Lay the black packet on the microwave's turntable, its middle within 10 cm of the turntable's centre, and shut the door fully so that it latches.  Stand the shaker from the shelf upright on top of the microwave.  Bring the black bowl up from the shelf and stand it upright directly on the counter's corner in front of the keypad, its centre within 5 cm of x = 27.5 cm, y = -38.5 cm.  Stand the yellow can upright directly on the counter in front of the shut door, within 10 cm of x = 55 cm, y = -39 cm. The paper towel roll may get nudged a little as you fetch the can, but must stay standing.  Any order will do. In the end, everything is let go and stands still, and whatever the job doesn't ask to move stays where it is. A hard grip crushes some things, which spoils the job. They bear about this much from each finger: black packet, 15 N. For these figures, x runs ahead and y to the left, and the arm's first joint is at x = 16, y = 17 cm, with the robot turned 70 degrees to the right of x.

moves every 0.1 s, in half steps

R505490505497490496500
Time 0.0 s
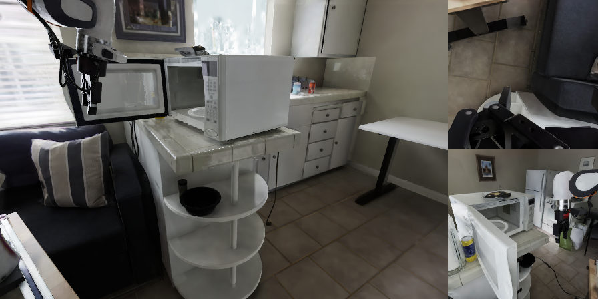C521 R391540425472596498439484577087e355448324

R510482513493480495500
R522460525486458488500
R529442536479442483500
R537428549475428479500
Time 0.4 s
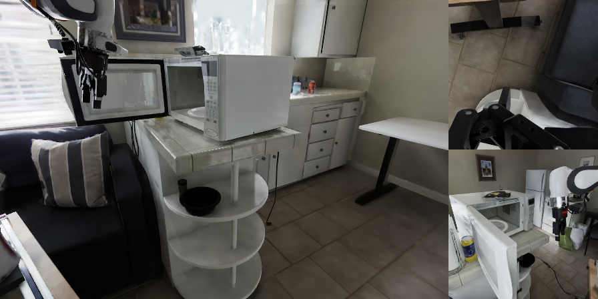C521 R394535427480597489424492565087e357447328

R542420559473422478500
R545418562471420478500
R547418564469418478500
R549416564469418478500
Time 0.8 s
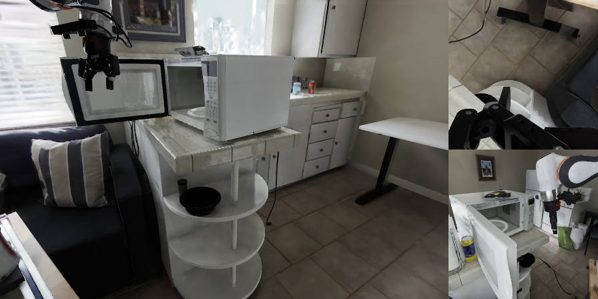C521 R400524434502596472405510530087e363446340

R549416564469418478500
R549414564469418478500
R547412562469420478500
R545412562471420478500
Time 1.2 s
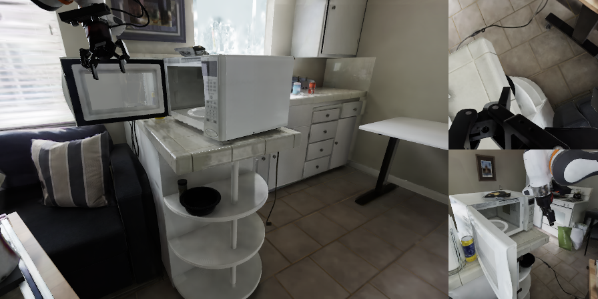C521 R407513442527590465404524486087e366446350

R545412562471420478500
R545416562471420478483
R547418564470420476483
R548424570470420476486
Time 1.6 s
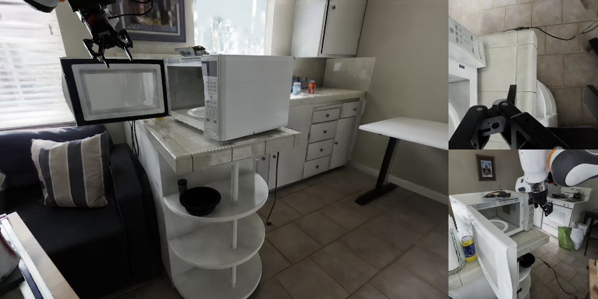C521 R414502451552580469421530446072e366447354

R551432578470420476500
R552440588472418476500
R555446591472418476500
R557452593472418476500
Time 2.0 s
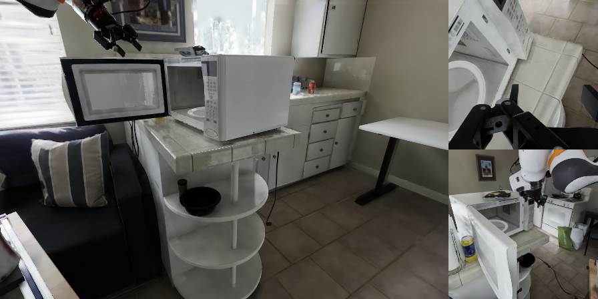C521 R421493464571569485454528416070e366447354

R557456589472418476500
R558456587472418474500
R561456580472418474500
R558454573474420473500
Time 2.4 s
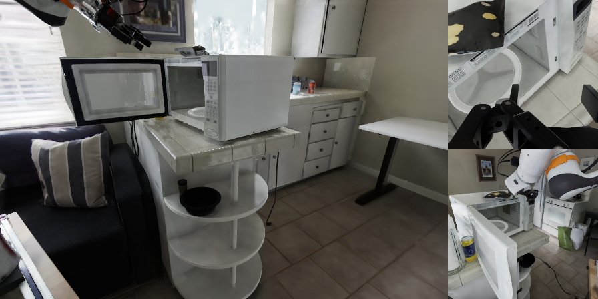C521 R430488479580559508495519402070e367447354

R555452565474422475500
R546456554477430477500
R539460547481438478500
R529466534483450482500
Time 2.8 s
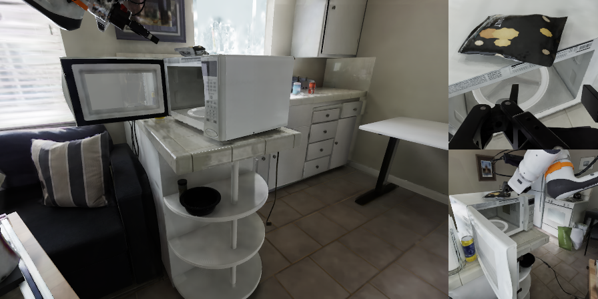C521 R437483490579553530531507405070e368447352

R522472525488460484500
R514478514490472489500
R507484507495480491500
R504488499497488494500
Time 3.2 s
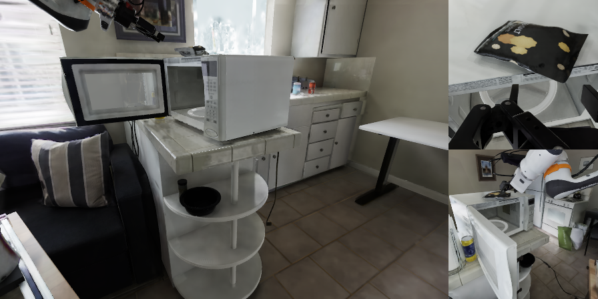C521 R439481494577551537543501410070e369447352

R501490496499492496500
R501490492499494496500
R501490492
R503490492
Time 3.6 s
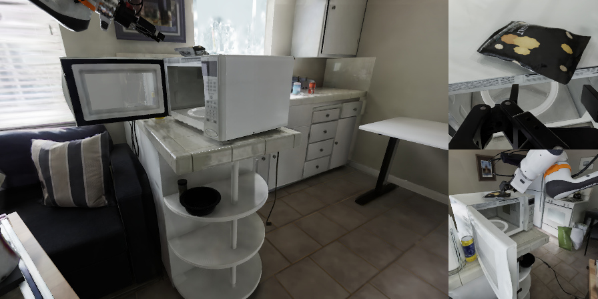C521 R439480494577551539545500411070e369447351

R503492490
R503494490
R499496492
R497500496
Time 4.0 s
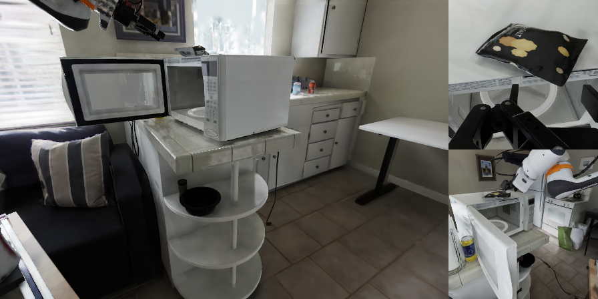C521 R440479493577550540546500411070e368446350

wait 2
R501502504
R501500504
R501500504
R501500504
R501500504
R501500504
R501500504
R501500504
R501500504
R501500504
R501500504
R501500504
R501500504
R501500504
R501498504
R501498504
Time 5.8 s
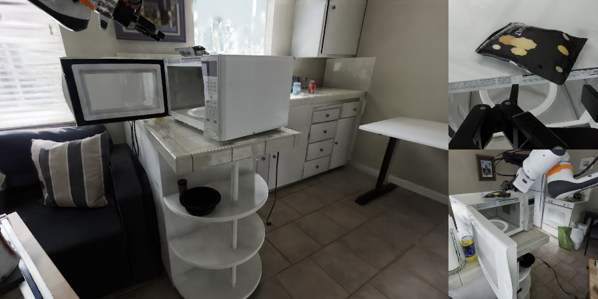C521 R439480493577550540546499411070e368446350

R501498504
hold
hold
hold
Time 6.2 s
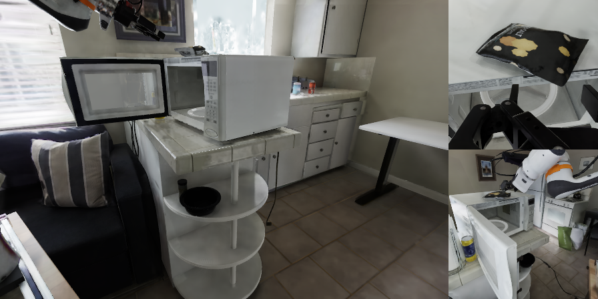C521 R440480493577550540546500411070e368446350

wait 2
R517496506499502504500
R534494513499504506500
R575488530495510511500
R611486543490512517500
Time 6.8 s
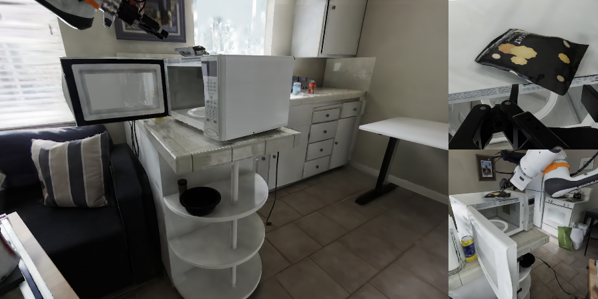C521 R444478495577551538544501410070e371447354

R643486557488514518500
R661488569488512518500
R665498572492510513500
R662508575493506511500
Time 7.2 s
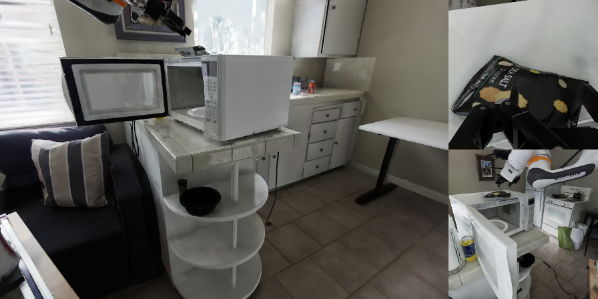C521 R467476502576557532538501407070e380453368

R644518567493504509500
R625524560493502509500
R602536551493500511500
R585546545494500513500
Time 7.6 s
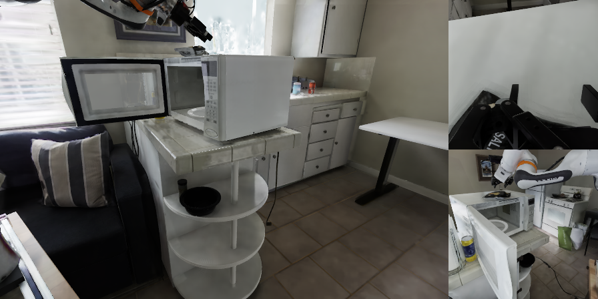C521 R486481509574561529536500407070e391463382

R561552536494500513500
R544554528494498513500
R517550522495496509500
R496544515495494509500
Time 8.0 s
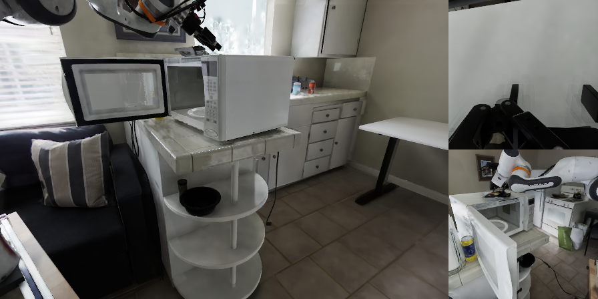C521 R493490513572564527535500406070e396470388

R474528518495486509500
R457512524497480508500
R445504528497474508500
R441502526495472509500
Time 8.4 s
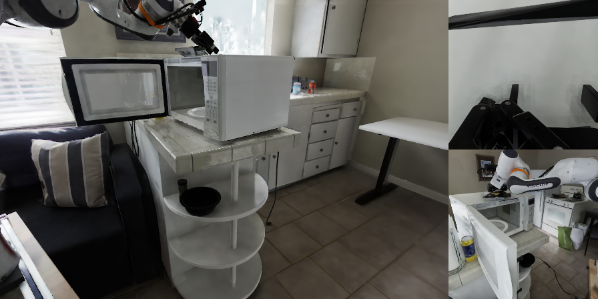C521 R489492517568566531542500409070e396471389

R441504524495472509500
R440504520495472509500
R442504518495472509500
R443504514495474509500
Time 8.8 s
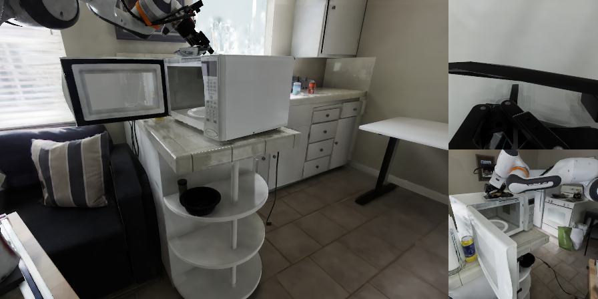C521 R482492523563568538552500415070e396471389

R452504507495478509500
R462502499495484507500
R473502494497488505500
R478502489497492505500
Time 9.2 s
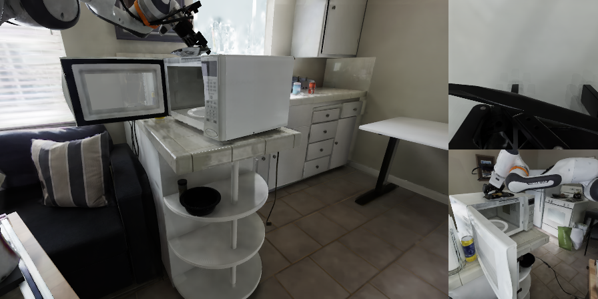C521 R479493525560569541557500418070e396471389

R482502488497492505500
R482502486497494505500
R484502486499494504500
R484502486499494504500
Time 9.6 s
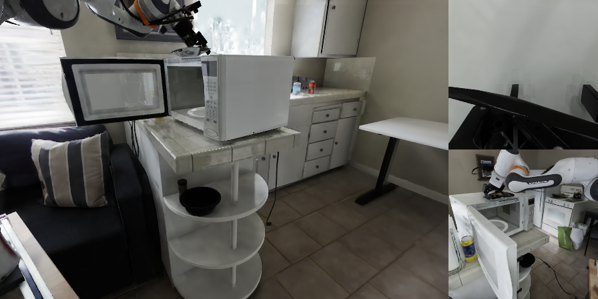C521 R479492525559570541558500418070e396470389

R484502486499494504500
R488504487
R491506491
R495506497
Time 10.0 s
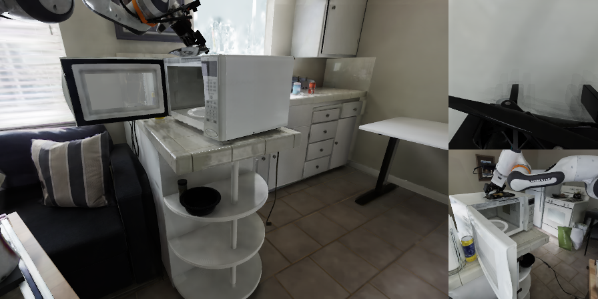C521 R477492523557571542559500419070e395468386

R500506502
R503504504
R505500503
R505498503
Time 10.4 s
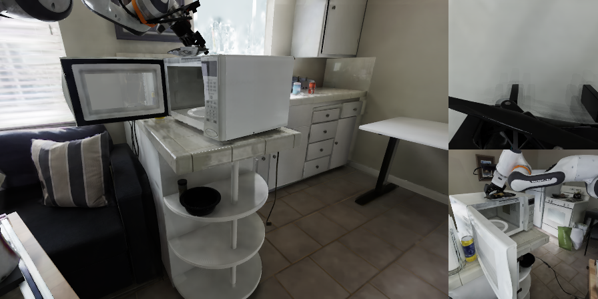C521 R477493523556571542560500420070e395468386

R503498506
R503498506
R503498506
R503498506
R503498506
R503498506
R503498506
R503498506
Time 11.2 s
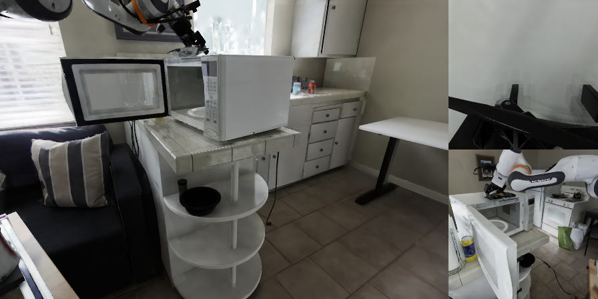C521 R477493523556571542559500420070e395468386

R501500506
R501502504
R501502504
hold
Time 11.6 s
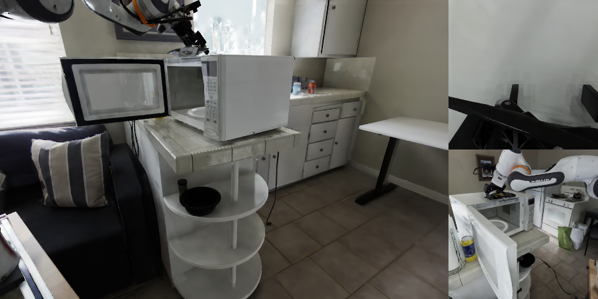C521 R477493523556571542559501420070e395468386

hold
hold
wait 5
R502490498
R504478501
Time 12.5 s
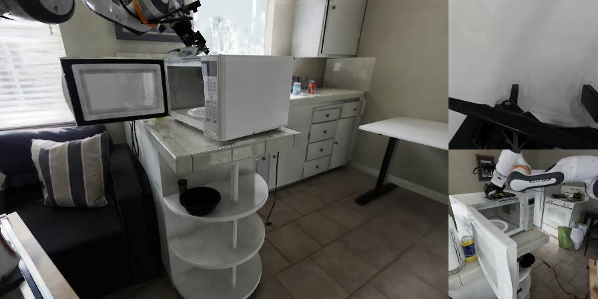C521 R477492524557571543560501420070e395469387

R502448498
R495424497
R473404479508510499500
R450394462518520496500
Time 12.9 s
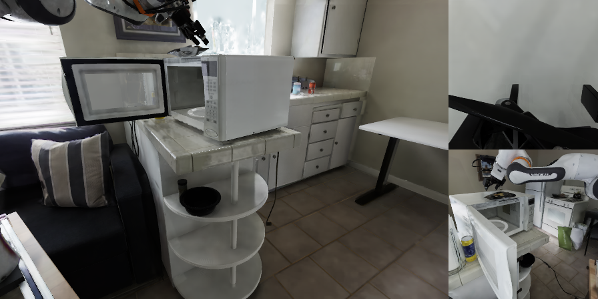C521 R476481523558569544559502419070e394468387

R429426437533536493500
R417456410545552490500
R411486393551558487500
R432508400539544491500
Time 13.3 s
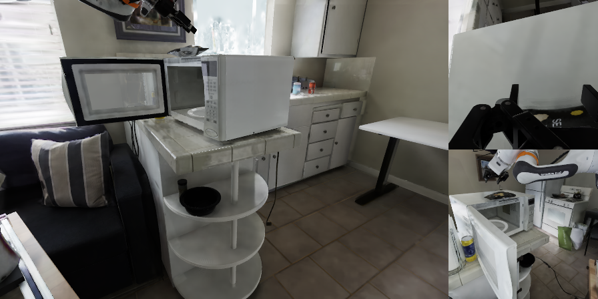C521 R465471518570557543541516410070e386459379

R430516390543544490500
R429514383549548489500
R421512378559554488500
R408512371561558488500
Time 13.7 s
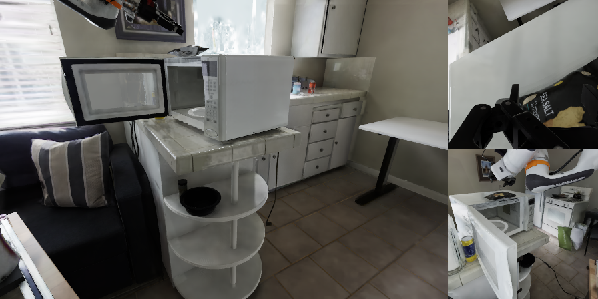C521 R455471507582544536520536409070e377452368

R403506368563560485500
R410506375567556487500
R416508386571550486500
R446524415578528493500
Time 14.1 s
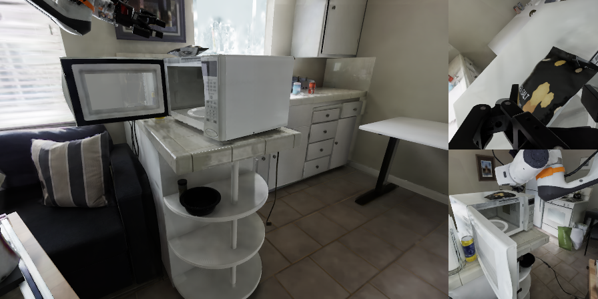C521 R441473494592531523498563422070e370448359

R473536437582508497500
R498548456583492501500
R510558468583478503500
R515560474579472505500
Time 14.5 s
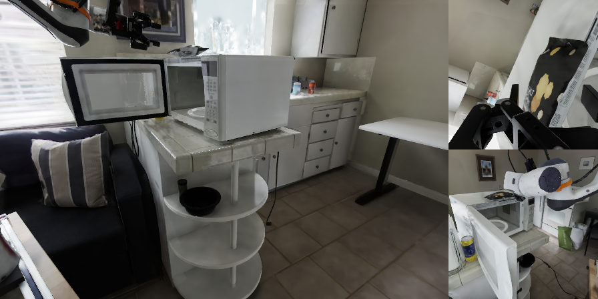C521 R439478492592519535500589454070e368447353

R513562476575470506500
R507558475566474507500
R501552478558476508500
R495542480545478508500
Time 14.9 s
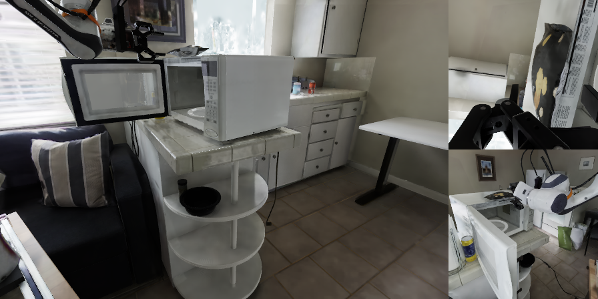C521 R442485492587506549502599485070e368446350

R496532482537482505500
R495522480527486504500
R495516480519488503500
R495512480510492503500
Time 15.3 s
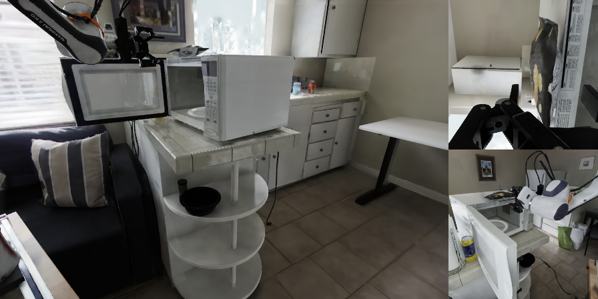C521 R442488493584501554501600497070e368446350

R495508478506494501500
R495508478504494501500
R497506478504494501500
R497506478502494502500
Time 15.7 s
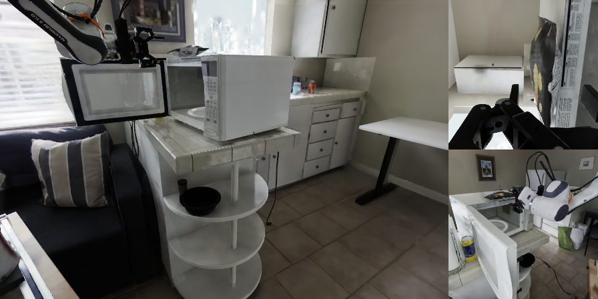C521 R442488492583500555500600499070e368446349

R497506480
R498504484
R497502492
R498500498
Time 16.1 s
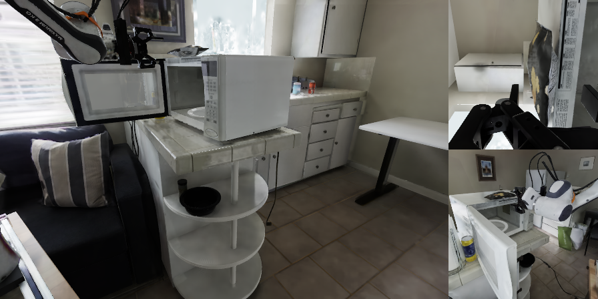C521 R441489489582501557499600500070e367446346

hold
R501500506
R501502506
R501502506
R516502514
R532502524
R549502536
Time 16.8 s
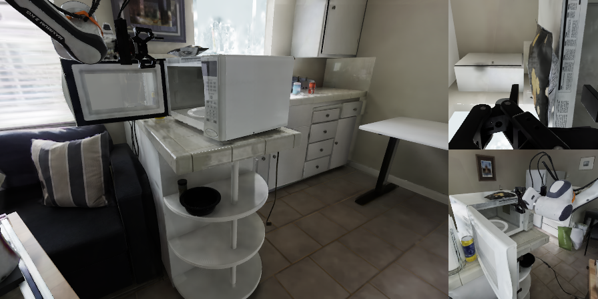C521 R443489489582500557500600500070e367446347

R563502548
R568504557
R571506561
R561506560
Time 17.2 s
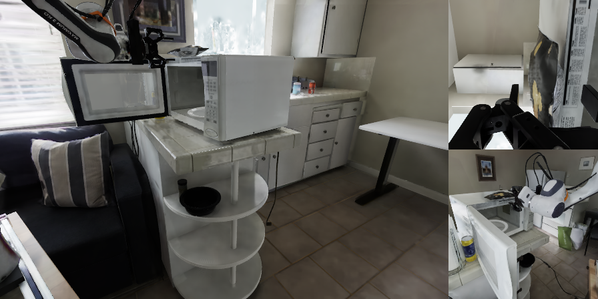C521 R452489493583501556500600499070e371447352

R552506555
R538504545
R528502539
R516500530
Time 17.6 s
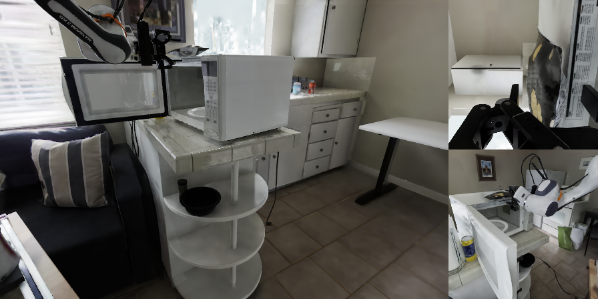C521 R457490497583501556500600499070e374448357

R509498523
R507498519
R504498518
R506500517502500500461
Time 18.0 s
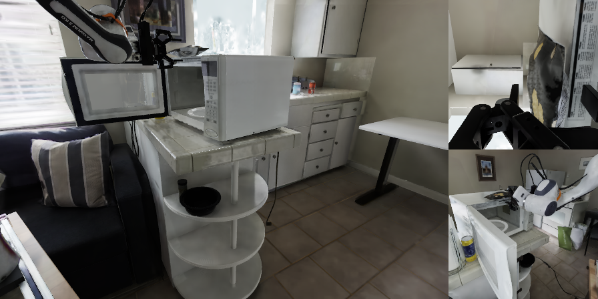C521 R457489498583501556500600499068e374448358

R506500515502500500461
R504502516500500500464
R504502512500500500474
R503500508500500500484
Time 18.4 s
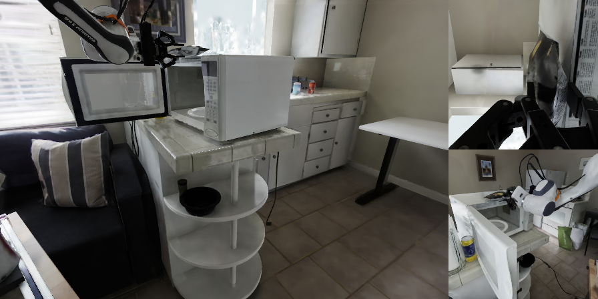C521 R458490500582501557499600500035e375449359

R500500502500500500493
hold
R497498496
R497498496
R497498496
R497498496
R497498496
R497498496
R497498496
R497498496
R497498496
R497498496
R497498496
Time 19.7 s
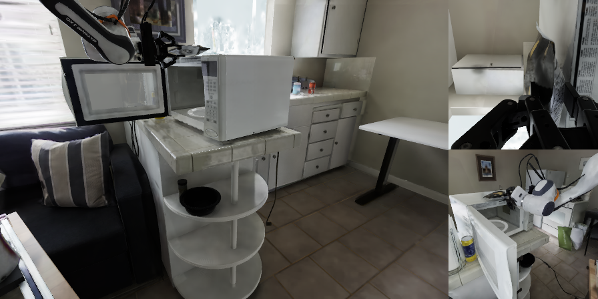C521 R458490500582500557499600500031e375449360

hold
hold
hold
R491492493
R484480486
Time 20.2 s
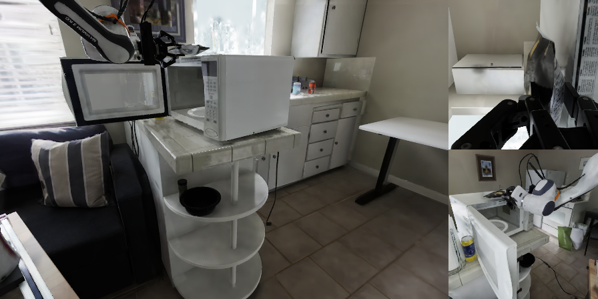C521 R458489500582500557499600500031e374449359

R453478464
R426480444
R390494418
R367504397
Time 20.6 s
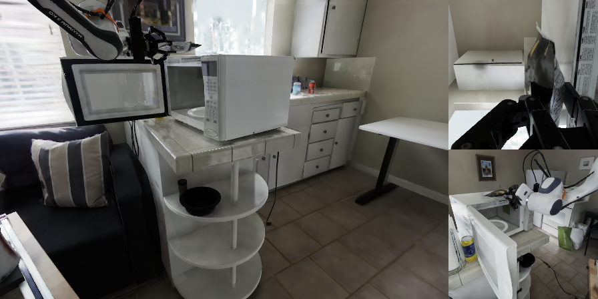C521 R447486496581501559498600501031e370447352

R372544394494506501500
R385582399493508505500
R427628427489508510500
R464656457487508512500
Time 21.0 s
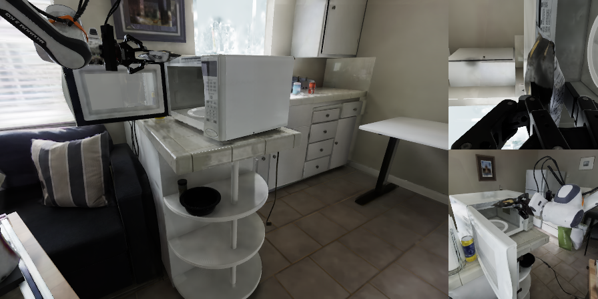C521 R430499484580507559494600496031e364446341

R494660483488508514500
R506656501490508516500
R508636515492508513500
R507620521493506511500
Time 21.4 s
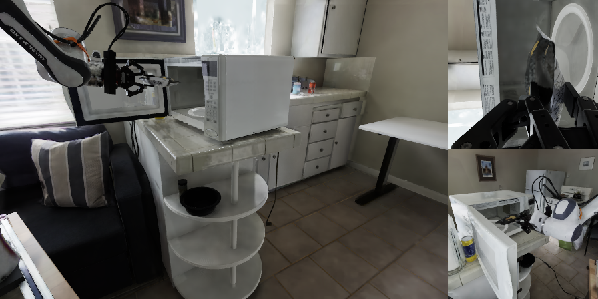C521 R429521482580517557486598489031e366446347

R505592522497506508500
R505570522499504506500
R503542522
R505522522
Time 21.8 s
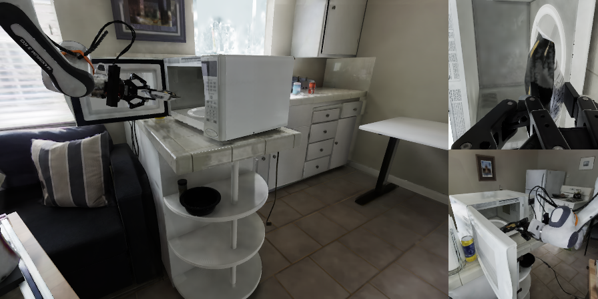C521 R429532482580523556482597486031e368447353

R505508522
R505500520
R505498520504502497500
R505498520504502497500
R504498518
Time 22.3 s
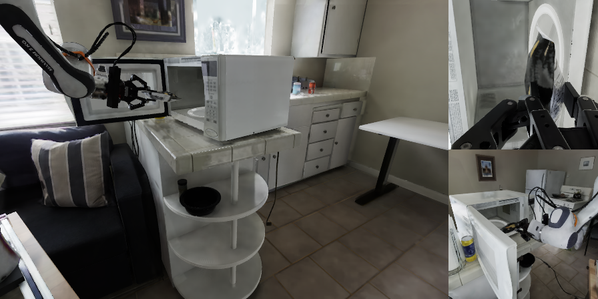C521 R429533483580523556481597486031e369447354

R504498518
R502500516
R502502514
R503502508
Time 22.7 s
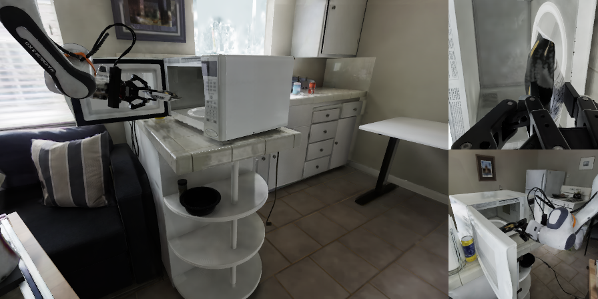C521 R429533485580522555482598488031e369447356

R503502504
hold
R501498496
R501496496
R501496496
R499496496
R499496496
R497496496
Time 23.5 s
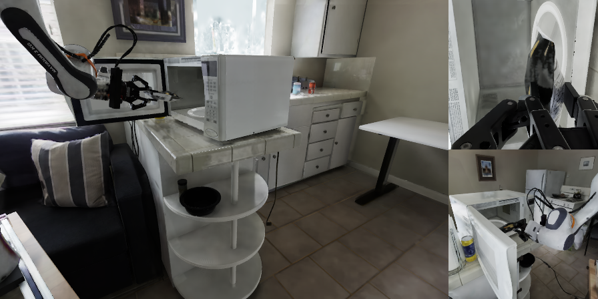C521 R430533485581521555482598488031e370448357

R515500508
R531502520498500502500
R567510547497500506500
R597520574493500511500
R624532598490498514500
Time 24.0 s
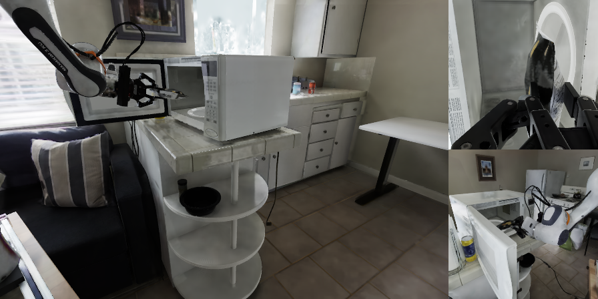C521 R438532489581522555480597489031e373449361

R643542614486498514500
R648546623484498514500
R647548629484496514500
R634546625486496514500
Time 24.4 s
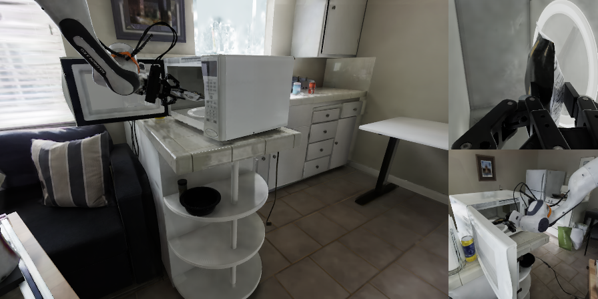C521 R459535503579530553474595484031e383456373

R623544618486498514500
R603542605487496512500
R586540595489496510500
R565540578491496507500
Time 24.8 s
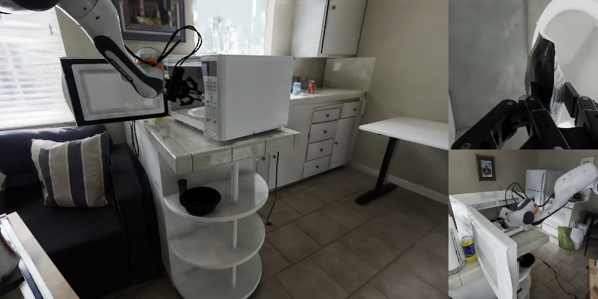C521 R475539515578536551469593481031e393466384

R551540564493496505500
R540544553495494505500
R535544546494494503500
R527542537494496503500
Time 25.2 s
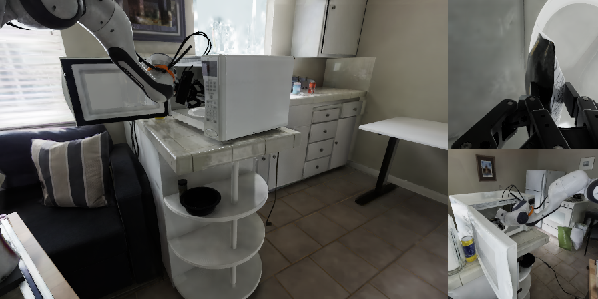C521 R482543520577538551468593480031e398472389

R520536532496496503500
R512530527496496503500
R507524523496496503500
R504518518496496501500
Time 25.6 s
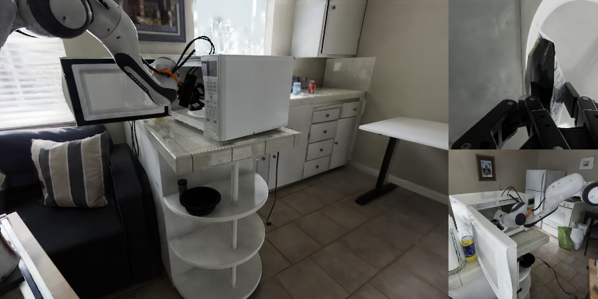C521 R484546522577538551468593480031e400476392

R502514514494496501500
R500514512494496501500
R497512510494496501500
R497512510494496503500
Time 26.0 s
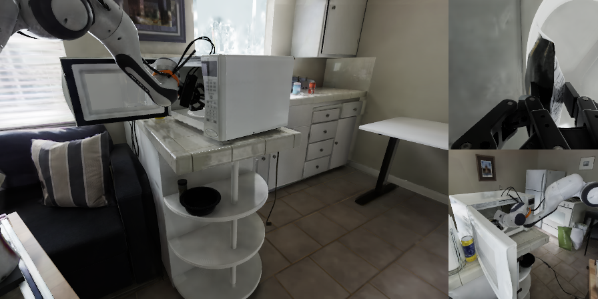C521 R484546523577538551468593480031e400477392

R497514510494496503500
R497512508496496501525
R497510508498496500525
R495508507498498500522
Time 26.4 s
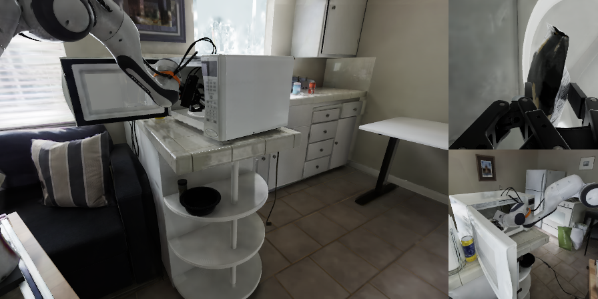C521 R484548524576540552467592478048e400478393

R497502505500500500513
hold
R500496498
R501496496
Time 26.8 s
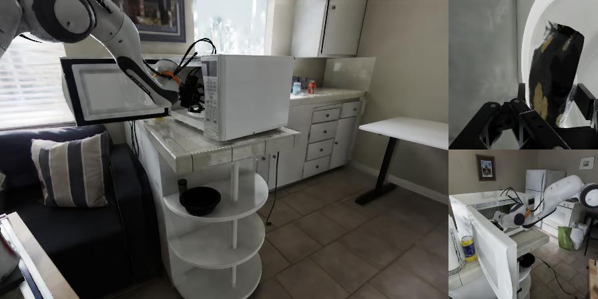C521 R484548525576540552467592477056e400478394

R501498496
R501498496
R499498496
R499498496
R499498496
R499498496
hold
hold
R499498496
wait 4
R484500486496500503500
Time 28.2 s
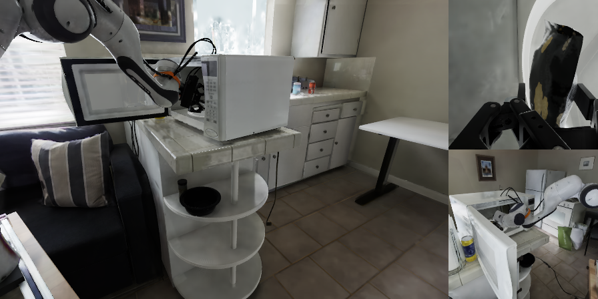C521 R484548524576540552467592478056e400478393

R466502476495500505500
R444504461491500509500
R427504452489500512500
R405488440489498510500
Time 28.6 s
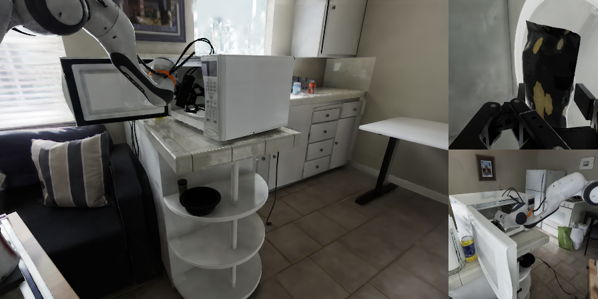C521 R478549521574544551462590477056e397473390

R391474430489498506500
R373454414490498503500
R361440402492500499500
R350428393492496497500
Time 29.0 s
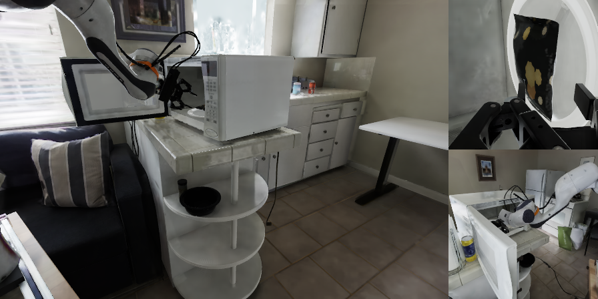C521 R461543513572547551460588475056e389462381

R348424390489494493500
R348416396478482487460
R353412403469470480460
R362408420458456473460
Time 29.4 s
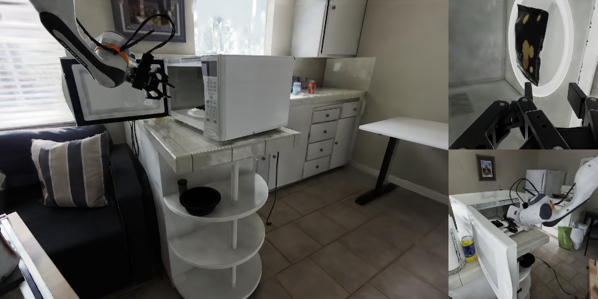C521 R439530501569548554468587464039e377451365

R370408433451446468460
R373410445447440467466
R376410452447436467475
R380414464447436467485
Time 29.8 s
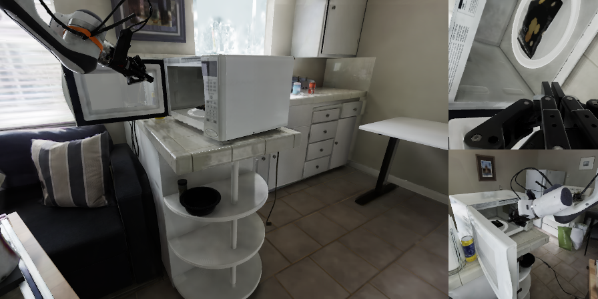C521 R421517494561553559494578438003e368446349

R412438476460450475495
R415440481463452477500
R440462490472464484500
R431454497467458482500
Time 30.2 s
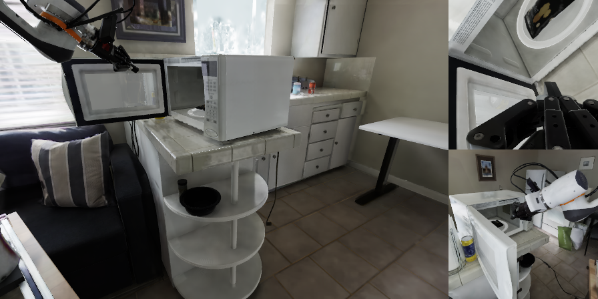C521 R409508490554558561515565426000e364446340

R450464501474466485500
R434450501465458481500
R420436503457452478500
R402422507448442475500
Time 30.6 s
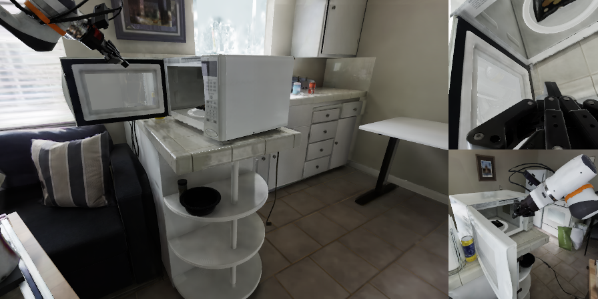C521 R400503489547565560535549420000e364446335

R393408513446438473500
R391404517444436471500
R390406525444436471500
R390410533444434473500
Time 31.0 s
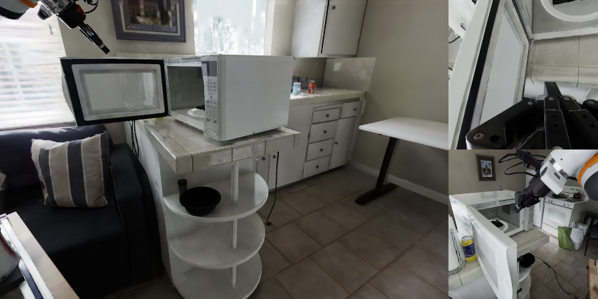C521 R383490487539575553562520425000e365446334

R388428578453446478500
R383448621461456483500
R387476665476472489500
R391498693485482496500
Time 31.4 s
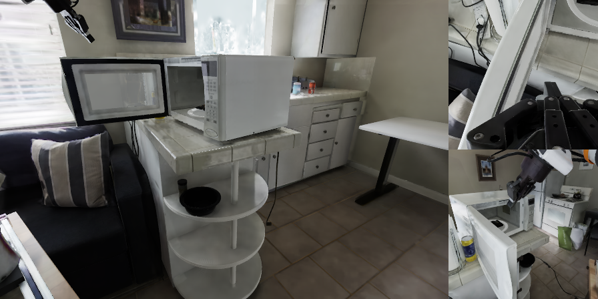C521 R367482496536581547577503436000e364447348

R399512706492490497500
R407512707494494497500
R423538678
R438562650
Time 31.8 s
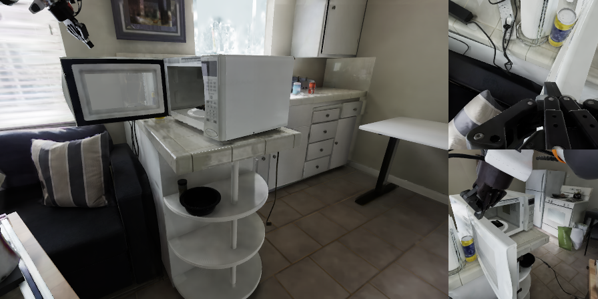C521 R353487519535582545579499439000e360453373

R464580604
R485584565
R493564539
R498544527508500501500
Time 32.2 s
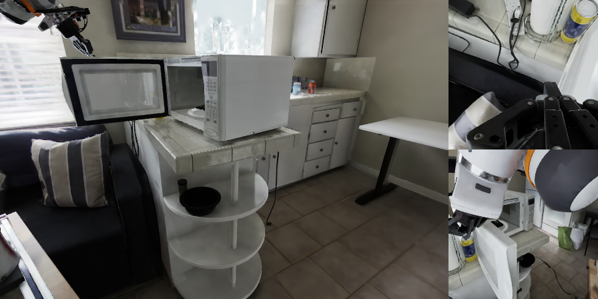C521 R350500527535583542579498438000e359459383

R498526518508498501500
R502518516508498499500
R502508514506498499500
R502502512506498499500
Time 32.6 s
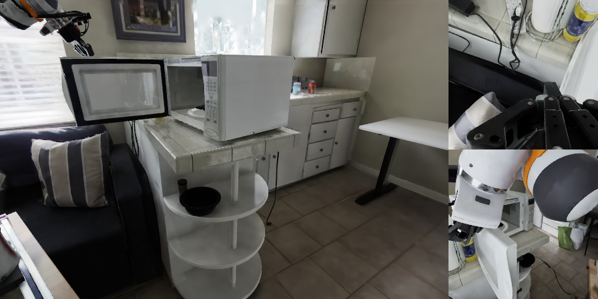C521 R350503527535583542579498438000e359459383

R502498512506498499500
R500498512506498499500
R500498512506498499500
R500498512506498499500
R501498510
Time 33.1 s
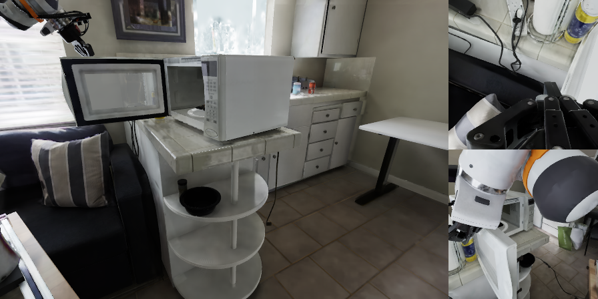C521 R350503528535583544579499438000e359459383

R501500506
hold
hold
hold
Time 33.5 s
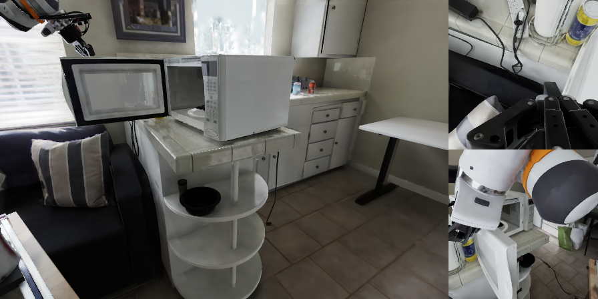C521 R350503529535582545579500439000e359459383

hold
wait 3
R509500481
R517500461502502498500
R534500423504504497500
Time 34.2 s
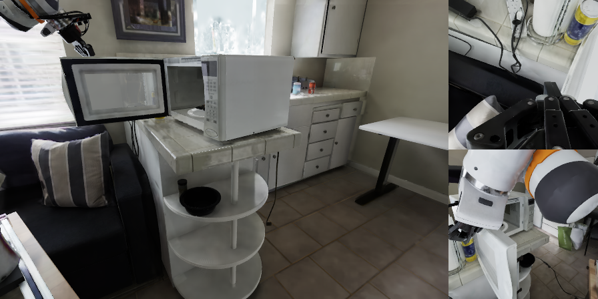C521 R352503527536582545579500438000e360457380

R548498391506506497500
R562498362505508495500
R571498343505512493500
R579502338507514493500
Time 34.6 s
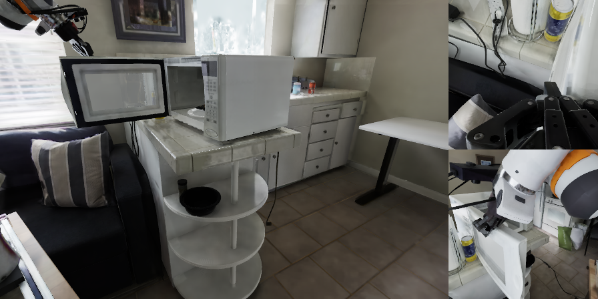C521 R359502512539579546576500435000e362450364

R581506338509514491500
R592508344509516491500
R597508351511516490500
R606508362511516492500
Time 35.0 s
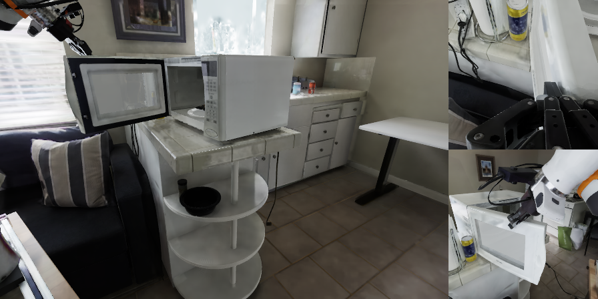C521 R372502491548575546571498429000e363446343

R612506374511516492500
R619508383509516495500
R623510392509516495500
R628512406509514495500
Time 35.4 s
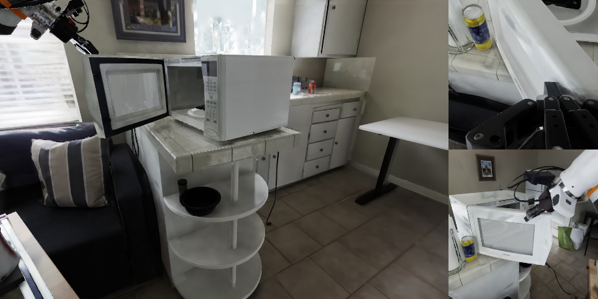C521 R389503474555570545565498424000e363447326

R634506419511514492500
R640502432511514492500
R643498442511514492500
R647498456509514493500
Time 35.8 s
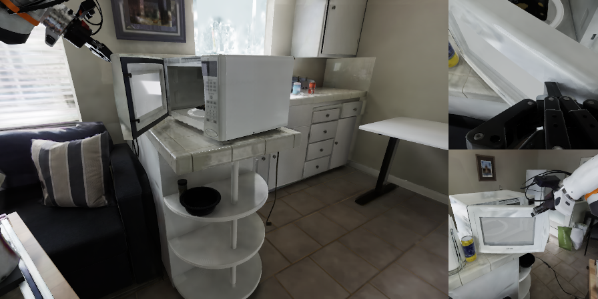C521 R409505463562565544559498419000e362448317

R649496465509514493500
R653496479509514493500
R656496491509514493500
R658498505509514491500
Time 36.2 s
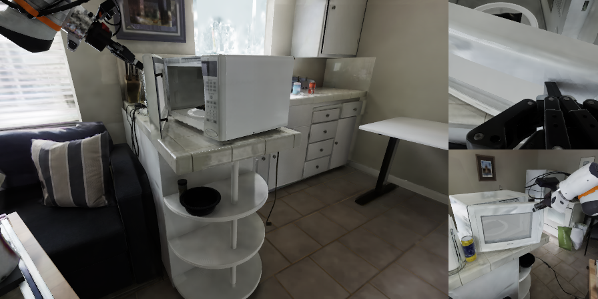C521 R431506457568560542553499415000e361449317

R662500518509516491500
R654500533507514493500
R650496546505514493500
R633490560505510495500
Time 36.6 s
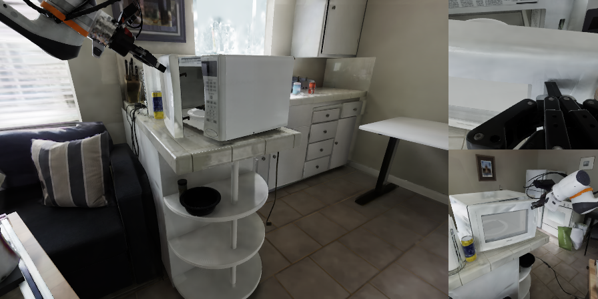C521 R450508456573556539548500412000e363447324

R619488571503506495500
R599486571
R584484567
R570482557
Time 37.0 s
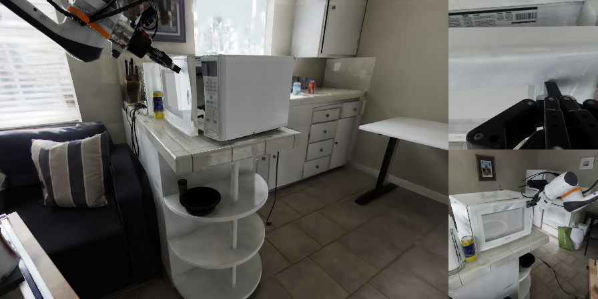C521 R460509462573556539547500412000e368446334

R559480550
R554480543
R552480539
R552480537
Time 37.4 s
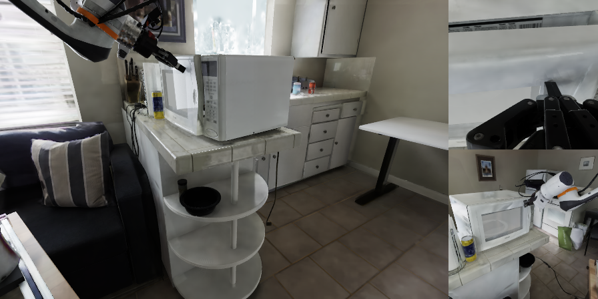C521 R463508465574555539546500411000e370446338

R552480537
R554480541
R558480542
R561480546
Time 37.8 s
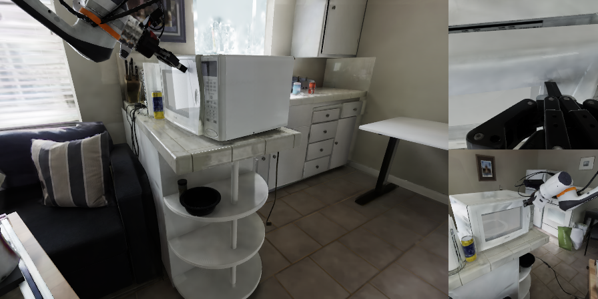C521 R465508466574555539546500411000e371446339

R563478548
R561478548
R561478548
R555478545
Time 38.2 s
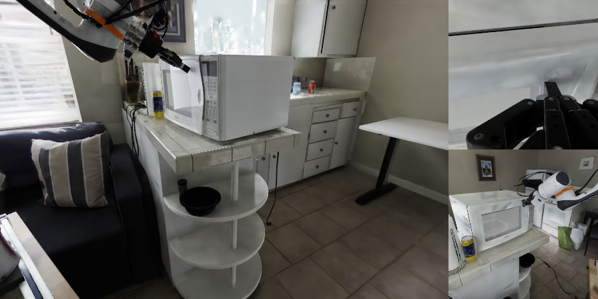C521 R467508467574555538546501411000e372446341

R550478542
R546478538
R541478535
R537478533
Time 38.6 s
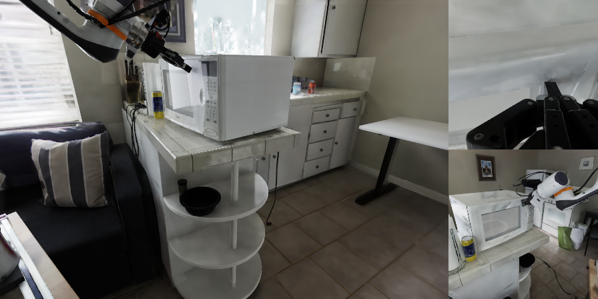C521 R468508468574555538546501411000e372446342

R537478533
R537478533
R537478533
R537478533
R537478533
R518478526
R499478520
R451482513500498498540
R406486507499496496540
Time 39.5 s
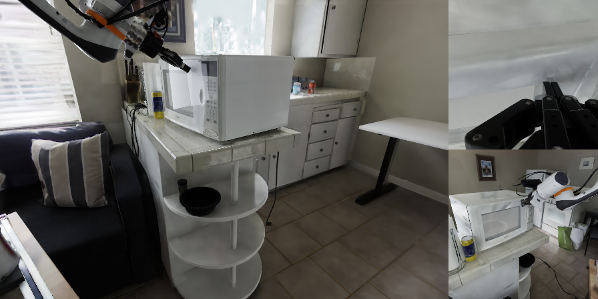C521 R465508470573555540547501412008e372446342

R368502522501490496540
R352514537503486494540
R355526558503484494540
R365534577503482492540
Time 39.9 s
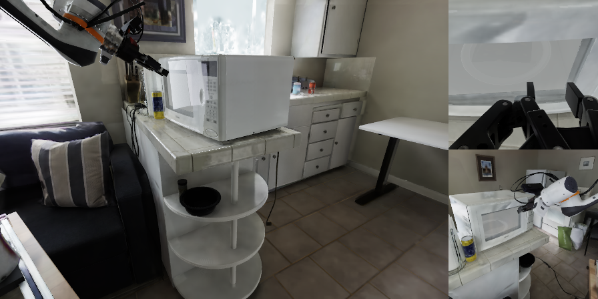C521 R440513476569554549557501418043e368446339

R375536592505480491531
R381538605505480491522
R387542620505480493513
R391544634507480493500
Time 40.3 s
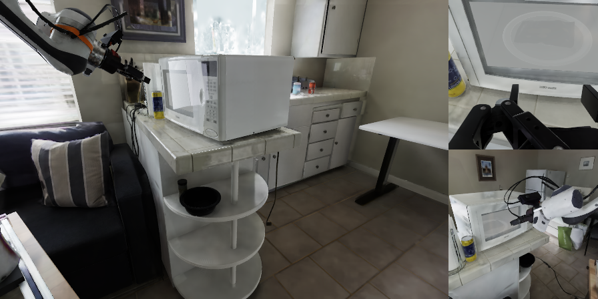C521 R418521487563551559568501427070e367446344

R406542656507480493500
R417540675507480491500
R439540686507484493500
R454538692507486493500
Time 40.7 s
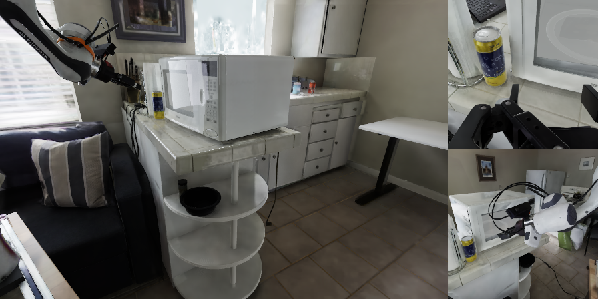C521 R402528505556549567577500436070e370448359

R470534680507488493500
R480530666507490495500
R491520641507494495500
R496510618507496495500
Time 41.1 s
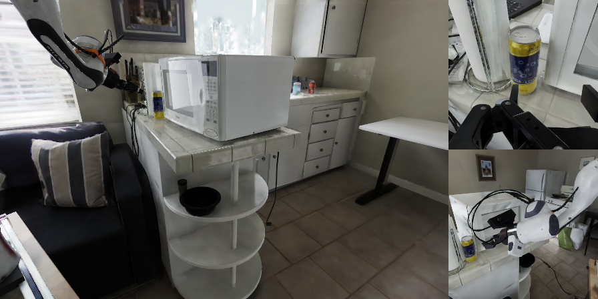C521 R397535523552547571581500441070e373454374

R500500591507498495500
R504494570507500495500
R507490553507502495500
R508488543506502497500
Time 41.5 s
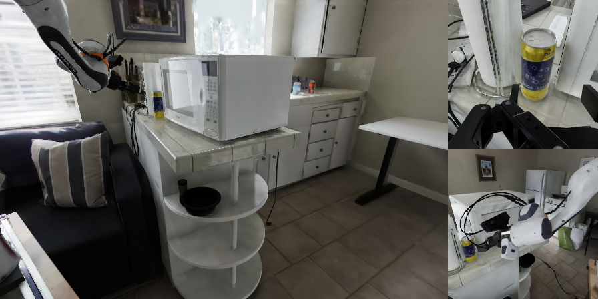C521 R396536529551547573582500443070e374457380

R509486537506504497500
R509486535506504497500
R509488533506504497500
R509490533506504497500
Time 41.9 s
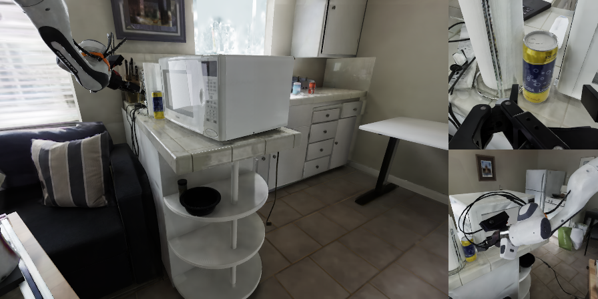C521 R396536530551546573582500443070e374458381

R510490529504504497500
R509492523
R508494513
R505496505
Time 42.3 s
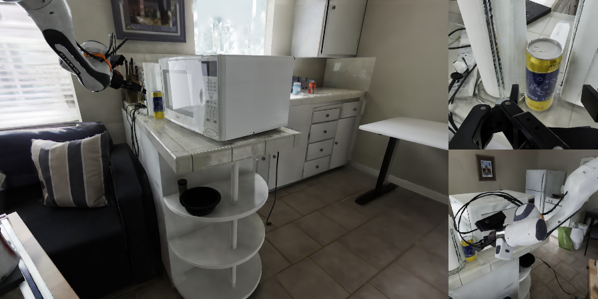C521 R397535534552544573581501442070e374459383

R504498497
R501498494
R501498494
R501498494
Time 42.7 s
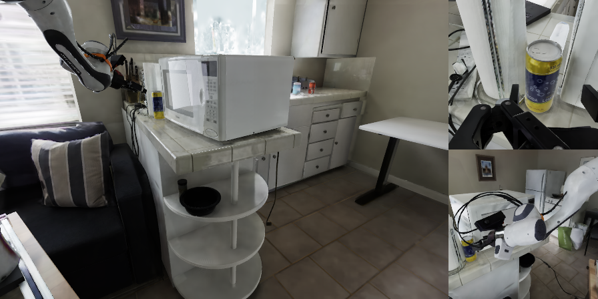C521 R397535534552544573581501441070e374460383

R501498494
R499498494
R499498494
R499498494
R499498494
R499498494
R499498494
R499500494
R499502494
R499502494
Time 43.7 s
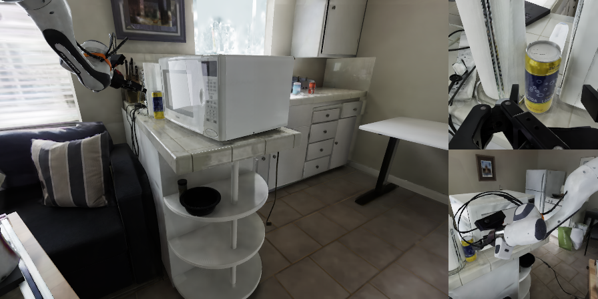C521 R397534534552544573581500441070e374459383

R499502494
hold
hold
hold
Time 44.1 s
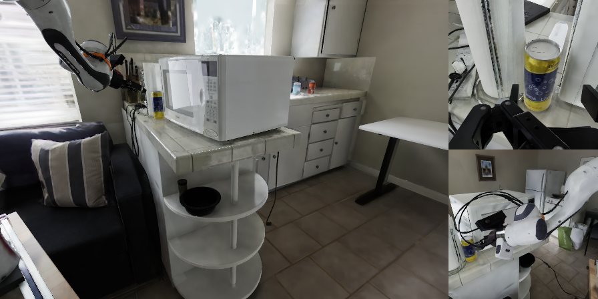C521 R397534533552544573581500441070e374459383

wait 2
R510510515
R520518530
R533530546500498500500
R541540565
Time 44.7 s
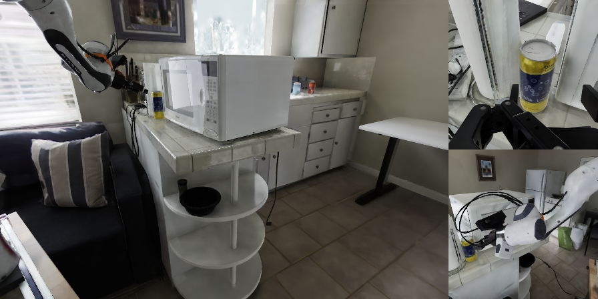C521 R400536534554544572580500440070e374460384

R541544575
R537544580502494500500
R531540581502492500500
R529534577502492500500
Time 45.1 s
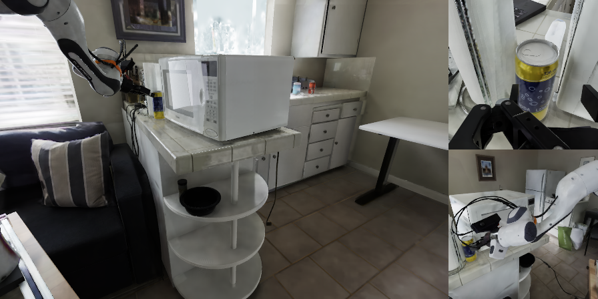C521 R406541540554545571580499440070e377465390

R526532575504492499500
R528530573504494501500
R526530571504494501500
R525530567502494500500
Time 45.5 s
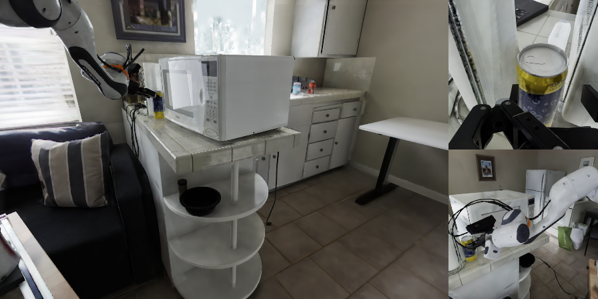C521 R409544546554545572580499440070e379470395

R520526560502494500500
R515522550502494502500
R510516541502494502500
R506512531
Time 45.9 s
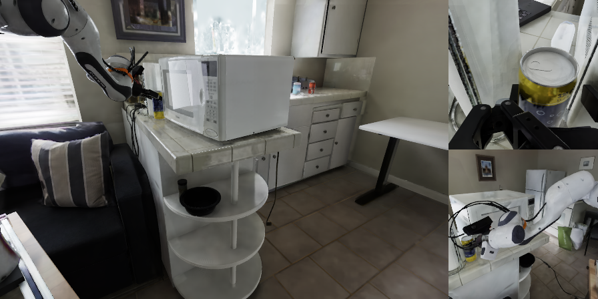C521 R411546550553544572581499441070e380474399

R504510526
R503510524
R503510522502496502460
R505510520502498502460
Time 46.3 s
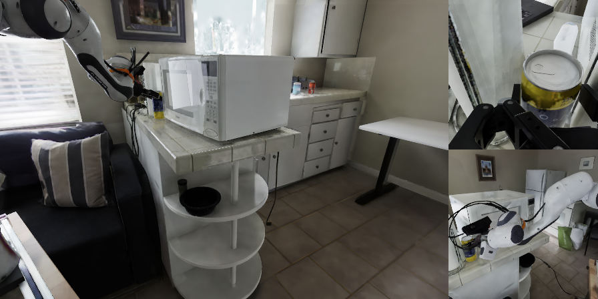C521 R411546551552544573581499442063e381475399

R504510516500498502460
R503506510500498500460
R501506504500498502460
R498506500500500502460
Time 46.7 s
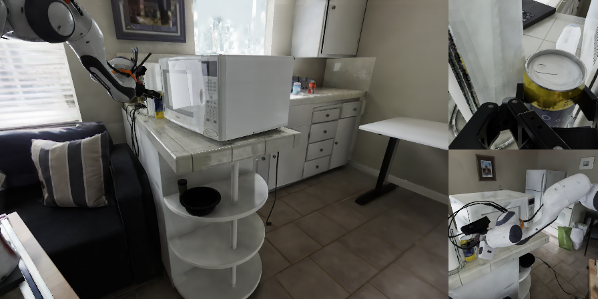C521 R412546553552544573582500443059e381477401

R496506499
R495506497
R495506497
R495506497
R495506497
R495506497
R495506497
R495506497
R495506497
R495506497
R495506497
R495506497
R490496487
R485484478
R474472457
R461460437
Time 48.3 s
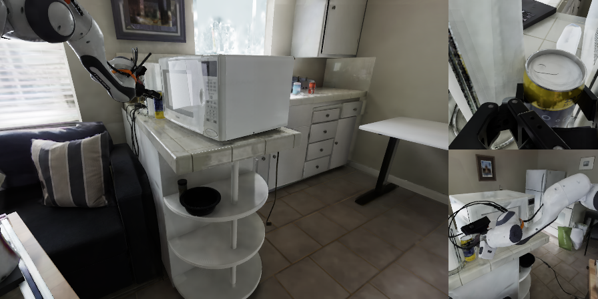C521 R411546553551544574582500443060e381476400

R449452406
R445444380500506500490
R486442351502518498490
R529440328503532495490
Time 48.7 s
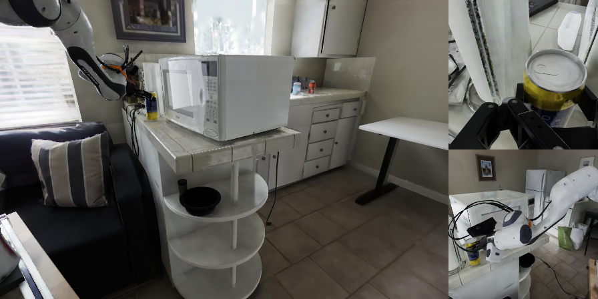C521 R404546542551547572582501442060e378468393

R573442314503544494490
R601444309503550494490
R613446311503552494490
R616448315503552495490
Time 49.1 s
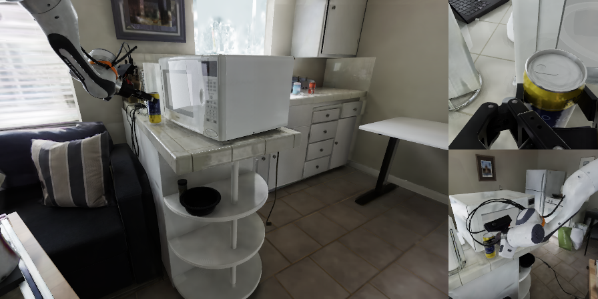C521 R416545521565547560568499427060e376459382

R606450330505548495490
R592452344505544495490
R573460371505536495490
R558470391505530495490
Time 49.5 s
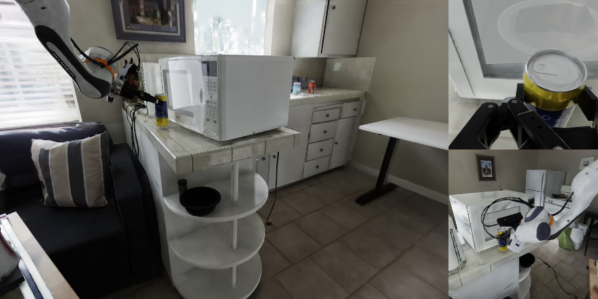C521 R428545504575546547554499416060e375454374

R541482418505524495490
R529490435506518497490
R520488453506514497490
R516490457503510495490
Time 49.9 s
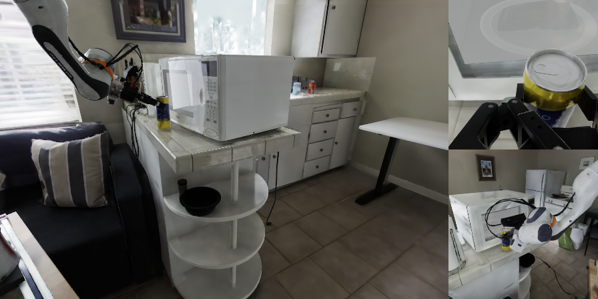C521 R431546500577546544549500413060e375454373

R517494459503510495490
R515498460503508495490
R515498460501508496490
R515498462501508496490
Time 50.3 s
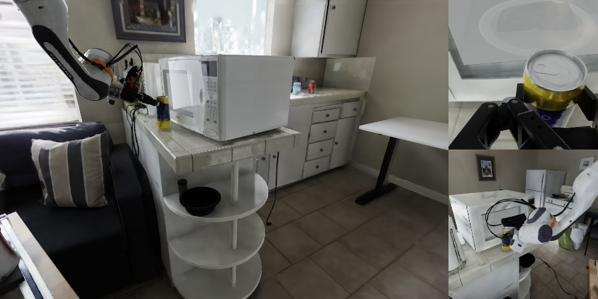C521 R431546500578545544549500413060e375454373

R515498462502508498490
R515498462502508498490
R515498462502508498490
R513498462502508498490
R511498464499508496490
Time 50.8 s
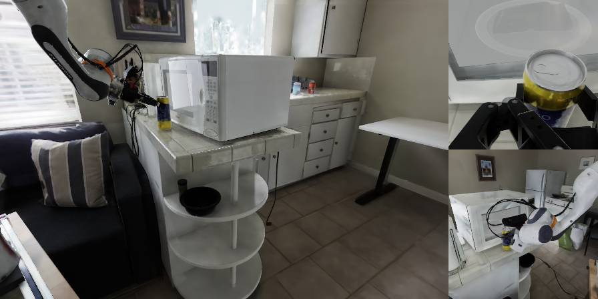C521 R432546498579544543547500412060e375453372

R508498471
R502498482
R499496490
R497496494
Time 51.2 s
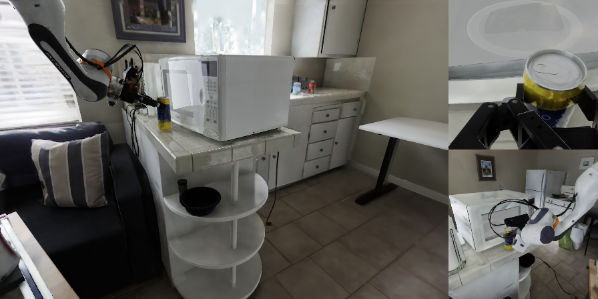C521 R433546495580544541546499411060e374453371

R498496498
R498496500
R498496500
R498496502
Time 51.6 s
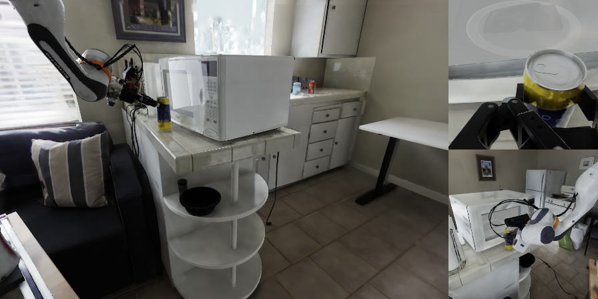C521 R433546495580543541546499411060e374453371

R498496502500500502528
R498496502500500502528
R498496502500498502528
R499494506500498500520
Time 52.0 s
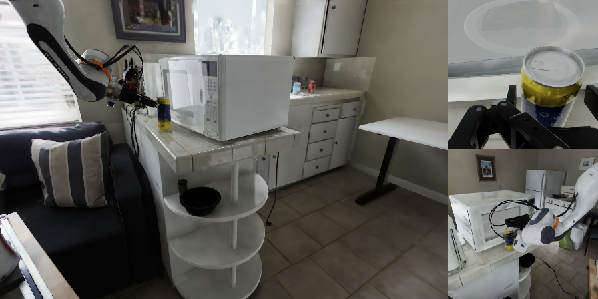C521 R433547494580544540545500411080e374453371

R499490508502498500511
R499490508
R499492508
R499494506
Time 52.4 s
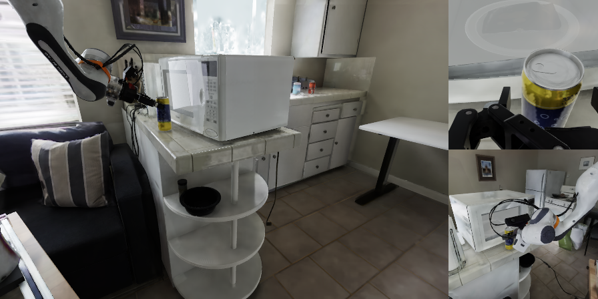C521 R433546494580544540545500411087e374452370

R499498506
R501500506
R501502506
R501500506
R501500506
R485490496
R470480486
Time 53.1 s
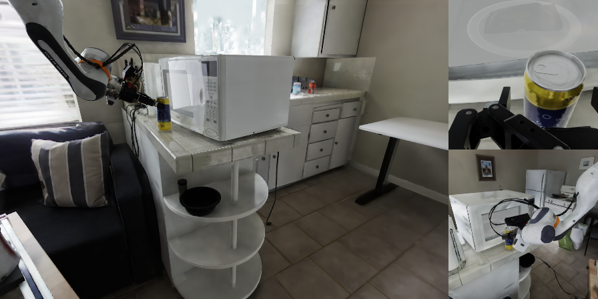C521 R432545495580544541546501411087e374452369

R433466457
R403454426
R409488379
R430524340495502497500
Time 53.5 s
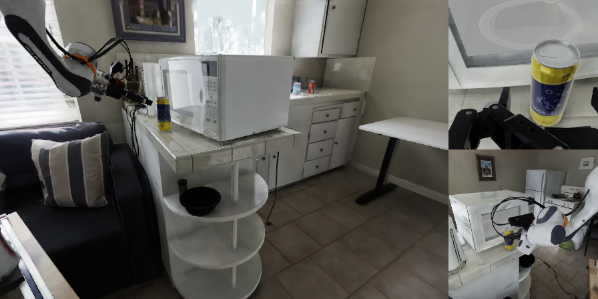C521 R420542489578545544548502412087e370449362

R463566315495504497500
R486590306497506496500
R495600313503508495500
R500602320508510497500
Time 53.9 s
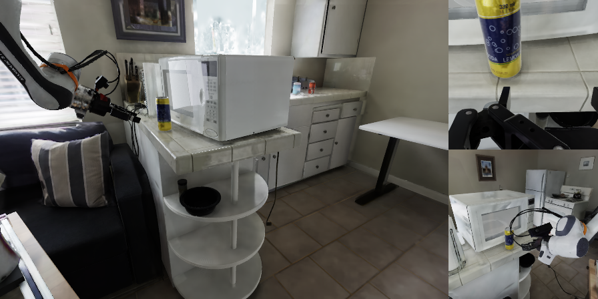C521 R416557465578547541546500411087e367447352

R505608344523520505460
R508614366538528513460
R513608405551538521460
R516606441560544526469
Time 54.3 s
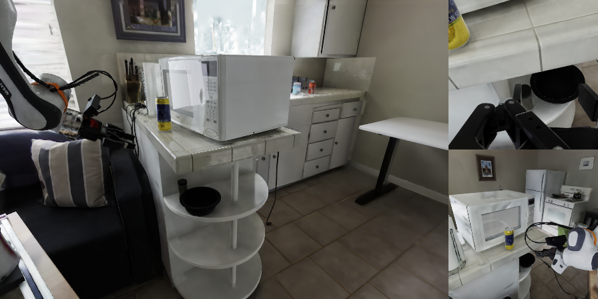C521 R416572447579547539535516408064e367447351

R518604469563548530479
R520608485565548531488
R523612491565550533500
R524614495565550533500
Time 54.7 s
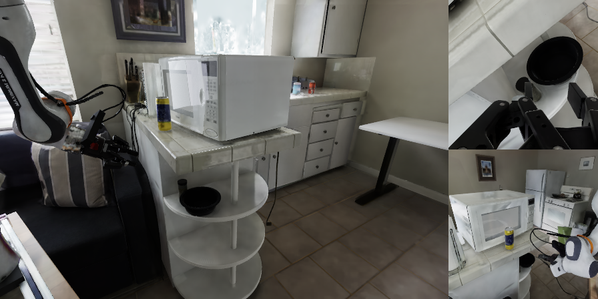C521 R418588440579551534503552415043e371450365

R526616496565550533500
R524616497565550533500
R524616497565550533500
R524616495565552533500
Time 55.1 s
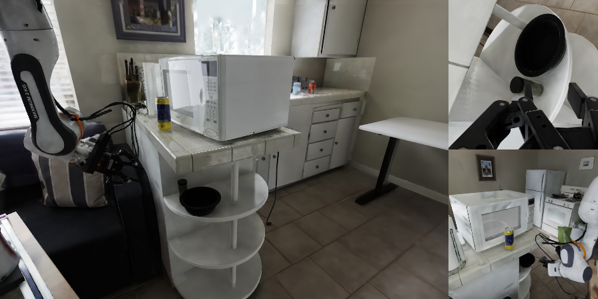C521 R420604438577555531472574439043e376457379

R538622501565550533500
R551630507563548534500
R582626523548536524500
R608620536532526516500
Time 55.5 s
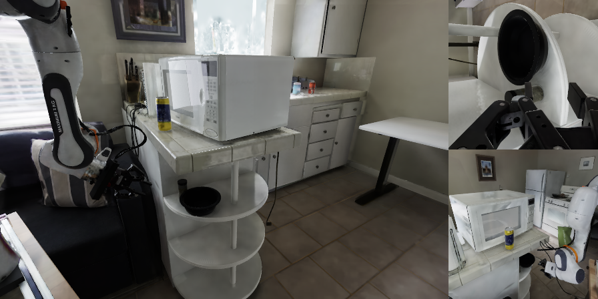C521 R428619439575559531449581470043e384467390

R611602543519516507500
R603588546511510505500
R578572542505504505500
R557558537
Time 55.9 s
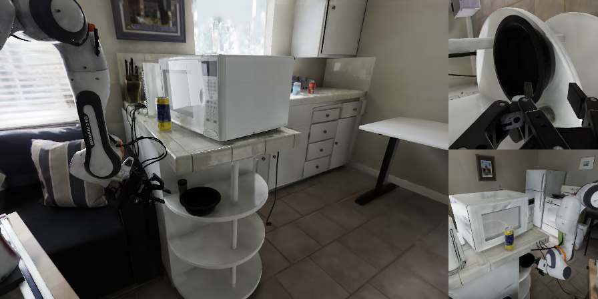C521 R443630443575559530446581477043e393478397

R534542528
R521530519
R508520513
R501514508
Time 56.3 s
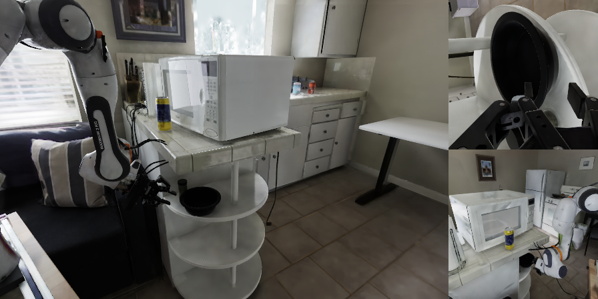C521 R447633446575559530446581477043e396481399

R501512506
R499510504
R499510504
R498510502
R500510502
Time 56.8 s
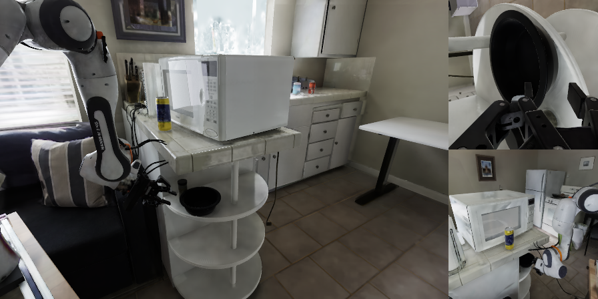C521 R447634446575559530446581477043e396482399

R500508502
R500506502
hold
R496500503
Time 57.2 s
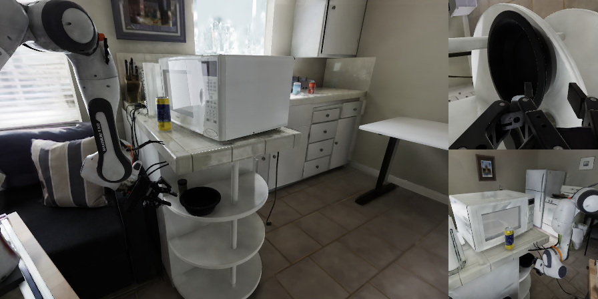C521 R447635446574559530445580477043e397483399

R496498501
R496496501
hold
hold
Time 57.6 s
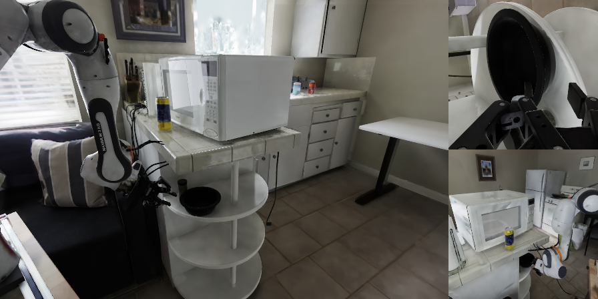C521 R447635447574560531445580477043e397483399

R502496498
R502496498
R500496498
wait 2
R514506502
R529516506500496498500
R546526512
R558538514500494498500
R560546514500494500500
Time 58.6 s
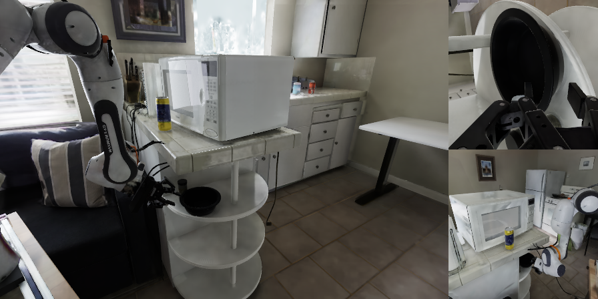C521 R452636448574558533446581476043e400485399

R554550513498494500500
R540544511
R528536510
R516526510
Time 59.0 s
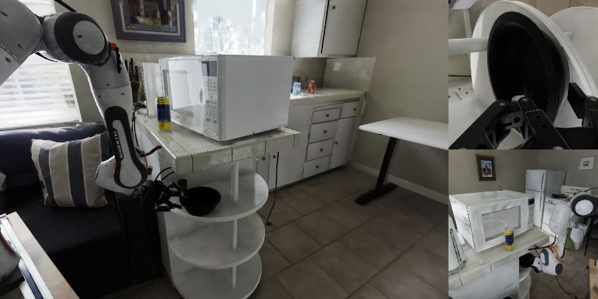C521 R458640449574558534447581476043e404489400

R509518509
R507514505
R505512503
R504510501500498500460
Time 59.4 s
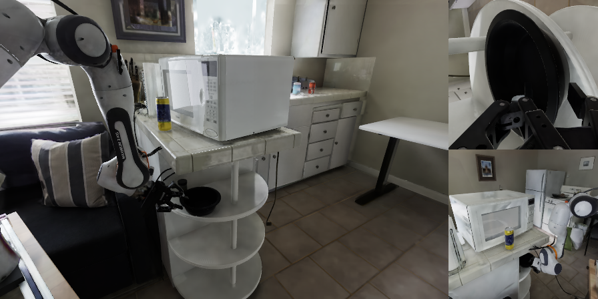C521 R458642449573559534447581475042e404490400

R502508502500498500460
R500504502500498500460
R498502502500500500470
R496498503500500500479
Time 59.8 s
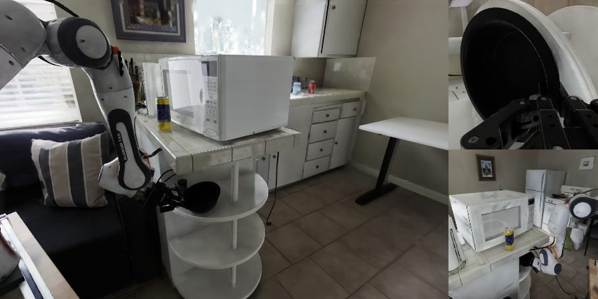C521 R459643450573559534447581474012e404491401

R498496502502500500488
R500496500502500500488
R502496498500500500488
R502496498
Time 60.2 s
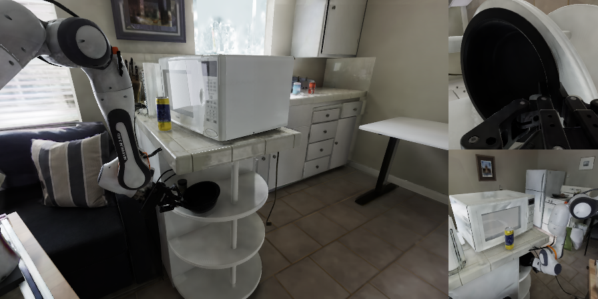C521 R458643450573559535447581475012e404491401

R502496498
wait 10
R492490485
R484482472
R461470451498506502490
R441460435499512504490
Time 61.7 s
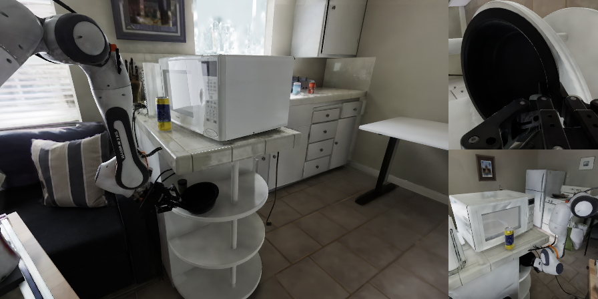C521 R456642446572561534446580473012e403488400

R406448418499526510490
R374440408498536514490
R353430403498544516490
R347422402496548517490
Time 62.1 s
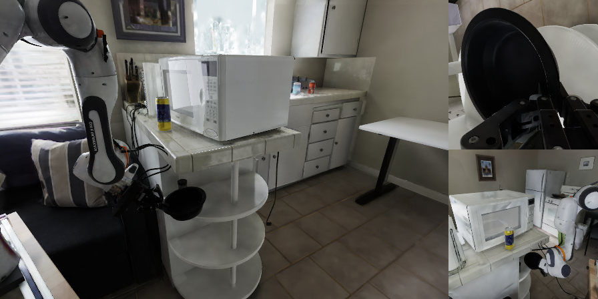C521 R440636434571567520435574483012e397478396

R351412399498552516490
R357406399498556516490
R369390401496554517490
R378378406496552515490
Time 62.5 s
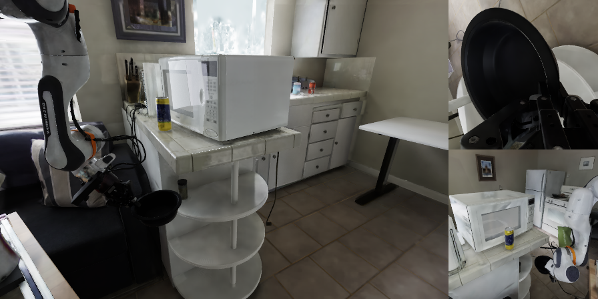C521 R417625420566575499425566504012e386465386

R402352421498542512490
R422332434499532508490
R455312454501520504490
R477300467500510500490
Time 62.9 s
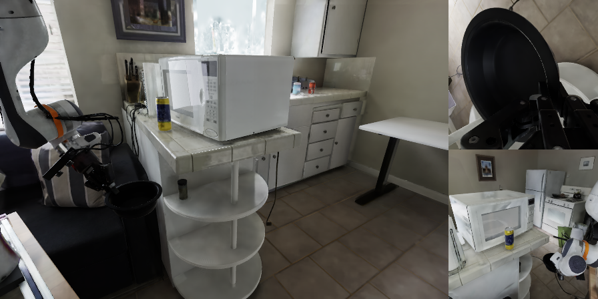C521 R406604413560579486423562517012e373451365

R493296477
R499294478
R501296478
R499302478
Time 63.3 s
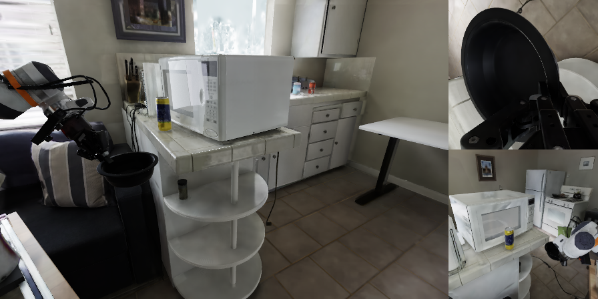C521 R406575414561578486424563519012e358446334

R517316490498494500490
R535328501496492503490
R575378530497488505490
R607428556495486505490
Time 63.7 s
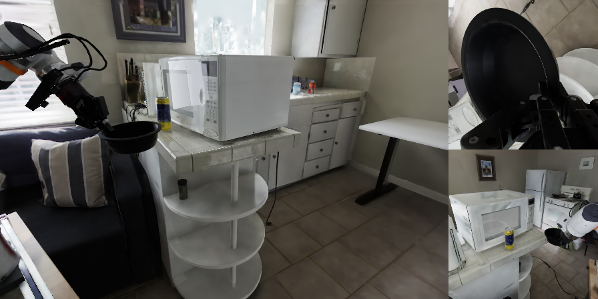C521 R413551416563577492425564516012e353450315

R629480571491484505490
R643516585490484503490
R631538587489486506490
R619544587489486506490
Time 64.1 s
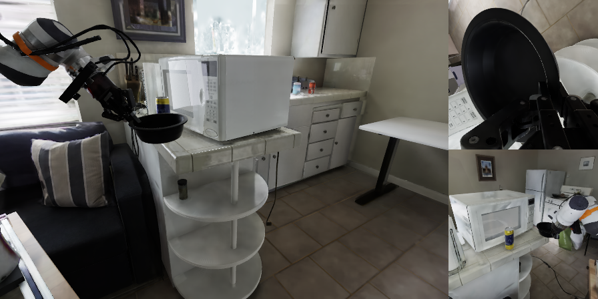C521 R432548424564577497424564510012e356447324

R593548576489488506490
R575548564490490503490
R555550551492494503490
R542552541494496503490
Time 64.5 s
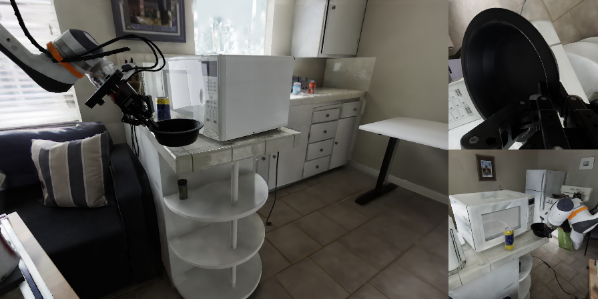C521 R442554430563578498423563505012e363446336

R529546532
R522538525
R515528520
R513518518
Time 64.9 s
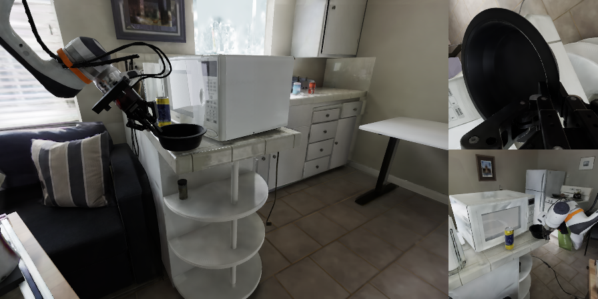C521 R444559432562578498422563503012e366446341

R510512517
R510510515
R510510515
R510510515
R508510513
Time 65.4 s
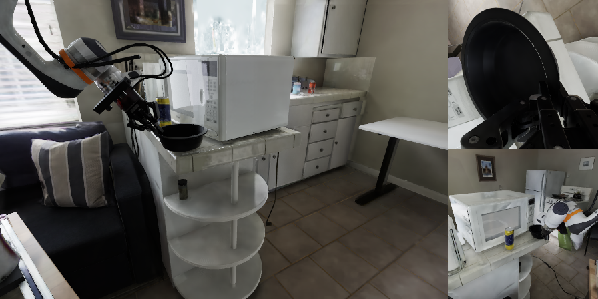C521 R445559434562578498422562503012e367446342

R507508509
R505504505
hold
hold
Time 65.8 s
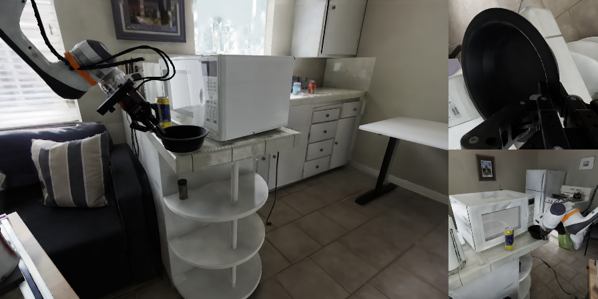C521 R446560435562578497422562504012e369446345

R497496496
R497496494
R497496494
R497496494
R497496494
R497496494
R497496494
R497496494
R497498494
R497498494
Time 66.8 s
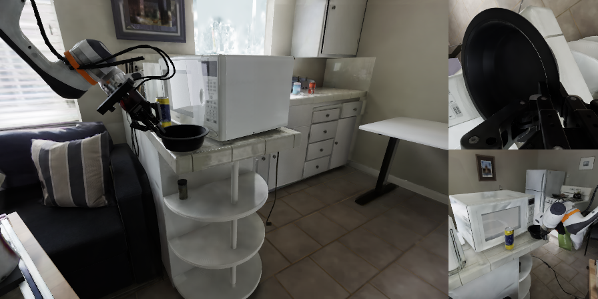C521 R446560435562578497422562504012e369446345

R497500494
R497500496
hold
hold
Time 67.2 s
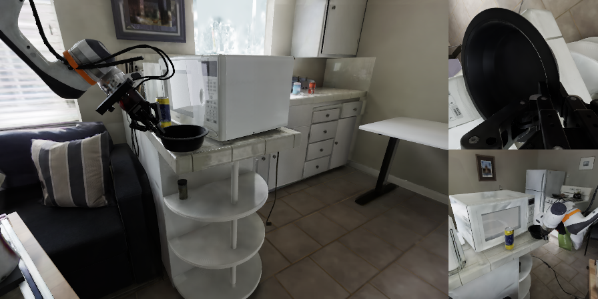C521 R446560434562578497422562504012e368446344

hold
hold
R498500502500500500532
R500500502500500500532
R500500500500500500531
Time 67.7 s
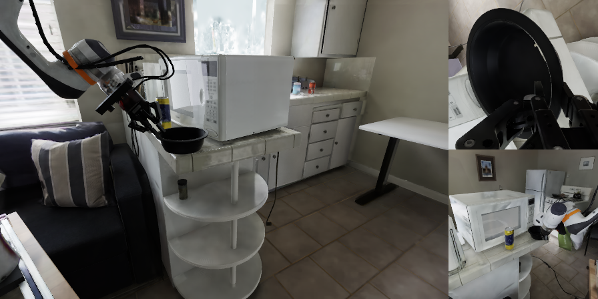C521 R445560434562578497422562504026e368446344

R500502500500500500521
R500502500500500500512
hold
hold
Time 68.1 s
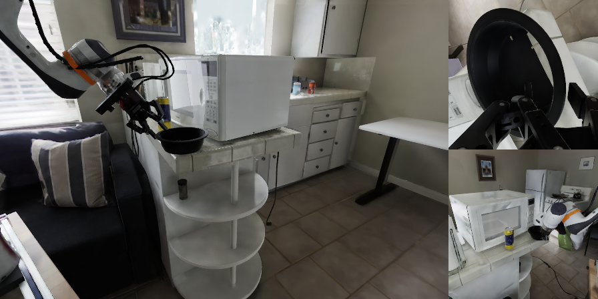C521 R445560434562578497422563503043e368446344

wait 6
R488486502
R476470503
R452442503
R430418504500500500500
R412432508489484491500
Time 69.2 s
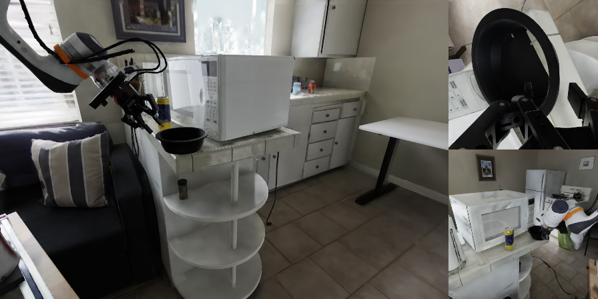C521 R441555435563577497423563505043e366446341

R407456511477468481500
R409504511468454472500
R419542511461446465500
R429564514456442462500
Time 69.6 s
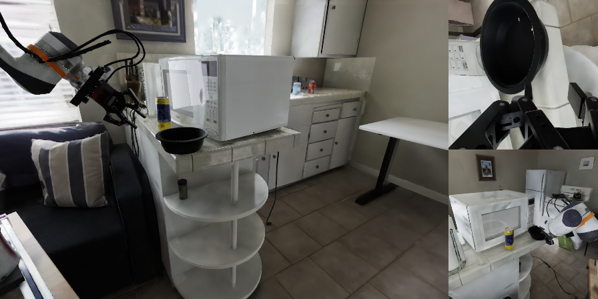C521 R426552438576565502437574477043e361446338

R436572519456442462500
R445582524456442462516
R453588529456442462516
R473600526454442462513
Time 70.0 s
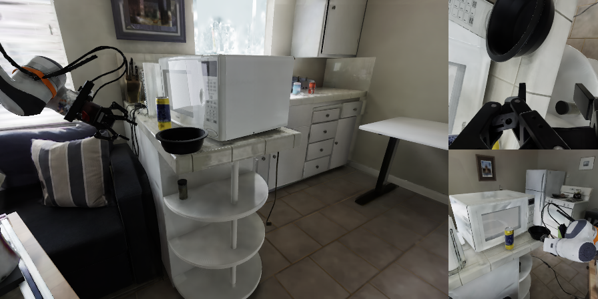C521 R419561440586549516467577445057e362446346

R487610524453444464500
R501620522453444464500
R509626521451446464500
R513630520451446464500
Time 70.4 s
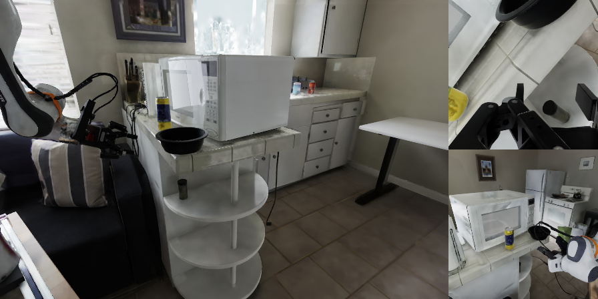C521 R419575443588535533503564423059e368449362

R517636518449446467500
R522638515447448465500
R528638512446448463500
R530636510446448461500
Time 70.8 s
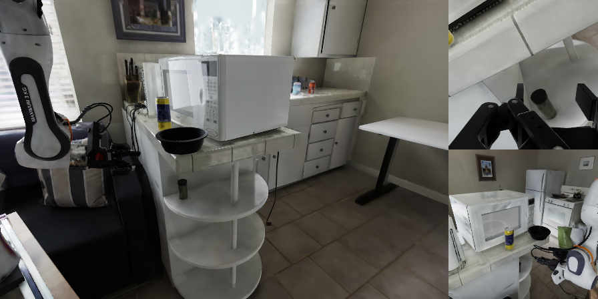C521 R421592446581529551538542417059e378458380

R530638510444446459500
R535642517448446457500
R542646527450446456500
R558644542465454462500
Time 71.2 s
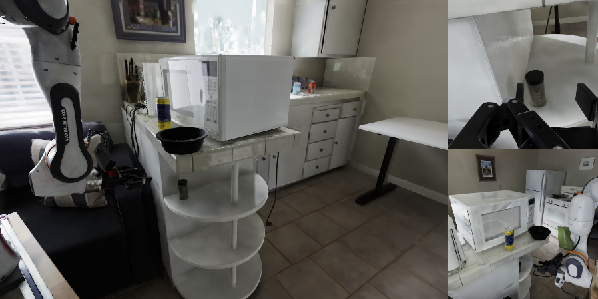C521 R424609448569528567566514427059e386471394

R572642555476462469500
R575626560487472476500e501638599
R573612559493478481500e480632590
R555590551498482484500
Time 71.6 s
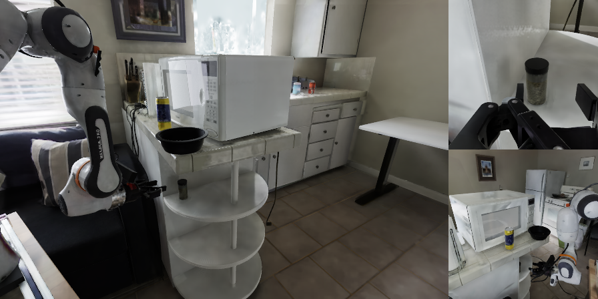C521 R434624456561525575577503437059e390487405

R540572543501486490500
R532552526499492492500e452572547
R528538512499494494500e447556540
R521526505
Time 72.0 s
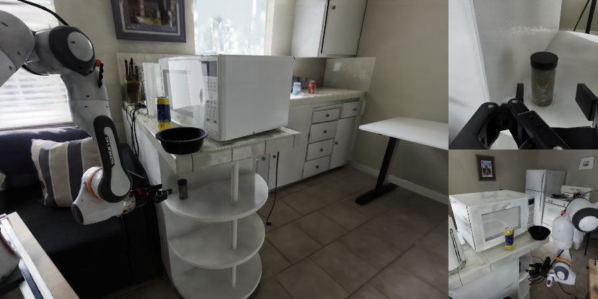C521 R437630461557523579581502441059e386496411

R516518500
R518514496
R523512491497506496500
R525510491497506496500
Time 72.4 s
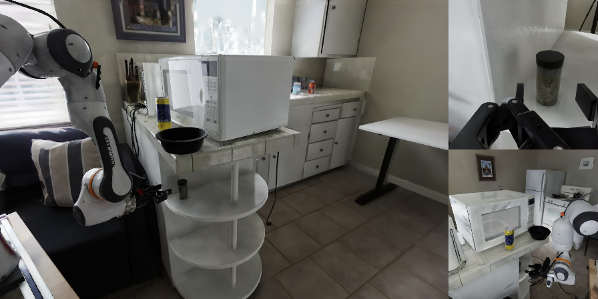C521 R437631462555522580582502443059e383497412

R525510489495506497500
R519510491496504499500
R509510495
R504508499
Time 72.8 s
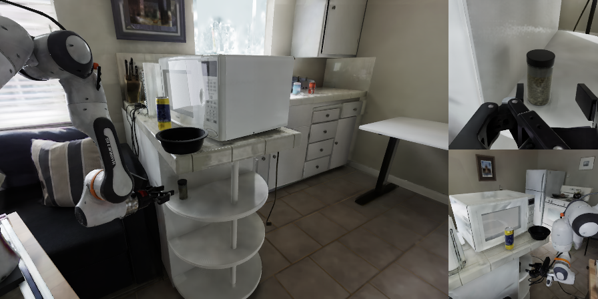C521 R439631460557522579581500441059e382498413

R498504500
hold
hold
hold
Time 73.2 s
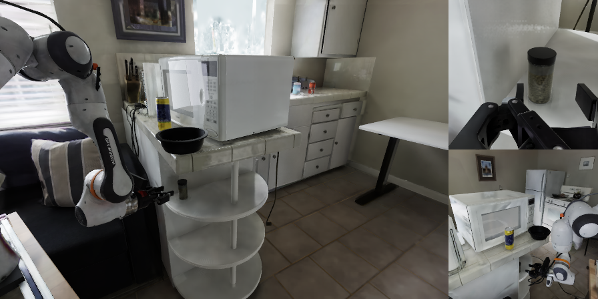C521 R439632461557523579581500441059e381499413

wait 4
R510502513
R520506528
R530510542e472524514
R537514551e462536519
R538518555
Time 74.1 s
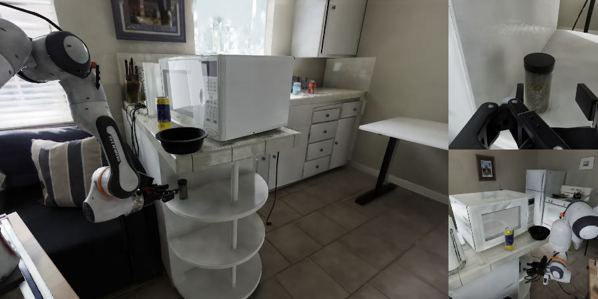C521 R443632464558524578580501440059e380499414

R532524558
R532530558e463558523
R538530555e463564523
R536528554
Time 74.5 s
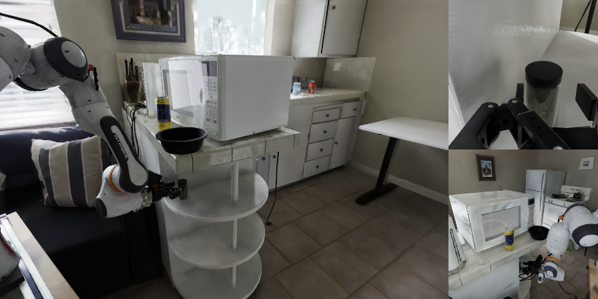C521 R449634473558524578580501440059e376505416

R529528552502496498500
R521526537e464558517
R521524523e459554514
R512520513
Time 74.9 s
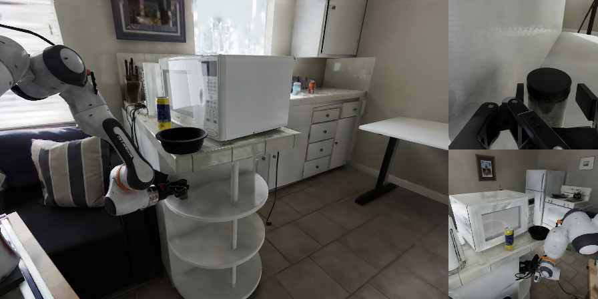C521 R453635479558523579580501441059e372510418

R501516510
R499514506
R502512502
R506508499
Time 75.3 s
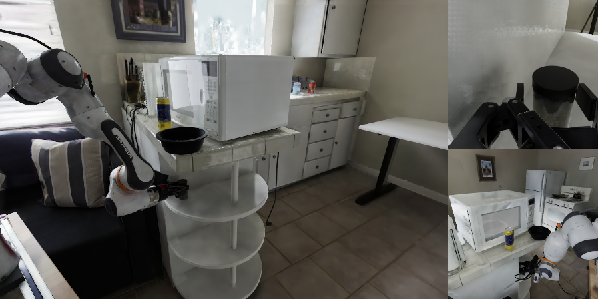C521 R452636480557523579581501442059e369512419

R506508497
R504508497498500498460
R502506500498500498460
R500504500500500500460
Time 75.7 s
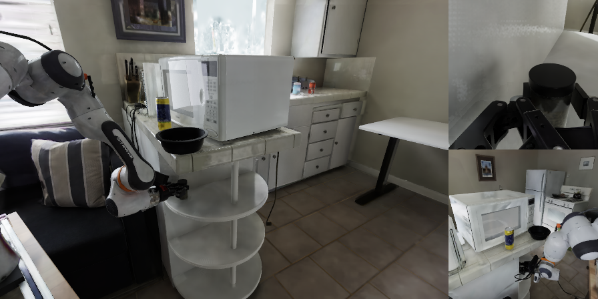C521 R453637479557523579581500441045e369513419

R498500502500500500460
R498500500500500500460
R498500500500500500460
R498500500500498500460
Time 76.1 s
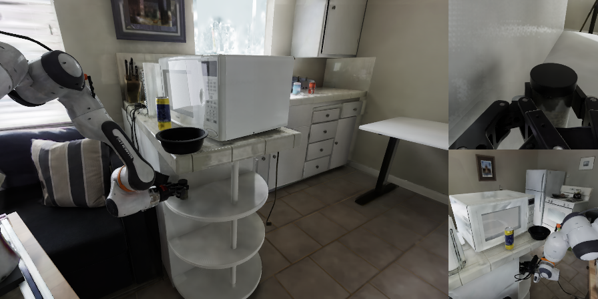C521 R453637480557523579581500441043e369514419

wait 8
R493492491
R487486482
R472474455500512500490e449474495
R458464431500526500490e436454489
R436452400500550500490
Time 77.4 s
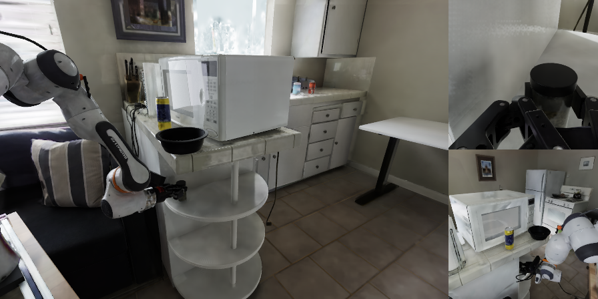C521 R451637474562522575577500437043e364512418

R419442380500568500490
R391424380498574500490
R369408385496572503490
R369380401494564503490
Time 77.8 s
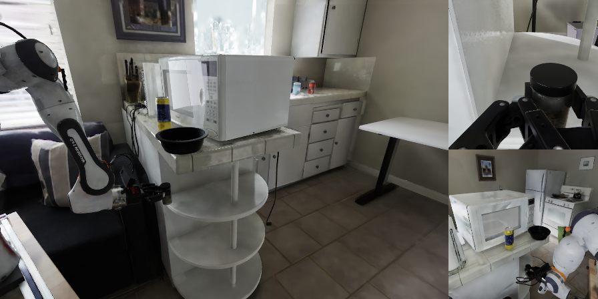C521 R436630459584520551552502414043e351502414

R379358412495556505490
R416328433493542505490
R451304448492532503490
R482286460494522503490
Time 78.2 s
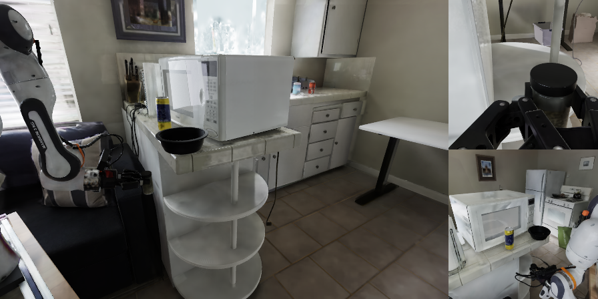C521 R422614454591521535536502407043e346485406

R499280464494518503490
R505280465494514503490
R505280463494512503490
R503284465494510503490
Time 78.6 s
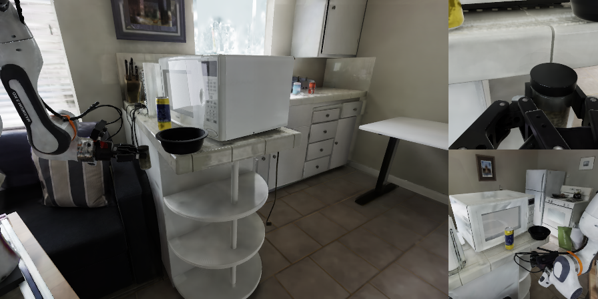C521 R423582454594520529529502404043e356461384

R503286465494510503490
R508290473494508503490
R515294478493506505490
R528300486493504505490
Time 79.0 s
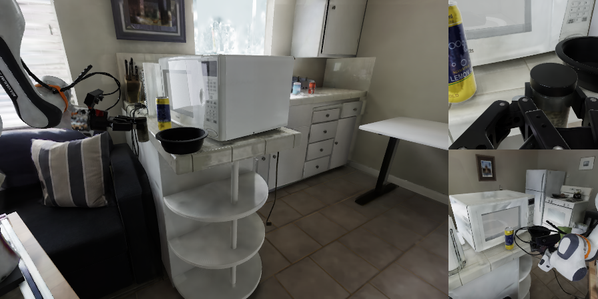C521 R424554455594520527527502404043e366449361

R539304493495502505490
R550308497494502503490
R555310505e538494364
R558308514494500501490e525500386
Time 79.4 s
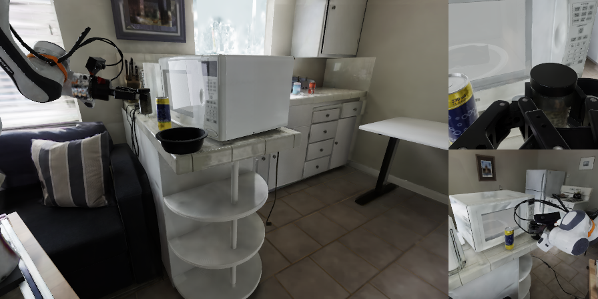C521 R431527458594521526526502404043e374446342

R558310522494498501490
R552312527496496503490
R550312529496496503490
R548314530494496503490
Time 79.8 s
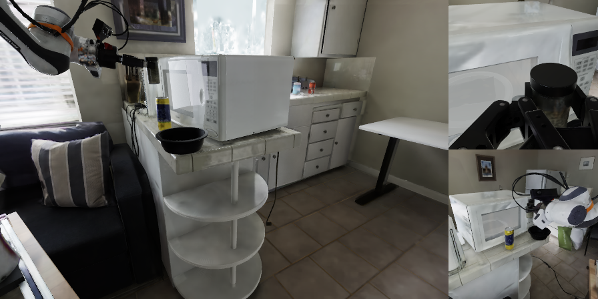C521 R439501463594521527527502404043e376446332

R553316531494496503490
R570330543494496503490
R586342553494496503490
R615380571494498503490
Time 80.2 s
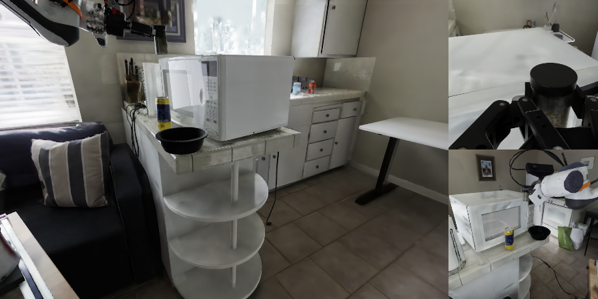C521 R448477468593521529530502405043e377447332

R635412586494498501490
R647454601494500501490
R652482608494502499490
R640494606494502497490
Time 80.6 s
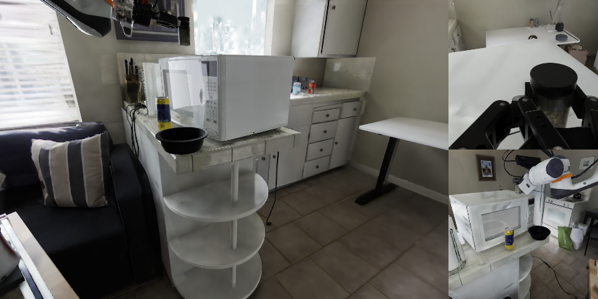C521 R468472479592524530530503405043e377447345

R625496600495502495490
R599498585495500495490
R578502570495500495490
R555508549
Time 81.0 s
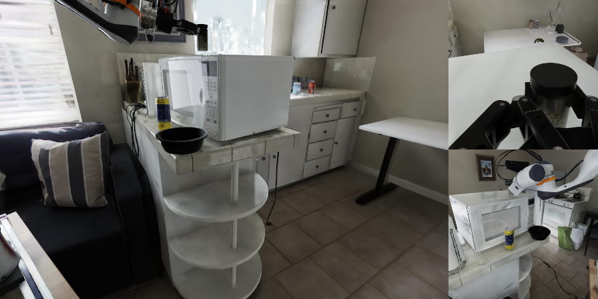C521 R482476490593523529529501404043e376450363

R539514533
R525512519
R516506510
R513498506
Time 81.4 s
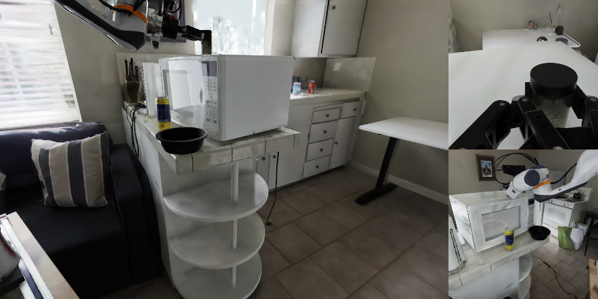C521 R485480493593522528529499404043e376452369

R510500503
R510500503
R510500503
R510500503
R510500503
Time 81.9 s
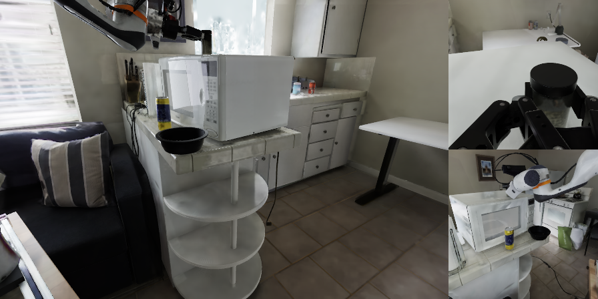C521 R485480493593522528529499404043e376452369

R510500503
R508500501
R506500501
hold
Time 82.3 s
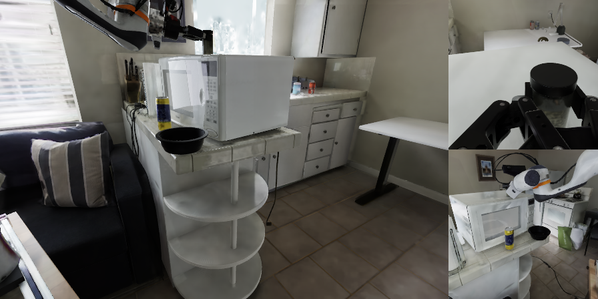C521 R486480493593522529530499405043e376452369

hold
hold
hold
hold
R498500500500500502527
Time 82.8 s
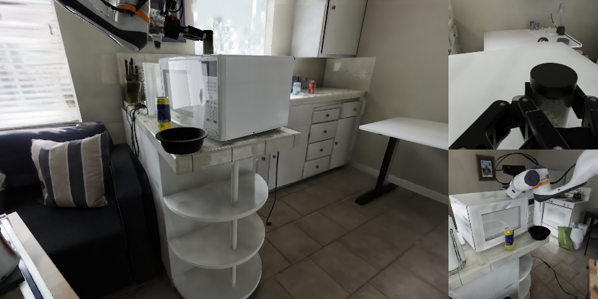C521 R486480493593522529530499405043e376452369

R498500500500500502527
R498500500500500502527
R498498500500500502520
R498496498500500500511
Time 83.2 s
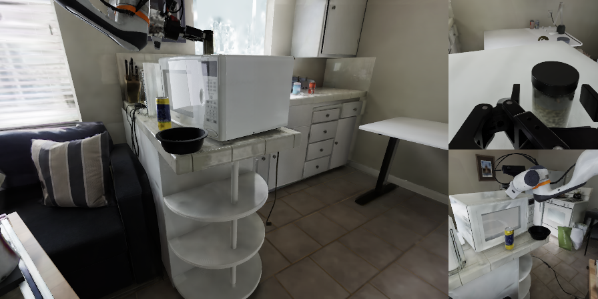C521 R486480493593523529530500404069e376452369

R500496498
R500496498
R500496498
R500496498
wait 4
R479492493
R460486485
R426474474
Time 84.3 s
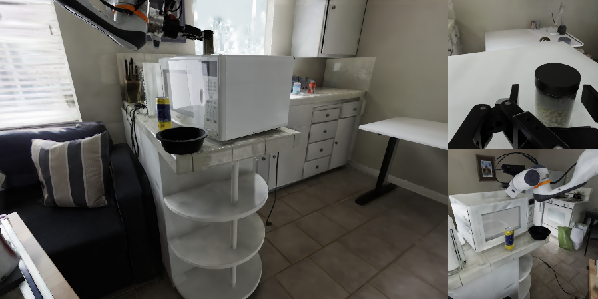C521 R484478494593522529530500405070e376452368

R398468460
R384470449
R381474444
R402484445
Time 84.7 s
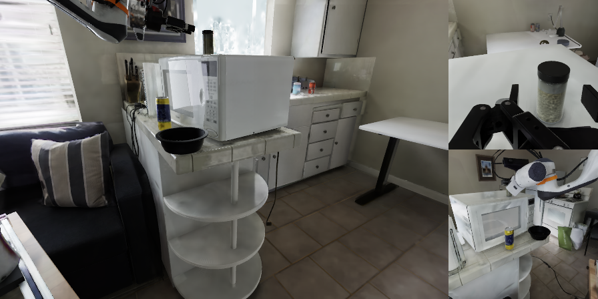C521 R469472491593521529530501404070e374449359

R422492448
R450500458
R469506466
R484510474
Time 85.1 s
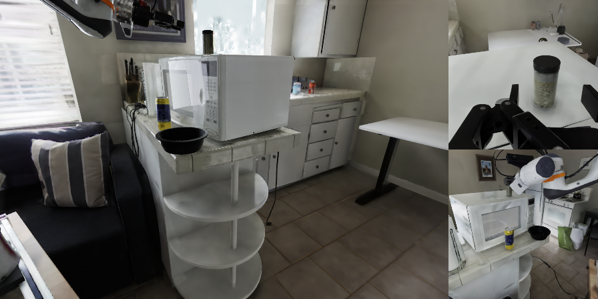C521 R462470487593522530530501405070e374447352

R491510479
R494510483
R494508485
R494506485
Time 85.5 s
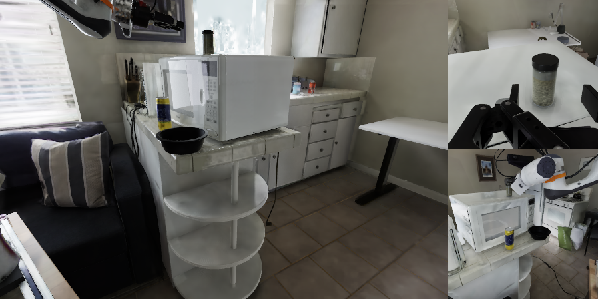C521 R461471487593523529530501405070e374447352

R494506485
R494506487
R495504491
R499502494
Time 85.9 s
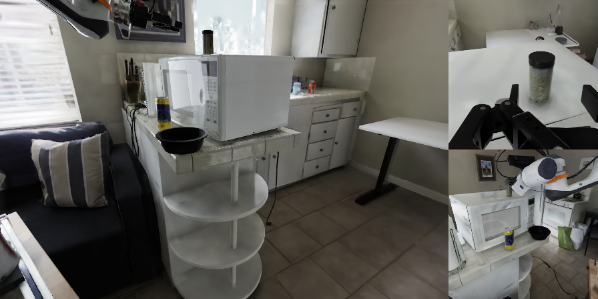C521 R460471485593522529530499404070e375447350

hold
hold
hold
hold
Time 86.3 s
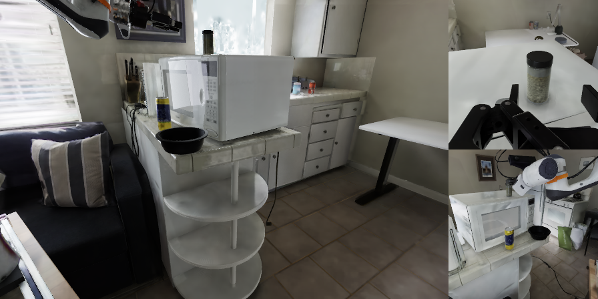C521 R461471484593522529530499404070e375447350

hold
hold
hold
hold
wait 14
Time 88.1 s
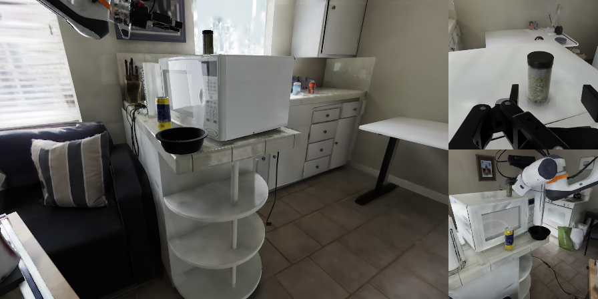C521 R461471485593522529529499404070e375447350

hold
hold
hold
hold
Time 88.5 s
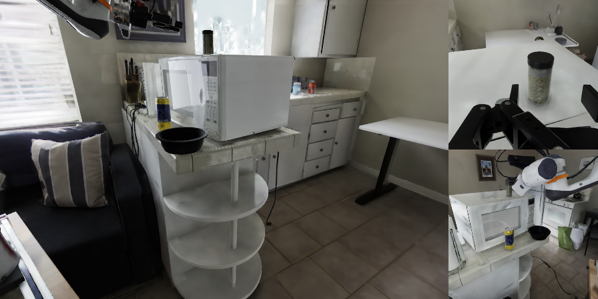C521 R461471485593522529529499404070e375447350

done
